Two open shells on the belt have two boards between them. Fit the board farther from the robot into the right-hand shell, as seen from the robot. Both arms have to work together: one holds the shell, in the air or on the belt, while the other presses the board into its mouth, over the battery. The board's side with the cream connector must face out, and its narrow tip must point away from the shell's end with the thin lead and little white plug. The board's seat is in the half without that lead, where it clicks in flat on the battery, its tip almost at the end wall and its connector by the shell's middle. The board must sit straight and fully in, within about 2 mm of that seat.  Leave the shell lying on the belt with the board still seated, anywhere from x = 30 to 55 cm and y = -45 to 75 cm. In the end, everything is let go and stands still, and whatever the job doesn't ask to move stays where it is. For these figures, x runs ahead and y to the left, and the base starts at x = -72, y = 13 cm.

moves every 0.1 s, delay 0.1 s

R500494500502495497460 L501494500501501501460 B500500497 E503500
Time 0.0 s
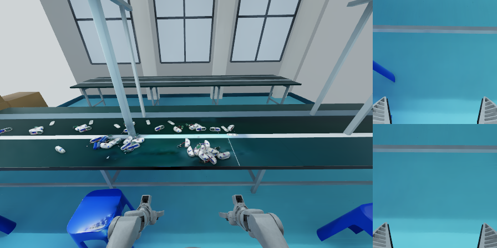C531 R564721345498588547600500503119e553612230 L448718346500586551600500501119e438612229 E500533

R499488499503490494460 L503488499502503501460
R501487498504489493460 L502488497502503502460
R503487497504489493460 L501489496502503502475
R502486497504488492460 L502488496502504502483
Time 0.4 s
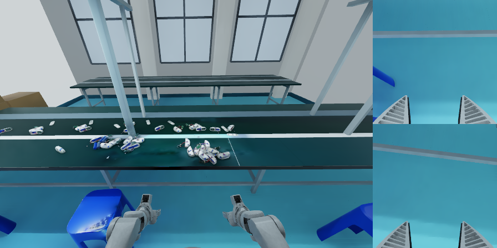C531 R563716345498586550599493515055e558612225 L449714346501585553600501498060e437611227 E500533

R502487498504489492480 L501488496502504502500
R502487498504489493500 L501488496502503502500
R501486497504488492500 L502487496502503502500
R501487497503489493500 L502488496502503502500
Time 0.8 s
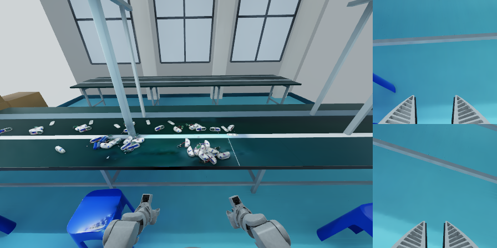C531 R563711344499584555594482529022e565611219 L450708346501583556600503493049e435610223 E500533

R501487498503489493500 L502489496502503502500
R502485499504488492500 L502488497502504502500
R500486498504489493500 L502488498502504502500
R500487497504489493500 L501487497502503502500
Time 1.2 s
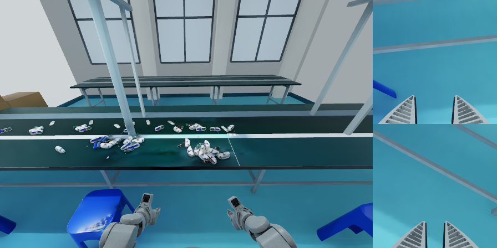C531 R563705344498581559586471542022e573609215 L452703345502581559599505489049e434609220 E500533

R499486497504488492500 L502487496502503502500
R500487498504488493500 L502488496502503502500
R500487498504488493500 L502489496502504502500
R500486497504488492500 L503487497502504502500
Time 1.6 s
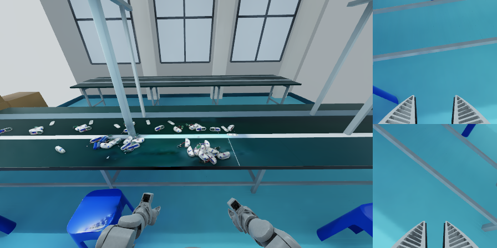C531 R562700343497578563576461552022e581606212 L453698344503579561599508485049e432608217 E500533

R499487497503489493500 L502487498502503502500
R499487498503489493500 L502487498502503502500
R498486498504488492500 L502488497502504502500
R498487498504488493500 L502489497502504502500
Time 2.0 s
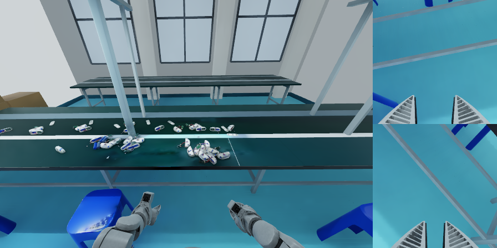C531 R562694343494575566562451561022e589602210 L454693344504577563598510481049e429607215 E500533

R498487498503488493500 L503488497502503502500
R498486499504488492500 L504486498503503502500
R498487499504489493500 L503487498503503502500
R498488499504488493500 L502487498503504502500
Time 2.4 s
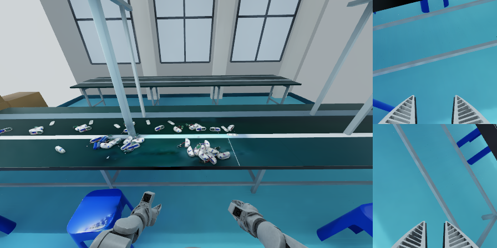C531 R562689343491572569547442567022e598598210 L456688343506575565596513477049e427605212 E500533

R497486500504487493500 L503486499503504502500
R497488499503489493500 L504487499502504502500
R497488499503489493500 L505487499502503502500
R496487499504488492500 L504487498503503502500
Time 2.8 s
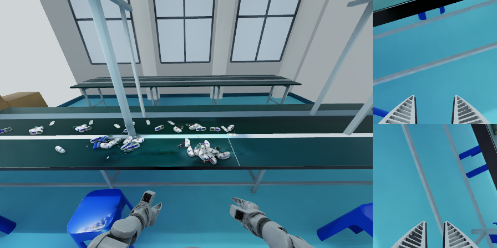C531 R561684343487569571531435569022e605593211 L457683343507573568595516473049e424603210 E500533

R497488500504488493500 L504489498502503502500
R496488500503489493500 L504488499503504502500
R497485502503489492500 L504487500503504502500
R497485502503489492500 L505488500503504502500
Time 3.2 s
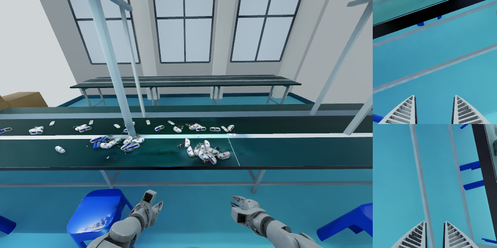C531 R560679344483567572513429569022e612588213 L459678342509571570593519469049e422602209 E500533

R496487502504488492500 L507488500503504502500
R496487502504488492500 L507488500503504502500
R496486502504489492500 L507488500502503502500
R496486503504489492500 L507488501502504502500
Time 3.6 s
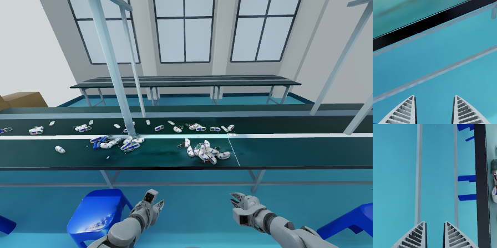C531 R558673345479565573495425566022e618582216 L462674342511568572591522465049e420600208 E500533

R496486504503489492500 L507489501502504502500
R497486504503489492500 L507489501503504502500
R496485506504489492500 L508489501502504502500
R495485505504488492500e507490505 L508489501501504503500
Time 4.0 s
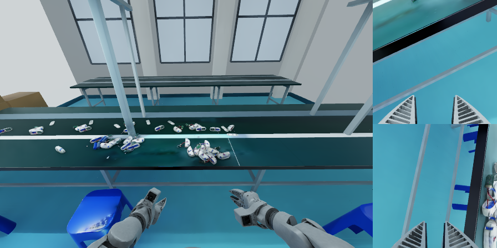C531 R557668346475565572478424561022e623577220 L465669342513567573589525461049e418600209 E500533

R495485506504489492500e505492503 L508489501501504503500
R495490501503489493500 L508489503502504502500
R495489503503489493500 L508490503501504502500
R495487505504489492500e504493503 L509490503501504503500
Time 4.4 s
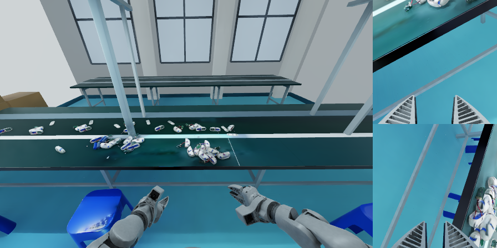C531 R555663349471563572461424552022e626573223 L468665343516566574586528457049e416600211 E500533

R495487505504489492500e501497499 L509490503501504503500
R495491502503489492500 L509490504502504503500
R496491502503489492500 L508490504502504503500
R497489505503489491500e502496503 L508491504501504502500
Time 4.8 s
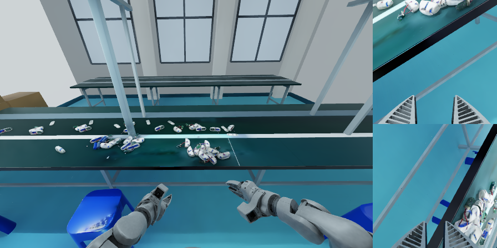C531 R553657351467563571446426540022e627570225 L473662344518565574582532453049e414600215 E500533

R496489505503489491500e499501500 L509491504501504502500
R497492503503490493500 L509491504501504503500
R497491504503489493500 L510492504501504503500
R496491506504488491500e500501505 L510491506502503503500
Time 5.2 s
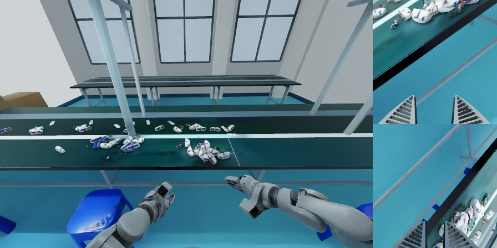C531 R552652354463563569433431528022e628568227 L477659344520565573578534448049e412601219 E500533

R496492506504489492500e496509501 L509492506502503502500
R497491509504490493500 L508491506502503502500
R497490510504489492500 L510492505501504503500
R497489510504489492500e499506510 L510493505501504503500
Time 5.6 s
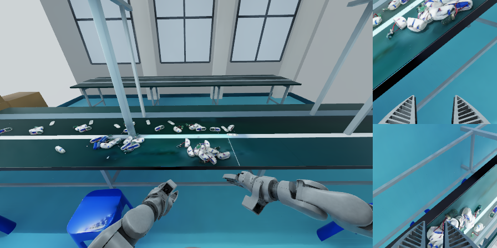C531 R550649356460564566423438513022e629569230 L482656346522565573575537445049e412601224 E500533

R497491510504489491500e496512509 L508491506502503502500e502503511
R496490513504490492500 L509491506502503502500e503504510
R497490513504490493500 L511493504501503502500
R498490514503489492500e497507518 L510492505501503502500
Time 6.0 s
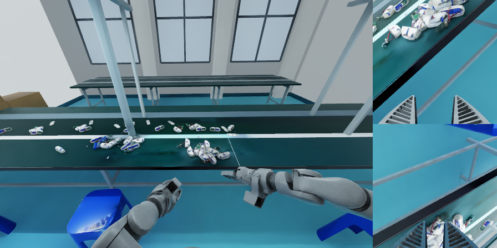C531 R547646359457565562416446498022e628570236 L486654347524564573571540442049e412603229 E500533

R497492514502488492500e494514521 L510491506502504502500
R496490515502489493500 L509492506502504502500
R497488518503489493500 L509493506501503503500
R497488518503488493500e490515529 L510492506501503503500e506504515
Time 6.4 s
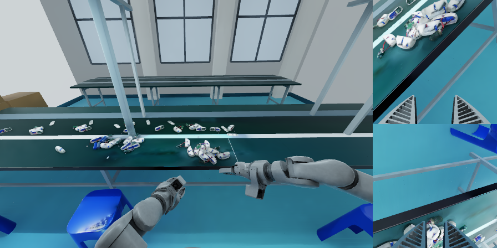C531 R546644362454569556412455484022e627573244 L491652348526564572567542439049e412603235 E500533

R497487519503489493500e488518528 L508491507502503502500e506503511
R494491516501489494500 L510493505501503502500
R494491518502488493500 L511493505501504502500
R496489520503489493500 L508492507502503502500
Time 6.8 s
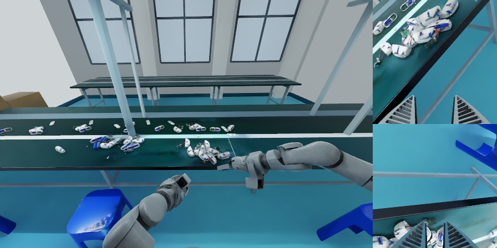C531 R544643366452573549412464468022e623578255 L496649350528564572562545436049e414604241 E500533

R495489519502489494500 L508493506502503503500
R495492519502488493500 L509494505501503503500
R496491520502489493500 L508493507501503502500e507503511
R494491519502489494500 L508492507502503502500e508504508
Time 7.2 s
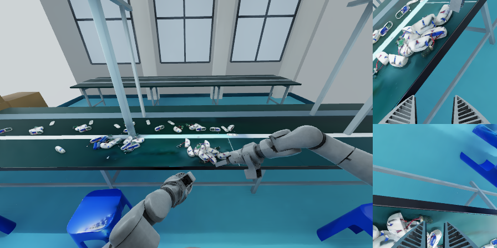C531 R542642372452577542416473454022e619579268 L500646351530564571558548434049e414604248 E500533

R494493518502489494500 L513494504501504502500
R494493518502489494500 L512493505501504502500
R494493518502489493500e492482532 L507492508502503502500e507501513
R494493519502488493500e493478532 L508493507502503503500e508502510
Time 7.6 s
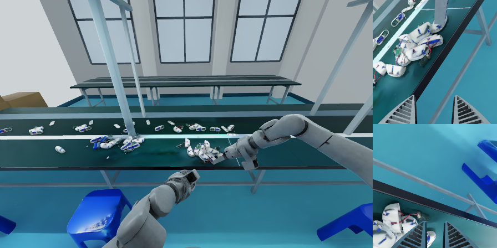C531 R540643376453582535422481440022e614577280 L504644353532563571553550431049e416605253 E500533

R497487525503489494500 L512494504501503502500
R496487524503490494500 L511494505501503502500
R495491518502490494500 L508494506501502502500
R494492515502491495500 L507494506501502502500e508502505
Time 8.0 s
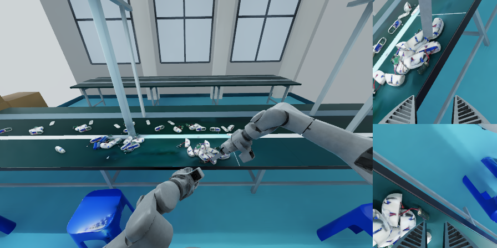C531 R538642382456585529431489428022e610570291 L509642354534563570548552430049e419605257 E500533

R495493515502493496500e494481518 L505494505501502501500e509504499
R495494513501493496500e494481517 L508496502501503501500
R497489516502494497500 L507497502
R496491515502494497500 L506497503501502501500e509504499
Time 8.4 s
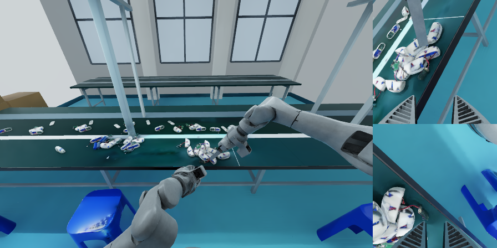C531 R537641386459588524439493421022e607564297 L512640355535563569545554429049e421606259 E500533

R497496510501494497500 L504497504e510505495
R496496509501495497500 L506499500500502501500
R497496509502496498500 L505498501
R497497507501496498500 L503497503e510505493
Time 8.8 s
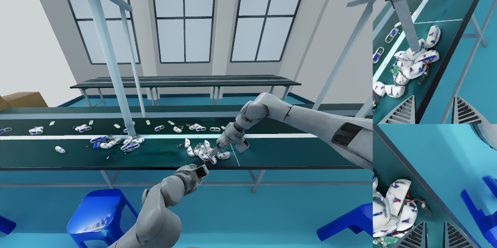C531 R536640389461589522445496417022e604561302 L514639356536563569543555428049e424607259 E500533

R499498506501497498500e497490507 L501498503e513508487
R498497507501497498500 L506501498500502501500
R497495508501497499500 L504501499
R498496507501497499500 L502499501e510505490
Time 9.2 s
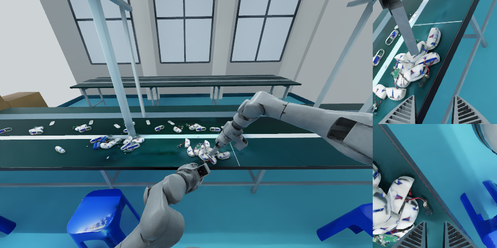C531 R535640391463590521448498414022e603558304 L515638357536563569541555428049e427608257 E500533

R499498505501497498500 L502499501e513507486
R499499505501498498500 L505501498
R498498504501498499500 L503501499499501500500
R499499504500498499500 L501499501
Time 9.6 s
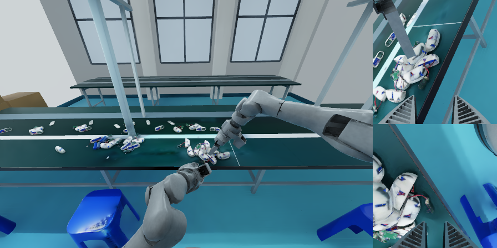C531 R535640392464591520451500413022e601557306 L516637357536563569541556428049e430610254 E500533

R500499504500498499500 L501499502e510504489
R499499505501498499500 L501499502501501501500e511505486
R499499504501497498500 L505501498
R499499503501497498500 L503501499
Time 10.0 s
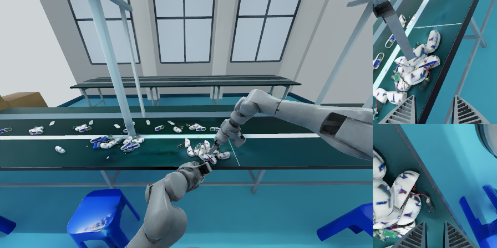C531 R535640393464592519454500411022e600556307 L516637357537563569540556427049e432611252 E500533

R499498504 L501500501
R499499504500498499500 L502500501
R500500504500498498500 L502499501500501501500e506502496
R499499504 Le506502495
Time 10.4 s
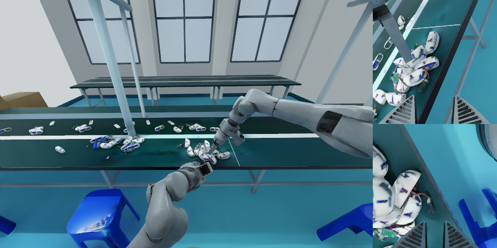C531 R534640394466592518456501410022e598555308 L517637357537563568539556427049e433611251 E500533

R499499503
Re501494501
Re502494501
R500496503
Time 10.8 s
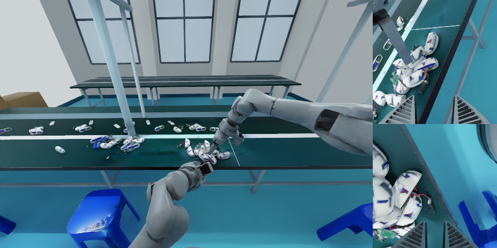C531 R534640394467593518457502410022e597554309 L518636357537563568538556427049e435611250 E500533

R500498502
hold
hold
hold
B505500501
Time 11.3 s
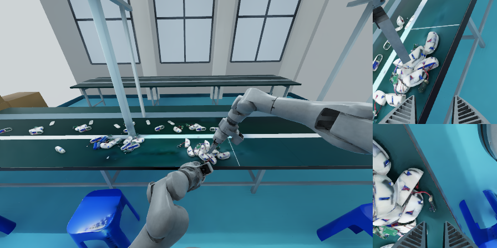C531 R534640395466592518457502410022e597554309 L517637357537563568538556427049e435611251 E500533

B510500502
B515499502
B519499502
B521498503
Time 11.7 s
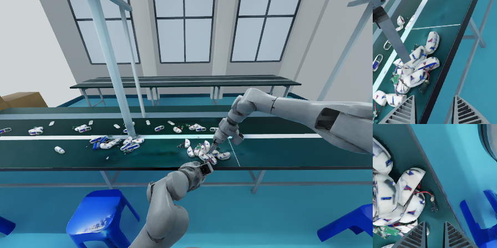C531 R534640395466592518457502410022e598553310 L517637358537563568538556427049e435611251 E500533

B522498503
B522498503
B522497503
B522497503
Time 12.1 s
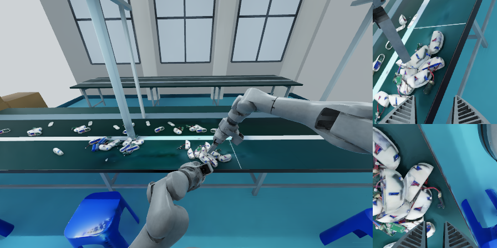C531 R531636397466592518459502409022e596550313 L515633360536563569540556428049e435607251 E500533

B522497503
B522497503
B522496503
B522496503
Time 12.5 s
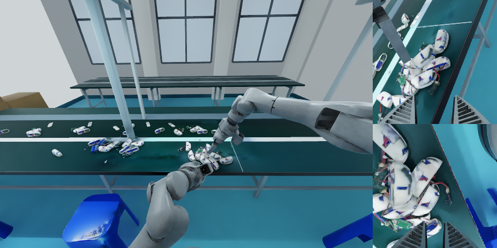C531 R534637395466592518457502410022e598551310 L518634358536563568539556427049e436609251 E500533

B522496503
B522496504
B522496504
B521496504
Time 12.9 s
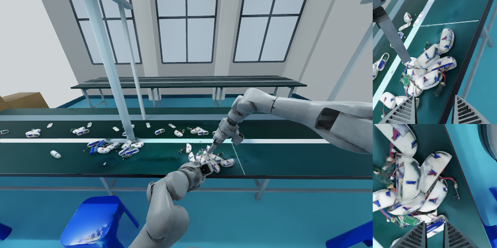C531 R532638397466592518458502409022e597552312 L516635360536563569539556427049e435610252 E500533

B521496503
B521496503
B522496503
B522496503
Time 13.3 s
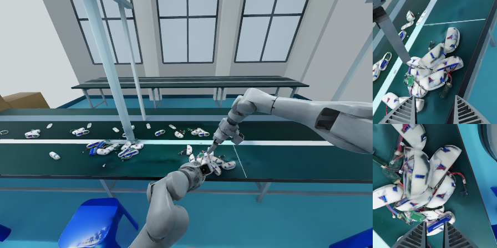C531 R529641398466592518459502409022e594555313 L513638360536563569540556428049e433613252 E500533

B522496503
B522496503
B522496503
B522496504
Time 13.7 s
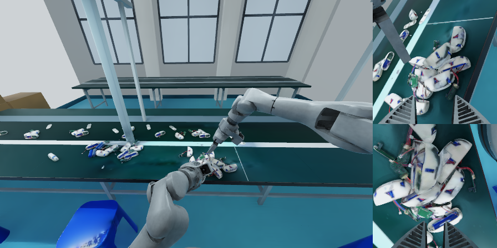C531 R533636396466592518458502409022e598549311 L517633358536563569539556427049e436607250 E500533

B522496504
B522496504
B522496503
B522496503
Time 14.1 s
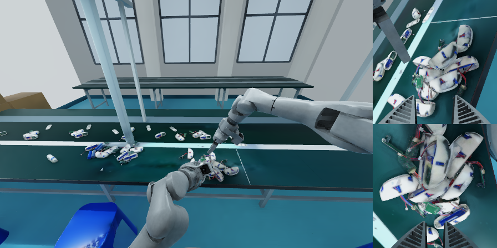C531 R537637399466592518457502410022e600551313 L520634361537563568538556427049e437608254 E500533

B521496503
B521496503
B521496503
B522496503
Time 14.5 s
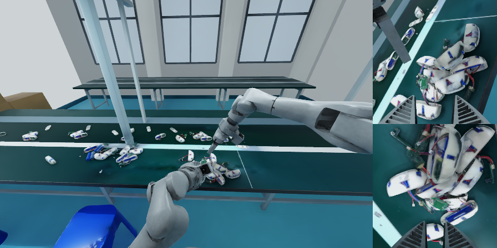C530 R534636397466592518458502409022e598550312 L518633360536563568539556427049e436607252 E500533

B522496503
B522496503
B522496504
B522496504
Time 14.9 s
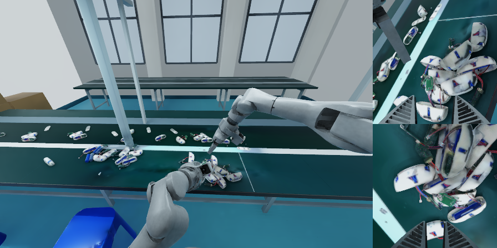C531 R534640400466592518458502409022e598554315 L518637363536563568539556427049e436612255 E500533

B522496504
B522496503
B522496503
B521496503
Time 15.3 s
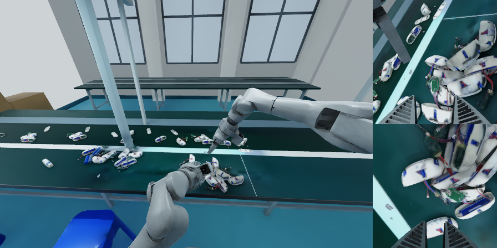C531 R537635395466592518458502409022e601549310 L521632358536563568539556427049e439607250 E500533

B521496503
B521496503
B522496503
B522496504
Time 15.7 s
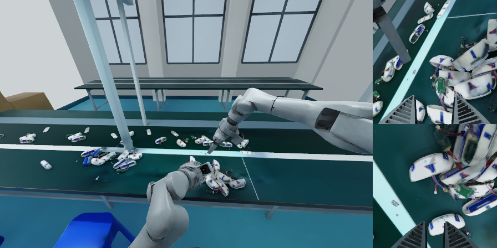C531 R531638396466592518458502409022e596551311 L515634358536563568539556427049e433609250 E500533

B522496504
B522496504
B522496503
B522496503
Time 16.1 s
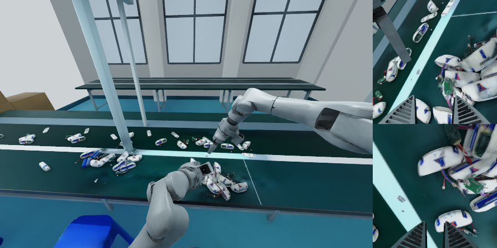C531 R534640395466592518458502409022e599553310 L518637358536563569539556427049e437611250 E500533

B522496503
B522496503
B521496503
B521496503
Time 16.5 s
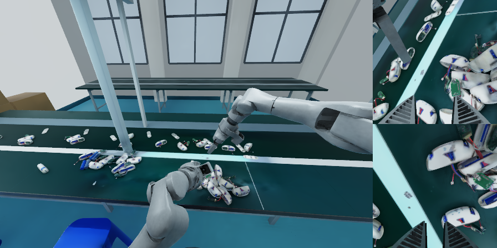C531 R534634398466592518458502409022e598548313 L517631361536563568539556427049e436606253 E500533

B521496504
B521496504
B522496504
B522496503
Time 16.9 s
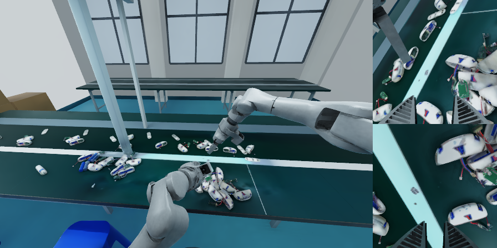C531 R532639395466592518458502409022e596553310 L516636358536563569539556427049e434610250 E500533

B522496503
B522496503
B522496503
B522496503
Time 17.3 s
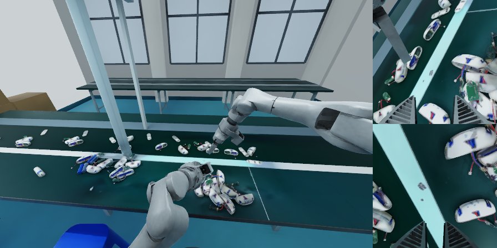C530 R531636399466592518458502409022e595550313 L515633361536563568539556427049e433608254 E500533

B522496503
B521496503
B521496504
B521496504
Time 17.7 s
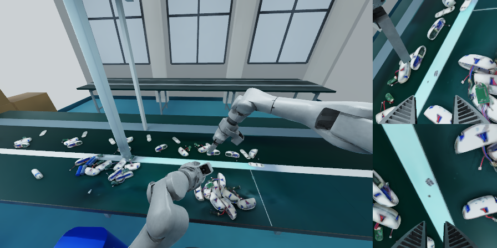C531 R532638397466592518458502409022e597552312 L516635360536563568539556427049e434610252 E500533

B521496503
B522496503
B522496503
B522497503
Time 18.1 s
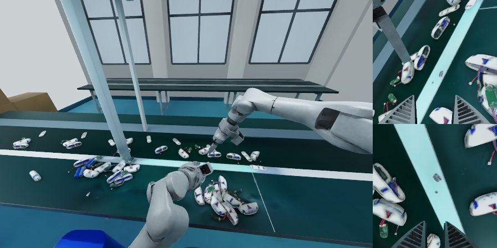C530 R531634400466592518458502409022e595548315 L514631363536563568539556427049e433605255 E500533

B522497503
B522497504
B522497504
B522497503
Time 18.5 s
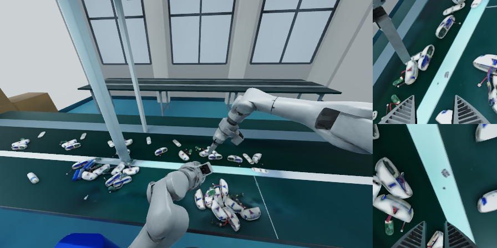C530 R534637398466592518457502410022e598550313 L517634361536563568539556427049e435608253 E500533

B522497503
B521497503
B521498504
B521498504
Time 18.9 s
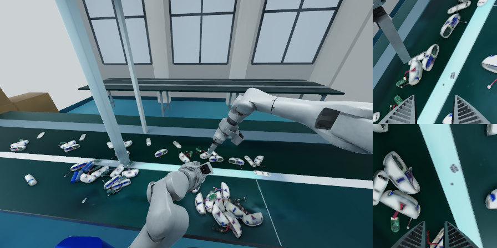C531 R533640393466592518458502409022e597554308 L517637356536563568539556427049e435612248 E500533

B522498503
B522498503
B522498503
B522498503
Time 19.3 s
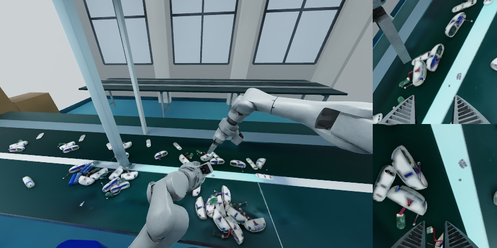C531 R532636398466592518458502409022e596550312 L515633360536563568539556427049e433608253 E500533

B522499504
B522499504
B522499503
B522499503
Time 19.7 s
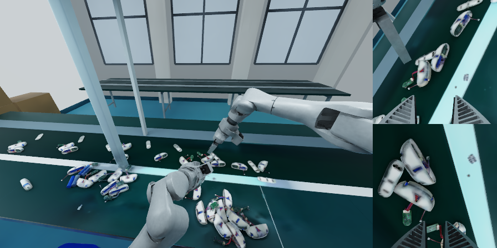C531 R533639399466592518458502409022e597553314 L516636362536563569539556427049e435610254 E500533

B522500503
B522500503
B522500504
B522500504
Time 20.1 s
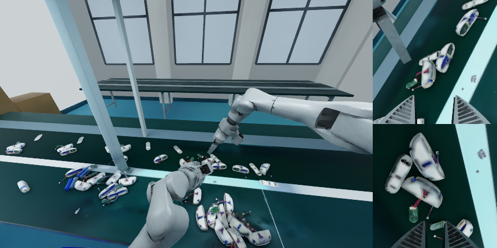C531 R531638396466592518458502409022e595552311 L514635359536563569539556427049e433609251 E500533

B522501503
B522501503
B522501503
B522501503
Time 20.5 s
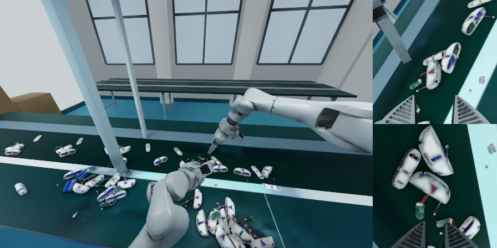C531 R534634398466592518458502409022e598548312 L517631360536563568539556427049e435606253 E500533

B522501503
B522501504
B522501504
B517501503
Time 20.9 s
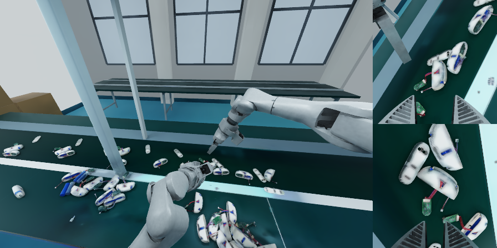C531 R533634395467592519455502411022e595548308 L516631358538563567537556426049e431606252 E500533

B512501502
B508501501
hold
hold
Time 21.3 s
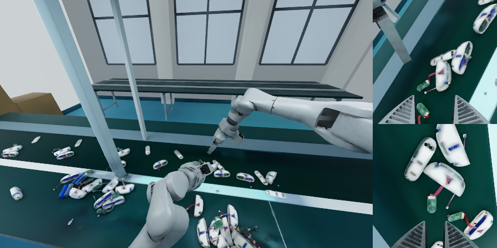C531 R531636394466592518459502409022e596549310 L515633357536563569540556428049e434607248 E500533

hold
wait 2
R499504500 L502504504
R498509501 L504509507498500500500
R497512501 L507511508497500500500
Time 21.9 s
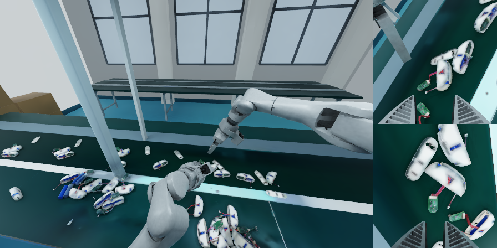C531 R535639395466592518457502410022e598552309 L518636358536564568539556427049e436610250 E500533

R497510500 L505506506
R498510500 L505507506498500499500
R498512501 L506510507497499500500
R498513502 L507510509497499500500
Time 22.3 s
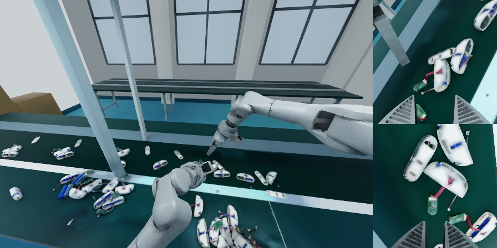C531 R534642395466592518457502410022e597554309 L520640361536566566539554425049e438610253 E500533

R498513502 L506509510
R498513501 L505510510497500499500
R498513501 L506509508
R498513501501500500500 L507508508497500500500
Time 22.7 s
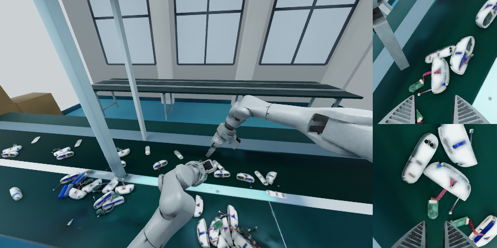C531 R533646396466592518457502410022e595556309 L521644364535568564539551424049e441609257 E500533

R498513502 L507510508
R497513501 L507510509497499500500e510499508
R496512502 L507510509497499500500
R497512502500501499500 L507509509497500499500
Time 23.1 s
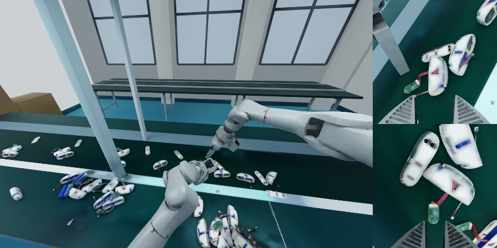C531 R532651397466592519457502410022e594558309 L524648368535571561540548422049e444609260 E500533

R497512502 L505508509
R498511501 L506508508498500500500
R498509501 L506507507
R498509501 L506506506498500500500
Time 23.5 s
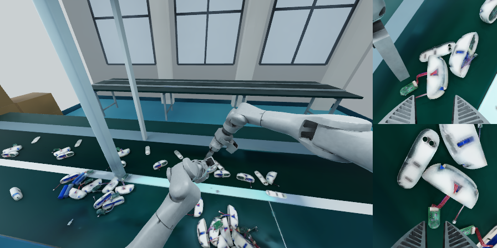C531 R531655397466592519456502410022e592560309 L525652371534573560540546421049e447608263 E500533

R498509501 L505506505
R499509500 L504505506498499499500
R499508500 L504505505
R499507500 L504504505
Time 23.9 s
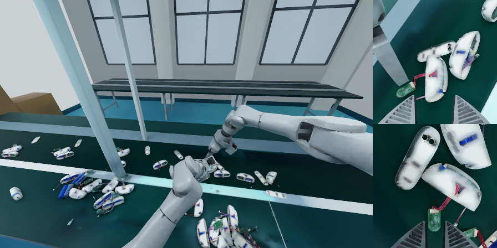C531 R531657398466592519455502410022e590562309 L527655373534574558540544420049e449607265 E500533

R499506501 L504504504499500500500
R499506501 L503503503
R499506500 L503502503498500499500
R499506499 L503503502
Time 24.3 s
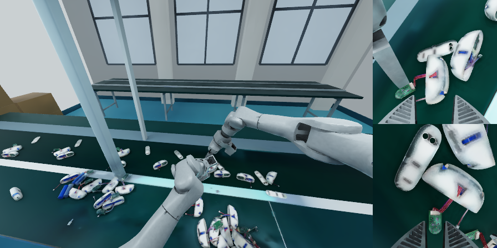C531 R530659398466592519455502411022e589562309 L527656374534575557541543420049e450607267 E500533

R500505499 L503502502
R500505500 L504503501
R500504500 L503501502
R500504500501500500500 L502501502
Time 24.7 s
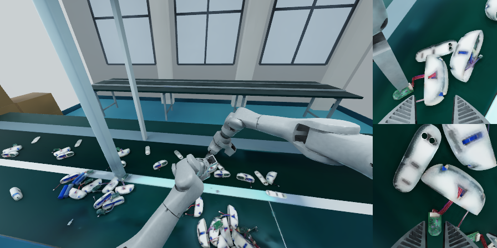C531 R530660398466592519455502411022e589563309 L528657375534575556541542419049e451607268 E500533

R500504500 L502501502
R499503499 L503501502499500500500
R498502500 L503501502
R498502500 L502501501
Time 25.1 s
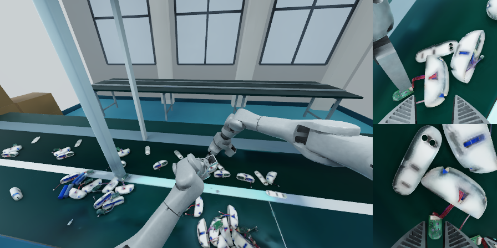C531 R530662398467592520455503411022e589564309 L528658376534576556541542419049e451606268 E500533

R498502501 L502502500
R498502501 L502502501
R498502501 L502502502
R498502500 L502501502499500499500
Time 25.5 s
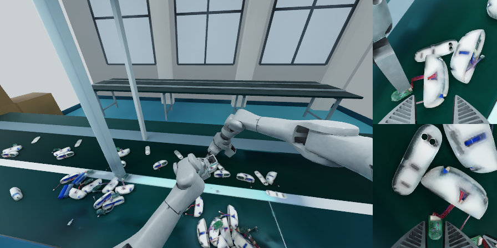C531 R530662399466592520455503411022e589564309 L529659376533576556541542419049e452606269 E500533

R498502500 L503501502
R499503500 L503501501
R499502500 L503501500
L502500501
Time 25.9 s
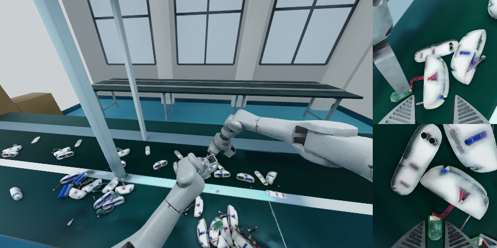C531 R530663399466592520455503411022e588564309 L529659377534576555541541419049e452606270 E500533

hold
hold
hold
hold
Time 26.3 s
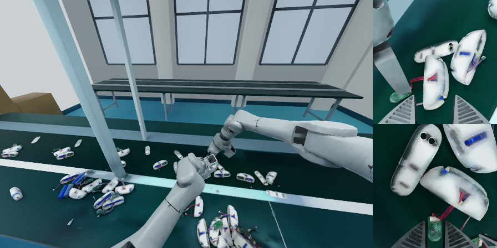C531 R530663398466592520455503411022e588565309 L529660377534576555541541418049e452606270 E500533

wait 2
R498503501
R497506502
R498507502
R498507501500501499500
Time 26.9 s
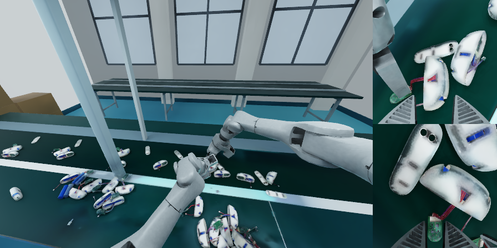C531 R529664399466592520455503411022e587565309 L529659377534576555541541418049e452606270 E500533

R499507500
R499506500
R500505500
R499505501
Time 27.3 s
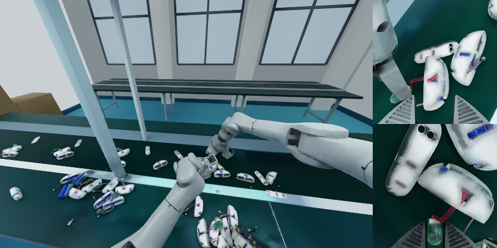C531 R528666399467592520455504411022e585566309 L529659377534576555541541418049e452606270 E500533

R500504501
R501502500
R501502499
R501502499499500500492
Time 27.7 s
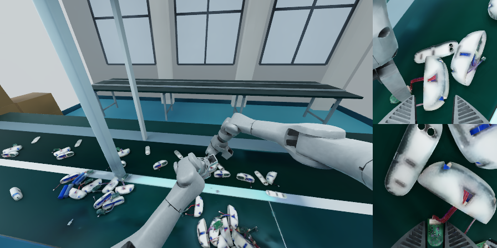C531 R528667400467592521455504411022e584567309 L529659377534576555541541418049e452606270 E500533

R501502499499500500492
R501501499500500500488
R501501499500500500490
R501501499500500500490
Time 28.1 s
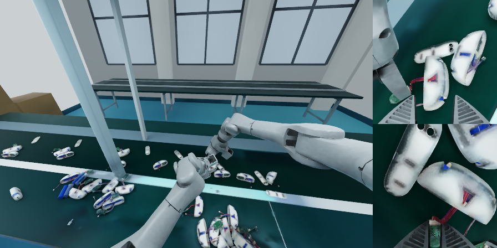C531 R528667400467592520455504411014e584567309 L529659377534576555541541418049e452606270 E500533

R501501499500500500494
R501500500500500500494
R502499501499506499494
R503497503498512498490
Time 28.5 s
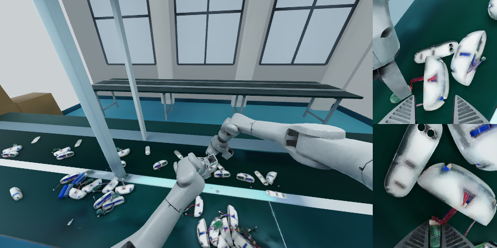C531 R528667400468592521454504412014e584567309 L529659377534576555541541418049e452606270 E500533

R501498502497512499490
R498499500498509500490
R500500501499508499490
R499500500498508499490
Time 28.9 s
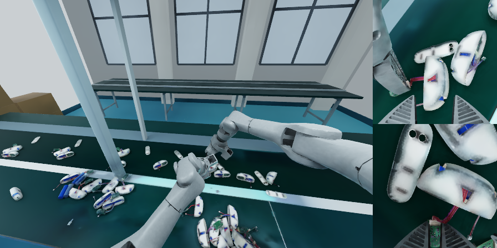C531 R530667401473593523441503419014e581567310 L529659377534576555541541418049e452606270 E500533

R498499500498507500490
R499499501499507500490
R499499500499507500490
R499499499498507500490
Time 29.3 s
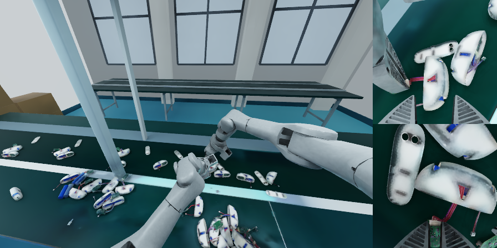C531 R530667402477594524433503426014e578567311 L529659377534576555541541418049e452606270 E500533

R500499500498507499490
R499499501499505500490
R497499499
R498499499
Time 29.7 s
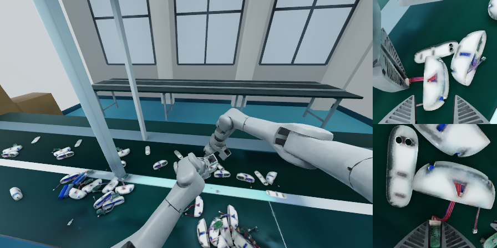C531 R531667402479595525428502431014e575568311 L529659377534576555541541418049e452606270 E500533

R498499499
R498499500
R498499500
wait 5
L503501502
L506503504499500501500
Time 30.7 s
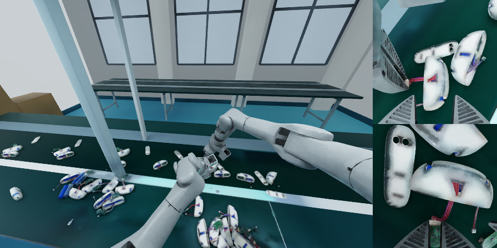C531 R530667402479595524427501431014e575568311 L530660377534576555541541418049e453606270 E500533

L507503505
L507502504
L506502504
L506502503
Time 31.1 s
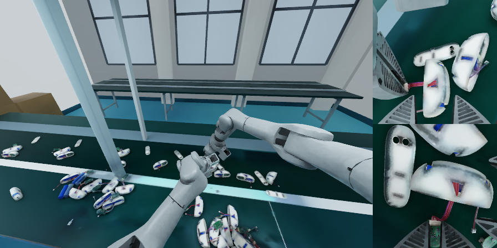C531 R530667402479595524427501431014e575568311 L532661379533577555541540418049e455605272 E500533

L505502503
L504502503
L503502503
L503502503
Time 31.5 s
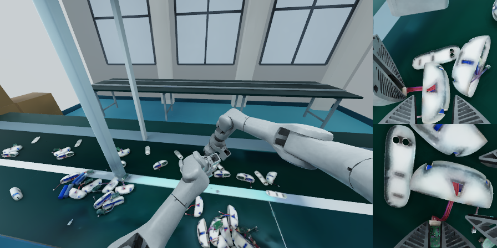C531 R530667402479595524427501431014e575568311 L533662380533577554541540418049e456604273 E500533

L503502503e498497506
L502501502e497497506
L498501502
L499502502
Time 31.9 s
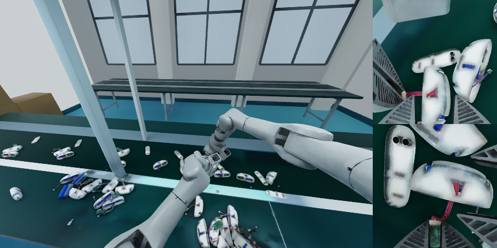C531 R530667402479595524427501431014e575568311 L535662381534577555541540418049e456603275 E500533

L500503501
L501503501
L501502502
L501501502
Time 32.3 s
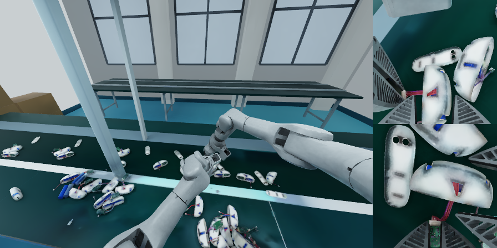C531 R530667402479595524427501431014e575568311 L535663382533577554541540418049e456603275 E500533

L501501502
L501502501
L501502501499500500495
L501502502499500500495e497498505
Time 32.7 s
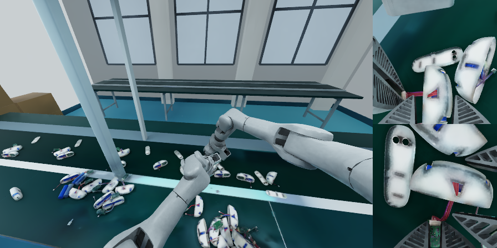C531 R530667402479595524427501431014e575568311 L535664383533577554541540418048e457603276 E500533

L501501502
L498501502
L498502500
L499502500
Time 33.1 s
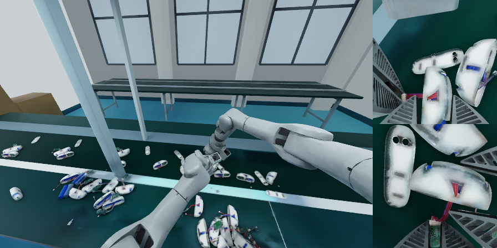C531 R530667402479595524427501431014e575568311 L536664383534577554541540418044e457602277 E500533

L499502500500500500491
L499501499500500500491
L499500500500500500483
L500500500500500500491
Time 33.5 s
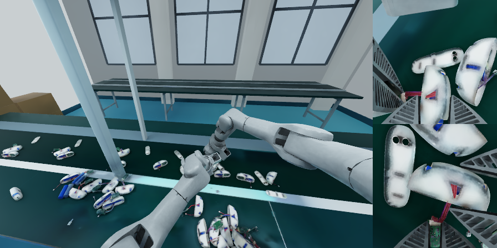C531 R530667402479595524427501431014e575568311 L535664383534577554541540418039e456602277 E500533

L500500500500500500483
L500500500500500500491
L500500500500500500491
L500500500500500500491
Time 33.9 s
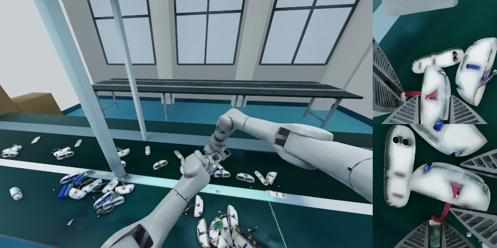C531 R530667402479595524427501431014e575568311 L535664383534577554541540418039e456602277 E500533

hold
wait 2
R502494499498504500490 L500496499503501501490
R503488499497508501490 L500492498505502502490
R504485500497509501490 L500490498506503503490
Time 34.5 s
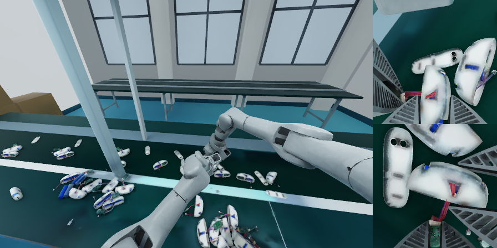C531 R531665402479595524425500434014e575567311 L536663383534576555540541418039e456602277 E500533

R505487499497509501490 L500490499506503503490
R505487498497509501490 L500489500506502502490
R506487497497509501490 L499489500507502502490
R506488496496510501490e501490505 L499489499507503503490
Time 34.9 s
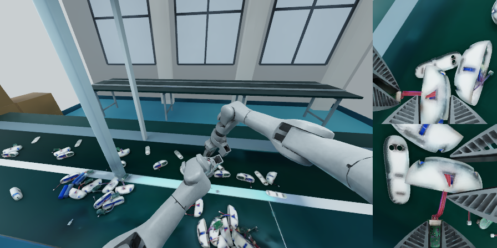C531 R532658402480595523417495445014e573565313 L536660382534573560536548420039e454604274 E500533

R505491496496509501490e501489505 L500491498506503503490
R509486502498509500490 L500490499506502503490
R508485500497510500490 L500489499507502503490
R506488496496510501490 L500489499507503503490
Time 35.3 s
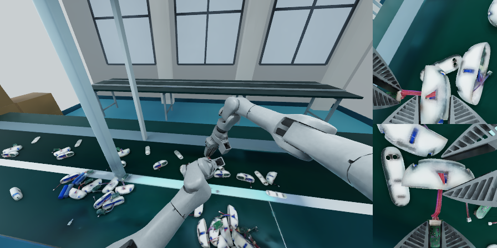C531 R533653401481596521410491457014e573562314 L536656381533569564531556423039e452605272 E500533

R504492495497508501490e502493503 L499491499506503503490
R506493495496508501490e505493502 L499491499506502503490
R512487501497510500490 L500489499507502503490
R510484501497511501490 L501489499507503503490
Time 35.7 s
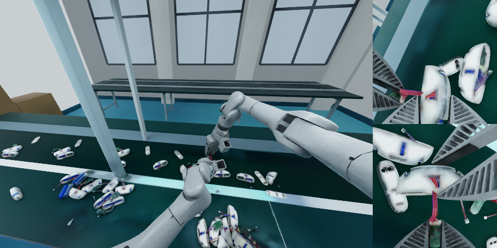C531 R535649399481597518406487469014e572560315 L536653380533565568527563427039e450606270 E500533

R504491497498507501490 L500492500506503502490
R506495495497508500490 L500492499506503502490
R506492494496510501490e509497500 L500490498507503503490
R507490494495511501490e513497499 L500489498508503504490
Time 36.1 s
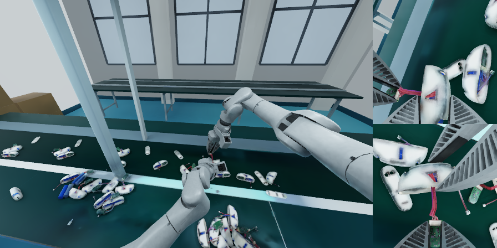C531 R535644398480597516403483482014e572559316 L536650380534561572522569431039e448607268 E500533

R512490503498508500490 L500493500505502502490
R510490502498509500490 L500493499505502502490
R508490497497512501490 L500490499507503503490
R509490496496512501490e521502495 L501490498508503504490
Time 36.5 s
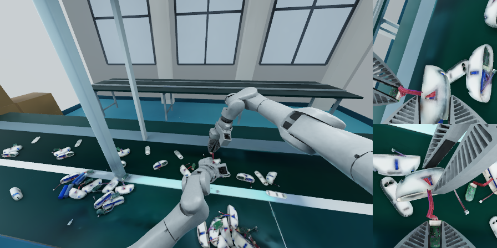C531 R537640397480597514402481495014e575558315 L536647379534556576517575436039e445607266 E500533

R510492494496512501490e523499495 L500490498509503504490
R512485499497514501490 L501489498509504504490
R510488497496513501490 L500491498508504503490
R509492495495513501490 L500491498508503503490
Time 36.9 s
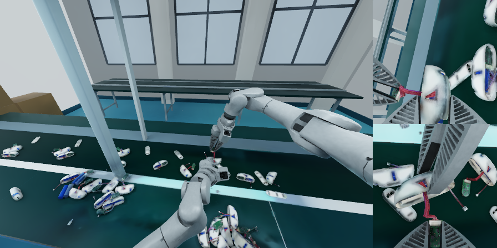C531 R539635394480597511403478514014e583559313 L537644378535549580511583445039e442608264 E500533

R508491494495514502490e524493494 L501490497509504504490
R508493495496512501490e525490494 L502492498508503503490
R511487499497513501490 L500492498508503504490
R508486496496515502490 L501492497509504505490
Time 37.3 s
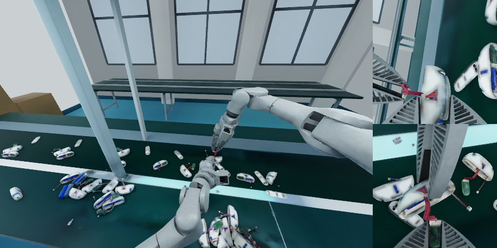C531 R541632392479597508408477532014e590557312 L537641377536542583505588453039e439608263 E500533

R508492495497511501490 L501493498507504503490
R509491496497512501490 L501492498508504503490
R508491492495516502490e521485493 L501491497510504504490
R508492496496511501490 L501495498507503504490
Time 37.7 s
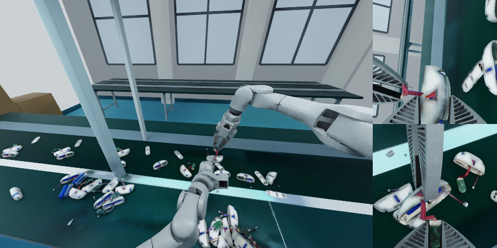C531 R542629389477597506416477549014e597554309 L537638377539534586499593463039e435607262 E500533

R508490498497512501490 L500497498507503504490
R507492493495516502490 L501493498510504504490
R508493489493518502490e519485491 L501493497512505505490
R509493490493518502490e517484492 L501495497512505506490
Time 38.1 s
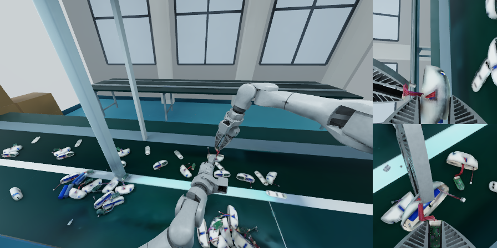C531 R544626386475597504428479566014e603550307 L537635376541526587493597475039e432607261 E500533

R508489495495519502490 L501496497511505506490
R507492493495519502490 L501495497511505505490
R507496490494518502490 L501495498512505505490
R506496491494518503490e513486492 L502497497511505506490
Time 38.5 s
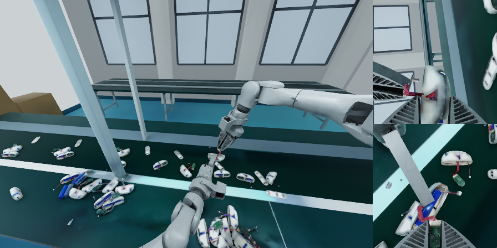C531 R546623382473596502448484584014e608546304 L538634375546515588485598491039e429606261 E500533

R504497495496511502490e510483495 L501498498507504504490
R505493499498511501490 L501497499507503503490
R503494497497513502490 L502497499509504504490
R504499494496511501490 L502498498507503504490
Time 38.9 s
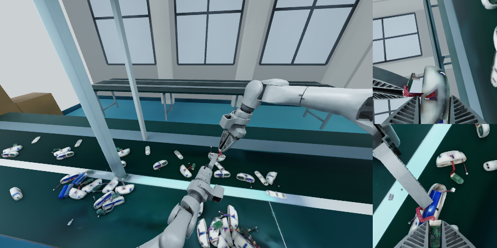C531 R547622380470595501465488593014e612542302 L538633374549508587480598503039e427605262 E500533

R504500494496511501490 L501498499507503504490
R502500494496512502490e507488495 L502498498508504503490
R503500494496512502490e507487495 L502499499508504504490
R504495498497511501490 L502499498507503504490
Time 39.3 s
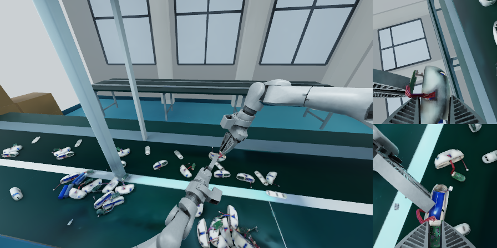C531 R548623377467594500481493598014e614541300 L538632374553501585476596513039e426604263 E500533

R503498497497510501490 L502498498507503503490
R503502495497509501490 L502499498506503503490
R502501495497509501490 L502500499506503503490
R502500497498506501490e503492497 L502499499504502502490
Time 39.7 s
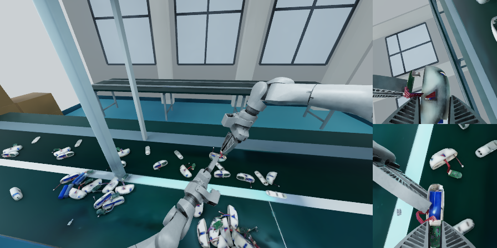C531 R549622376465594501494497600014e615539299 L538632374556496583473594522038e426604265 E500533

R501502498e502492499
R500499502 L502499499
R499501501 L502499499
R499504499 L502499499
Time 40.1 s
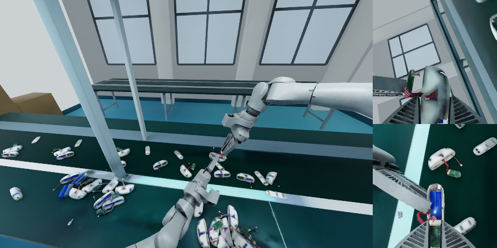C531 R549622375465594501498498600014e616537298 L538632374557495582472593524038e426603265 E500533

R500504499 L502499499
R500505498
R500505498e500494501
R500505498e500493501
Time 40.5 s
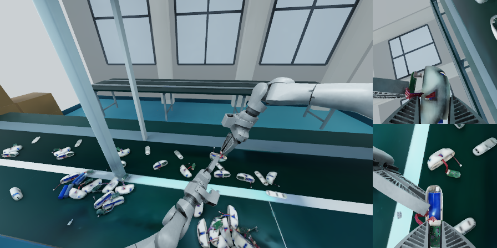C531 R548623375465594501498498600014e616537298 L539632373557495582472593525038e426603265 E500533

R499499503
R499500502
R500503500
R500503499
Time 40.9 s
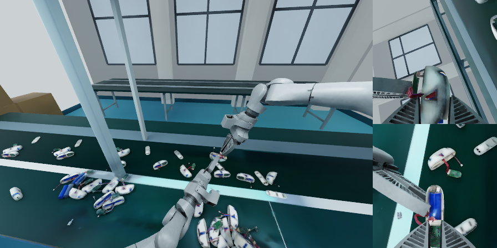C531 R548624376465594501498498600014e616535299 L539632373557495582472593525038e426603265 E500533

R500504499
R500505498
R500505498
R500504498e500494500
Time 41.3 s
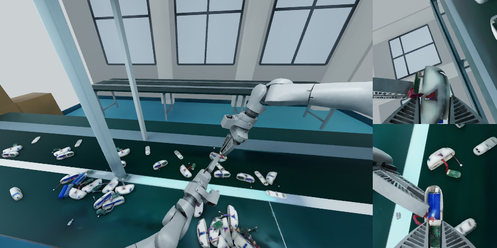C531 R548624376465594501498498600014e615535299 L539632373557495582472593525038e426603265 E500533

R500503498e500494500
R500497502
hold
hold
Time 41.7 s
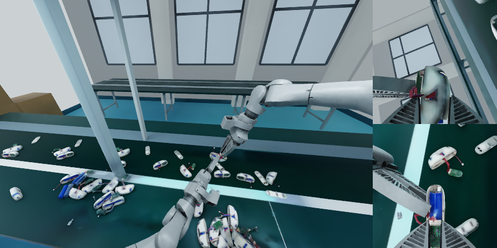C531 R548625375465594501498498600014e615534299 L539632373557495582472593525038e426603265 E500533

hold
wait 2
R500504500500499498490
R500507500501499497490
R501505501
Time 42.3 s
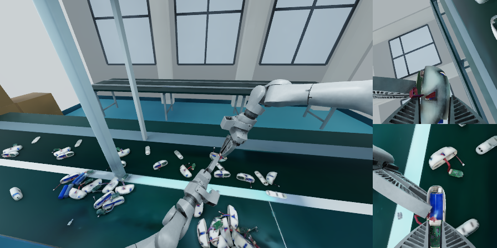C531 R547626375466594501497498600014e615534299 L539632373557495582472593525038e426603265 E500533

R501504500
R501505500
R501506500
R501506500
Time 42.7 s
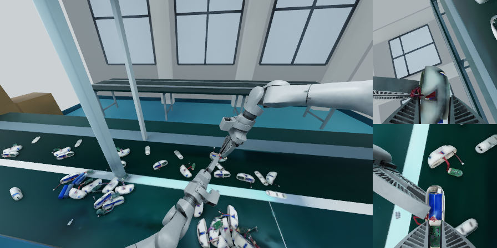C531 R547627375466594502497497600014e615534299 L539632373557495582472593525038e426603265 E500533

R501504500
R501503499
R501503499500500499514
R501503499500500499509
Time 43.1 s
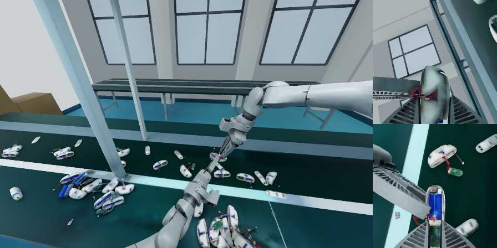C531 R547627375467594502497497600014e615534299 L539632373557496582472593525038e426603265 E500533

R502503499500500499506
R501502500
hold
hold
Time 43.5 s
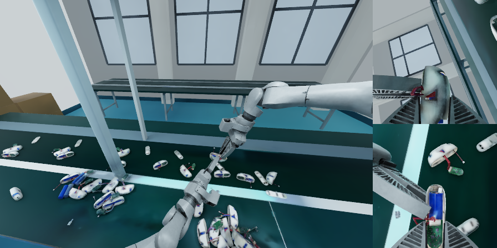C531 R547628375467594502497497600022e615535299 L539632373557495582472593525038e426603265 E500533

R502498500
R502495500
R502494500
R502495500501501501500
R503497500
R504498501e502494498
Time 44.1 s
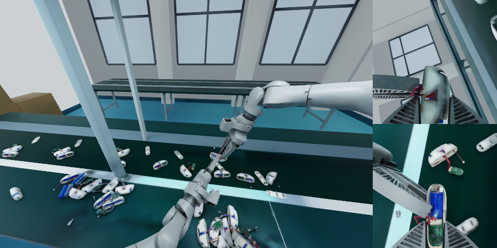C531 R548627375467594502497497600022e615534299 L539632373557495582472593525038e426603265 E500533

R504498501e501493500
R501494503
R500495503
R501498502
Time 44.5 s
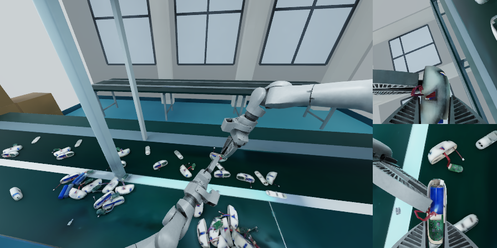C531 R549627375468595503497496600022e616533298 L539632373557495582472593525038e426603265 E500533

R501498501
R501499500499500501492
R501500500499500501492
R501501500500500500488
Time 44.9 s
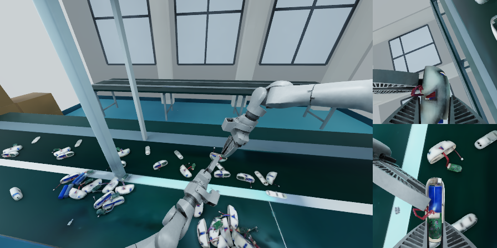C531 R550627375467594503498496600015e616533298 L539632373557495582472593525038e426603265 E500533

R501501499500500500490
R501501499500500500494
R502501500
R501501501
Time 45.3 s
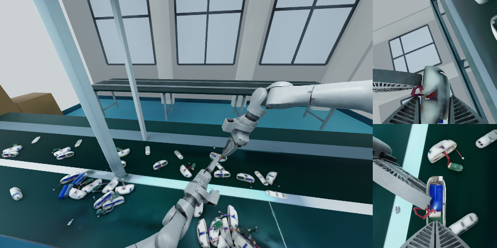C531 R550628375467594502498497600000e616533298 L539632373557495582472593525038e426603265 E500533

R500502501
hold
hold
hold
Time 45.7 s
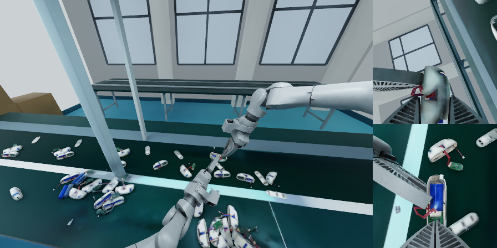C531 R551629375467594502498497600000e616533298 L539632373557495582472593525038e426603265 E500533

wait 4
R499502500
R498505501
R497506500
R497505500
R498504499
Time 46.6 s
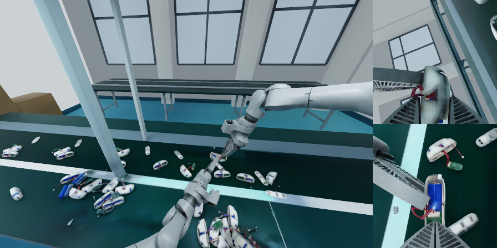C531 R550630376467594503498496600000e616534298 L539632373557495582472593525038e426603265 E500533

R498504499
R498504500
R498504499
R498503499
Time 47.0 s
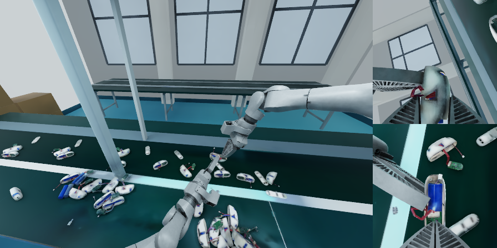C531 R550632376467594503498496600000e616534299 L539632373557496582472593524038e426603265 E500533

R498503499 L500498500
R498503499 L500498500
R499502499 L501497499
L501497499
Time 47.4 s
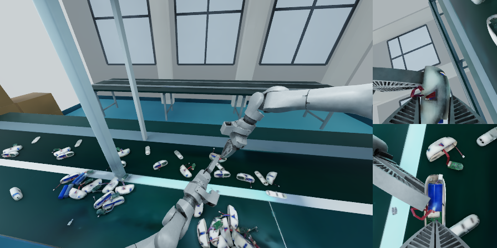C531 R549632376467594503497496600000e615535299 L538633373557496582471593524038e425603265 E500533

L501497500
R500496499 L501497500
R502492499 L501497500
R505488499 L501497500
R508486499
R509486499 L499503501
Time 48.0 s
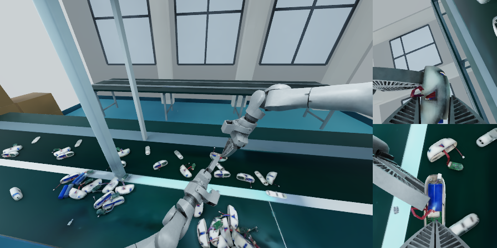C531 R550630376467594502498497600000e616534298 L539631373557494582473593525038e426603265 E500533

R506490499 L498505501
R505494499 L498505501
R505496499 L498505501
R506497499 L499504500
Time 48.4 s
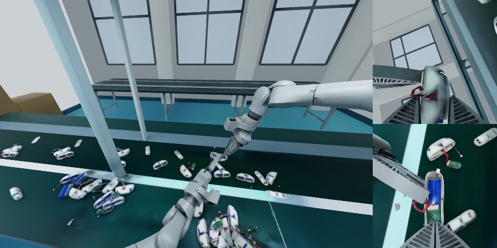C531 R553627375467594503498496600000e617533297 L539631373557495582473593525038e426603265 E500533

R506497499 L499502500
R506497499
R505496500
R505497500e501493499
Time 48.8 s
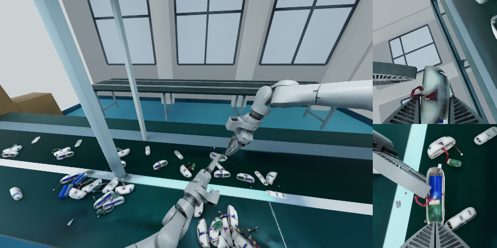C531 R555626375467594503498496600000e618532296 L539632373557495582472593525038e426603265 E500533

R505497500e501493499
R501493502
R500495501
R501497499
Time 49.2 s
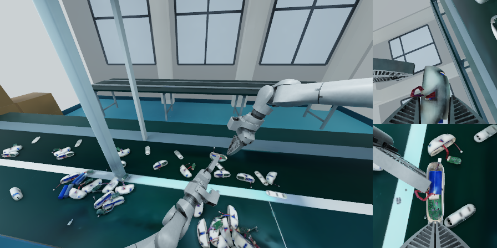C531 R557626375468595503497496600000e618531296 L539632373557495582472593525038e426603265 E500533

R502497499
R502497499
R503497499
R503498499
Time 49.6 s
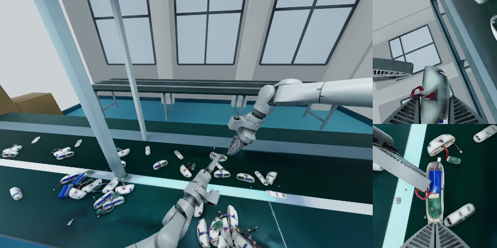C531 R557625375467595503497496600000e619531295 L539632373557495582472593525038e426603265 E500533

R503498499
R503498499e500493500
R503497500e500492500
R500493503
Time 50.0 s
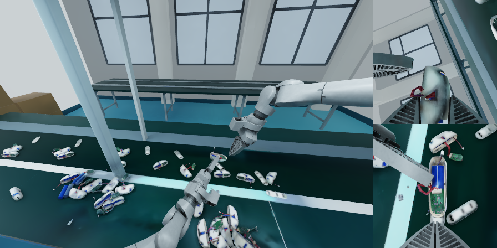C531 R559626374468595502498497600000e619530295 L539632373557495582472593525038e426603265 E500533

R499495502
R499497500
R499498499
R499498499
R499498499
R499499499
hold
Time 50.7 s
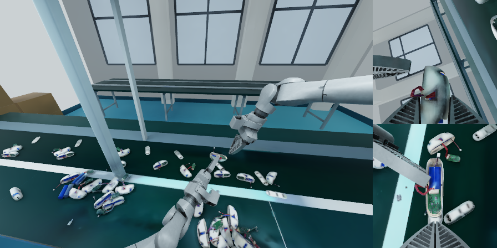C531 R559624375468595503497496600000e619529295 L539632373557495582472593525038e426603265 E500533

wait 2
R506497499 L499503501496498498490
R511495498 L499505502493497497490
R515494499 L498506503491496496490
R516495500 L498506504491496495490
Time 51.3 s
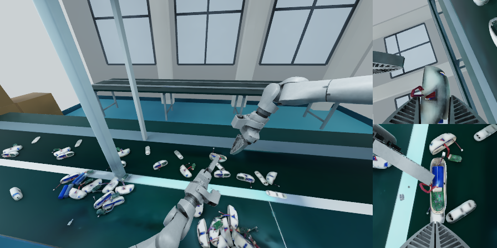C531 R561623374467594502498497600000e620528293 L538633374555499584473595519038e426604264 E500533

R516495501 L498505503491496495490
R517495501 L499506503491496496490
R517495500 L499506503491496496490
R516495500 L499506503491496495490
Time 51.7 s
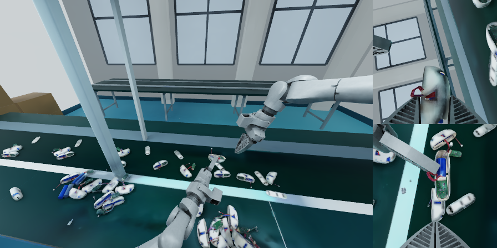C531 R566621373467594502498497600000e622528291 L538636375550507586478597506038e427605263 E500533

R516495500 L498507504489495494490
R517495500 L498509504487495494490
R514496500e502492496 L499507503489496495490
R511497501e501491498 L498508503488495494490
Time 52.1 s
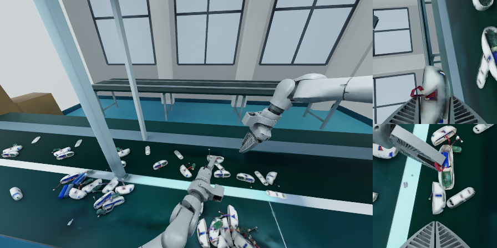C531 R572620372467594502498498600000e623528289 L537639376546516587484598490038e430606262 E500533

R506492505 L497511504484493492490
R503495504 L499511505483492492490
R502499501 L500510505483492492490
L499510505483493491490
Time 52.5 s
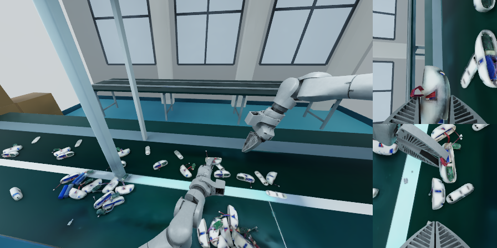C531 R574618373467594502498497600000e624526288 L535644377539531586495595468038e433607261 E500533

L499510505483493491490
Re498492502 L500510505483493492490
Re498491502 L501509505483493492490
R498495505 L500508506484493492490
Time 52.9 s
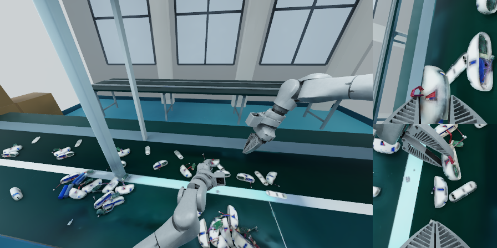C531 R575619372467594502498497600000e624525288 L534649379535548581509584446038e439607263 E500533

L500509505483492492490
L500511505483492492490
L501509505484493492490
L502506503490496495490
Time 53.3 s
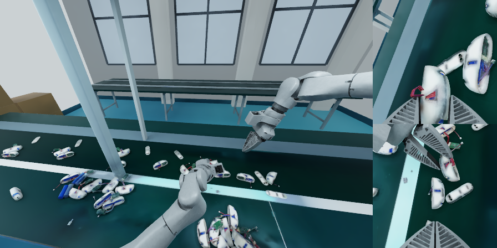C531 R575618373467594503498496600000e624524288 L533653381532562571524568430038e446607268 E500533

L502505503491497495490
Re498491502 L501508502489496494490
Re498491502 L500507504489495495490
R500495504 L502506503490496496490
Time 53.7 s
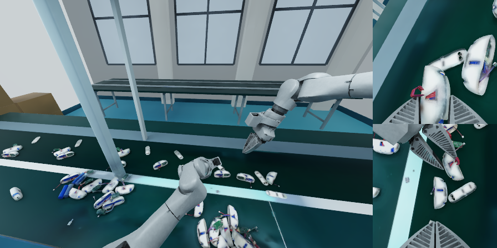C531 R575619372467594502498497600000e623523288 L532656382533570564533555423038e449605272 E500533

L502506503490496496490
R502502499 L502505503491496495490
R501502499 L502504502492497496490
L502505500495499498490
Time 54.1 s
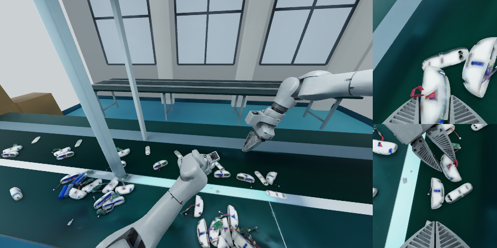C531 R575618373467594503498496600000e623522288 L532658383533576556540543419038e452603277 E500533

L502505500
Re498492502 L502505499
Re498492502 L503504500
R500496503 L503504499
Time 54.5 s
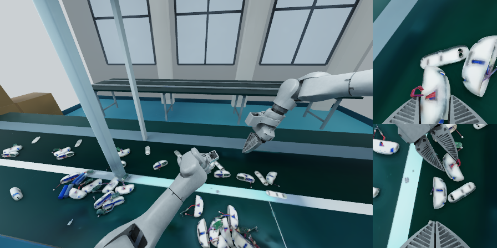C531 R575619372467594502498497600000e623521288 L532660383533577555541540418038e453602278 E500533

L503504499
L503504499
L503503499
L503503499
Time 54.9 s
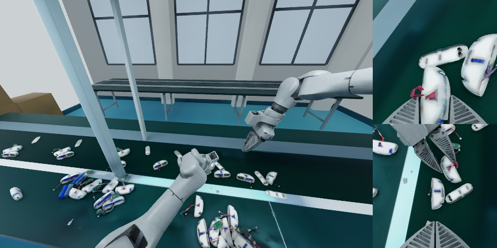C531 R575618373467594503498496600000e623520288 L532661383533577555541540418038e453602278 E500533

L503503500
Re497493502 L503504499
Re497493502 L503504499
R499497503 L503504499
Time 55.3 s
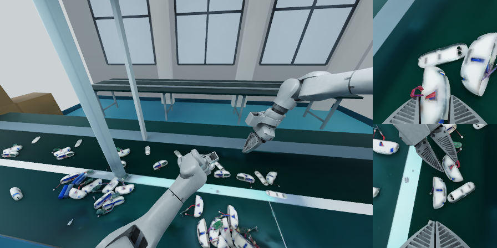C531 R575619372467594502498497600000e623519288 L532662383533577555541540418038e453602277 E500533

L502503499
L503503499
L503503499
L502504499
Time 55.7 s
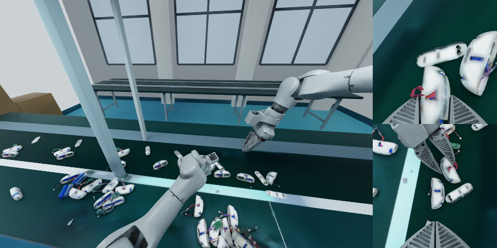C531 R575618373467594503498496600000e622518289 L532663383533577555541540418038e453602277 E500533

L502503499
L503502499
L503501500500500499514
L503500500500500499512
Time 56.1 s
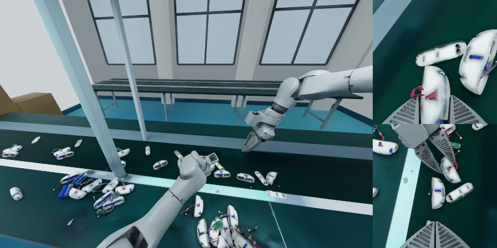C531 R575618373467594502498497600000e622518289 L532664383533577555541540418039e453603277 E500533

L503501499500500499509
L503501499
L502500499
hold
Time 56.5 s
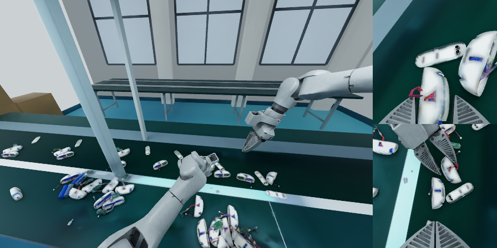C531 R575618373467594502498497600000e622518289 L532664383534577555541540418048e453603276 E500533

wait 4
L498495497
L496491494
L495493494
L493492495
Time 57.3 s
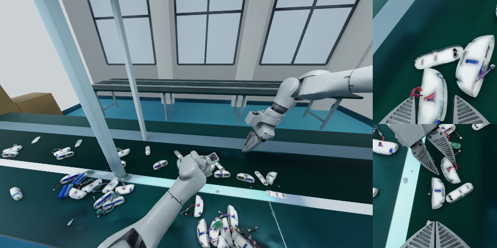C531 R575618373467594502498497600000e622518289 L533662381535576554541539418048e452603276 E500533

L492490493
L491489493
L491489492
L491489492
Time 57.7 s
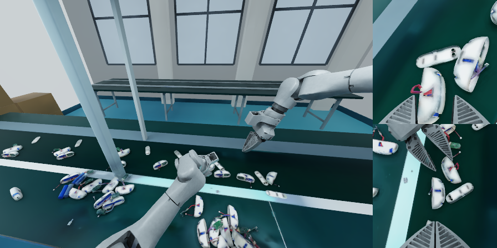C531 R575618373467594502498497600000e622518289 L531657378535576554541539418048e450604275 E500533

L493493496
L493493496
L493490494
L492488493e499502495
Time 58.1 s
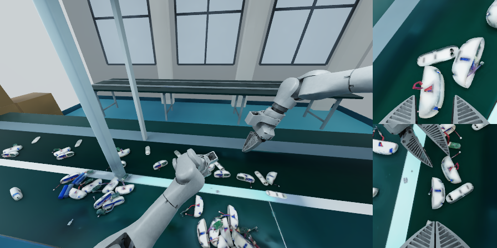C531 R575618373467594502498497600000e622518289 L529654376535576554541539418048e449604274 E500533

L492489493e499503494
L494489492
L493488492
L492490494
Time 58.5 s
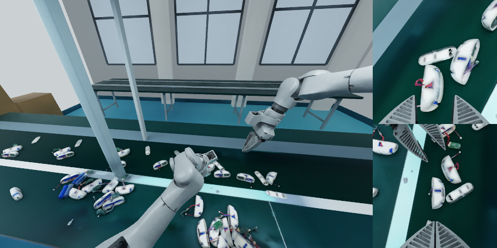C531 R575618373467594502498497600000e622518289 L527650372535576554541539418048e448604273 E500533

L494494498
L496498501
L497499501
L498499501
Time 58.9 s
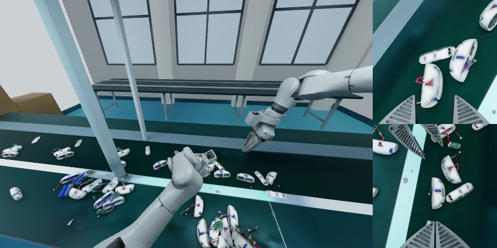C531 R575618373467594502498497600000e622518289 L526648371535577554541539418048e446604273 E500533

L498499501
L497499502
L498499501
hold
hold
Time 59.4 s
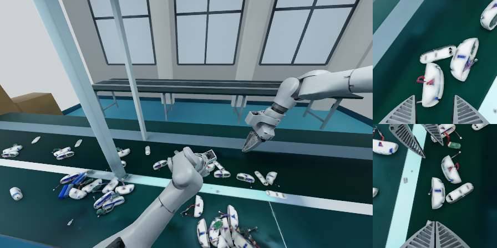C531 R575618373467594502498497600000e622518289 L526648371534576555541540418048e446604273 E500533

hold
hold
hold
hold
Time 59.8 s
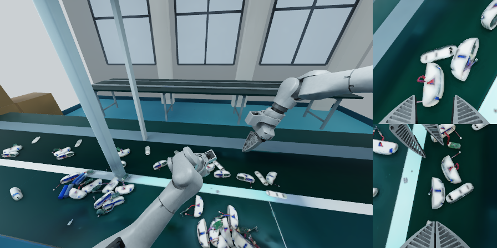C531 R575618373467594502498497600000e622518289 L526648371534576555541540418048e446604273 E500533

hold
hold
hold
hold
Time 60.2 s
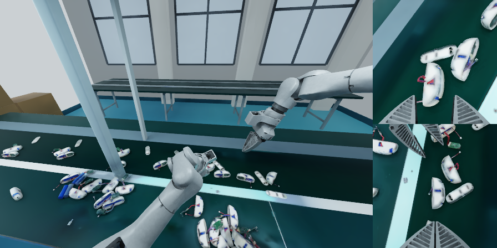C531 R575618373467594502498497600000e622518289 L525648371534576555541540418048e446604273 E500533

hold
hold
hold
hold
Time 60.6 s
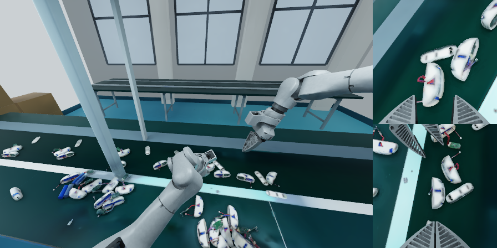C531 R575618373467594502498497600000e622518289 L525648371534576555541540418048e446604273 E500533

done
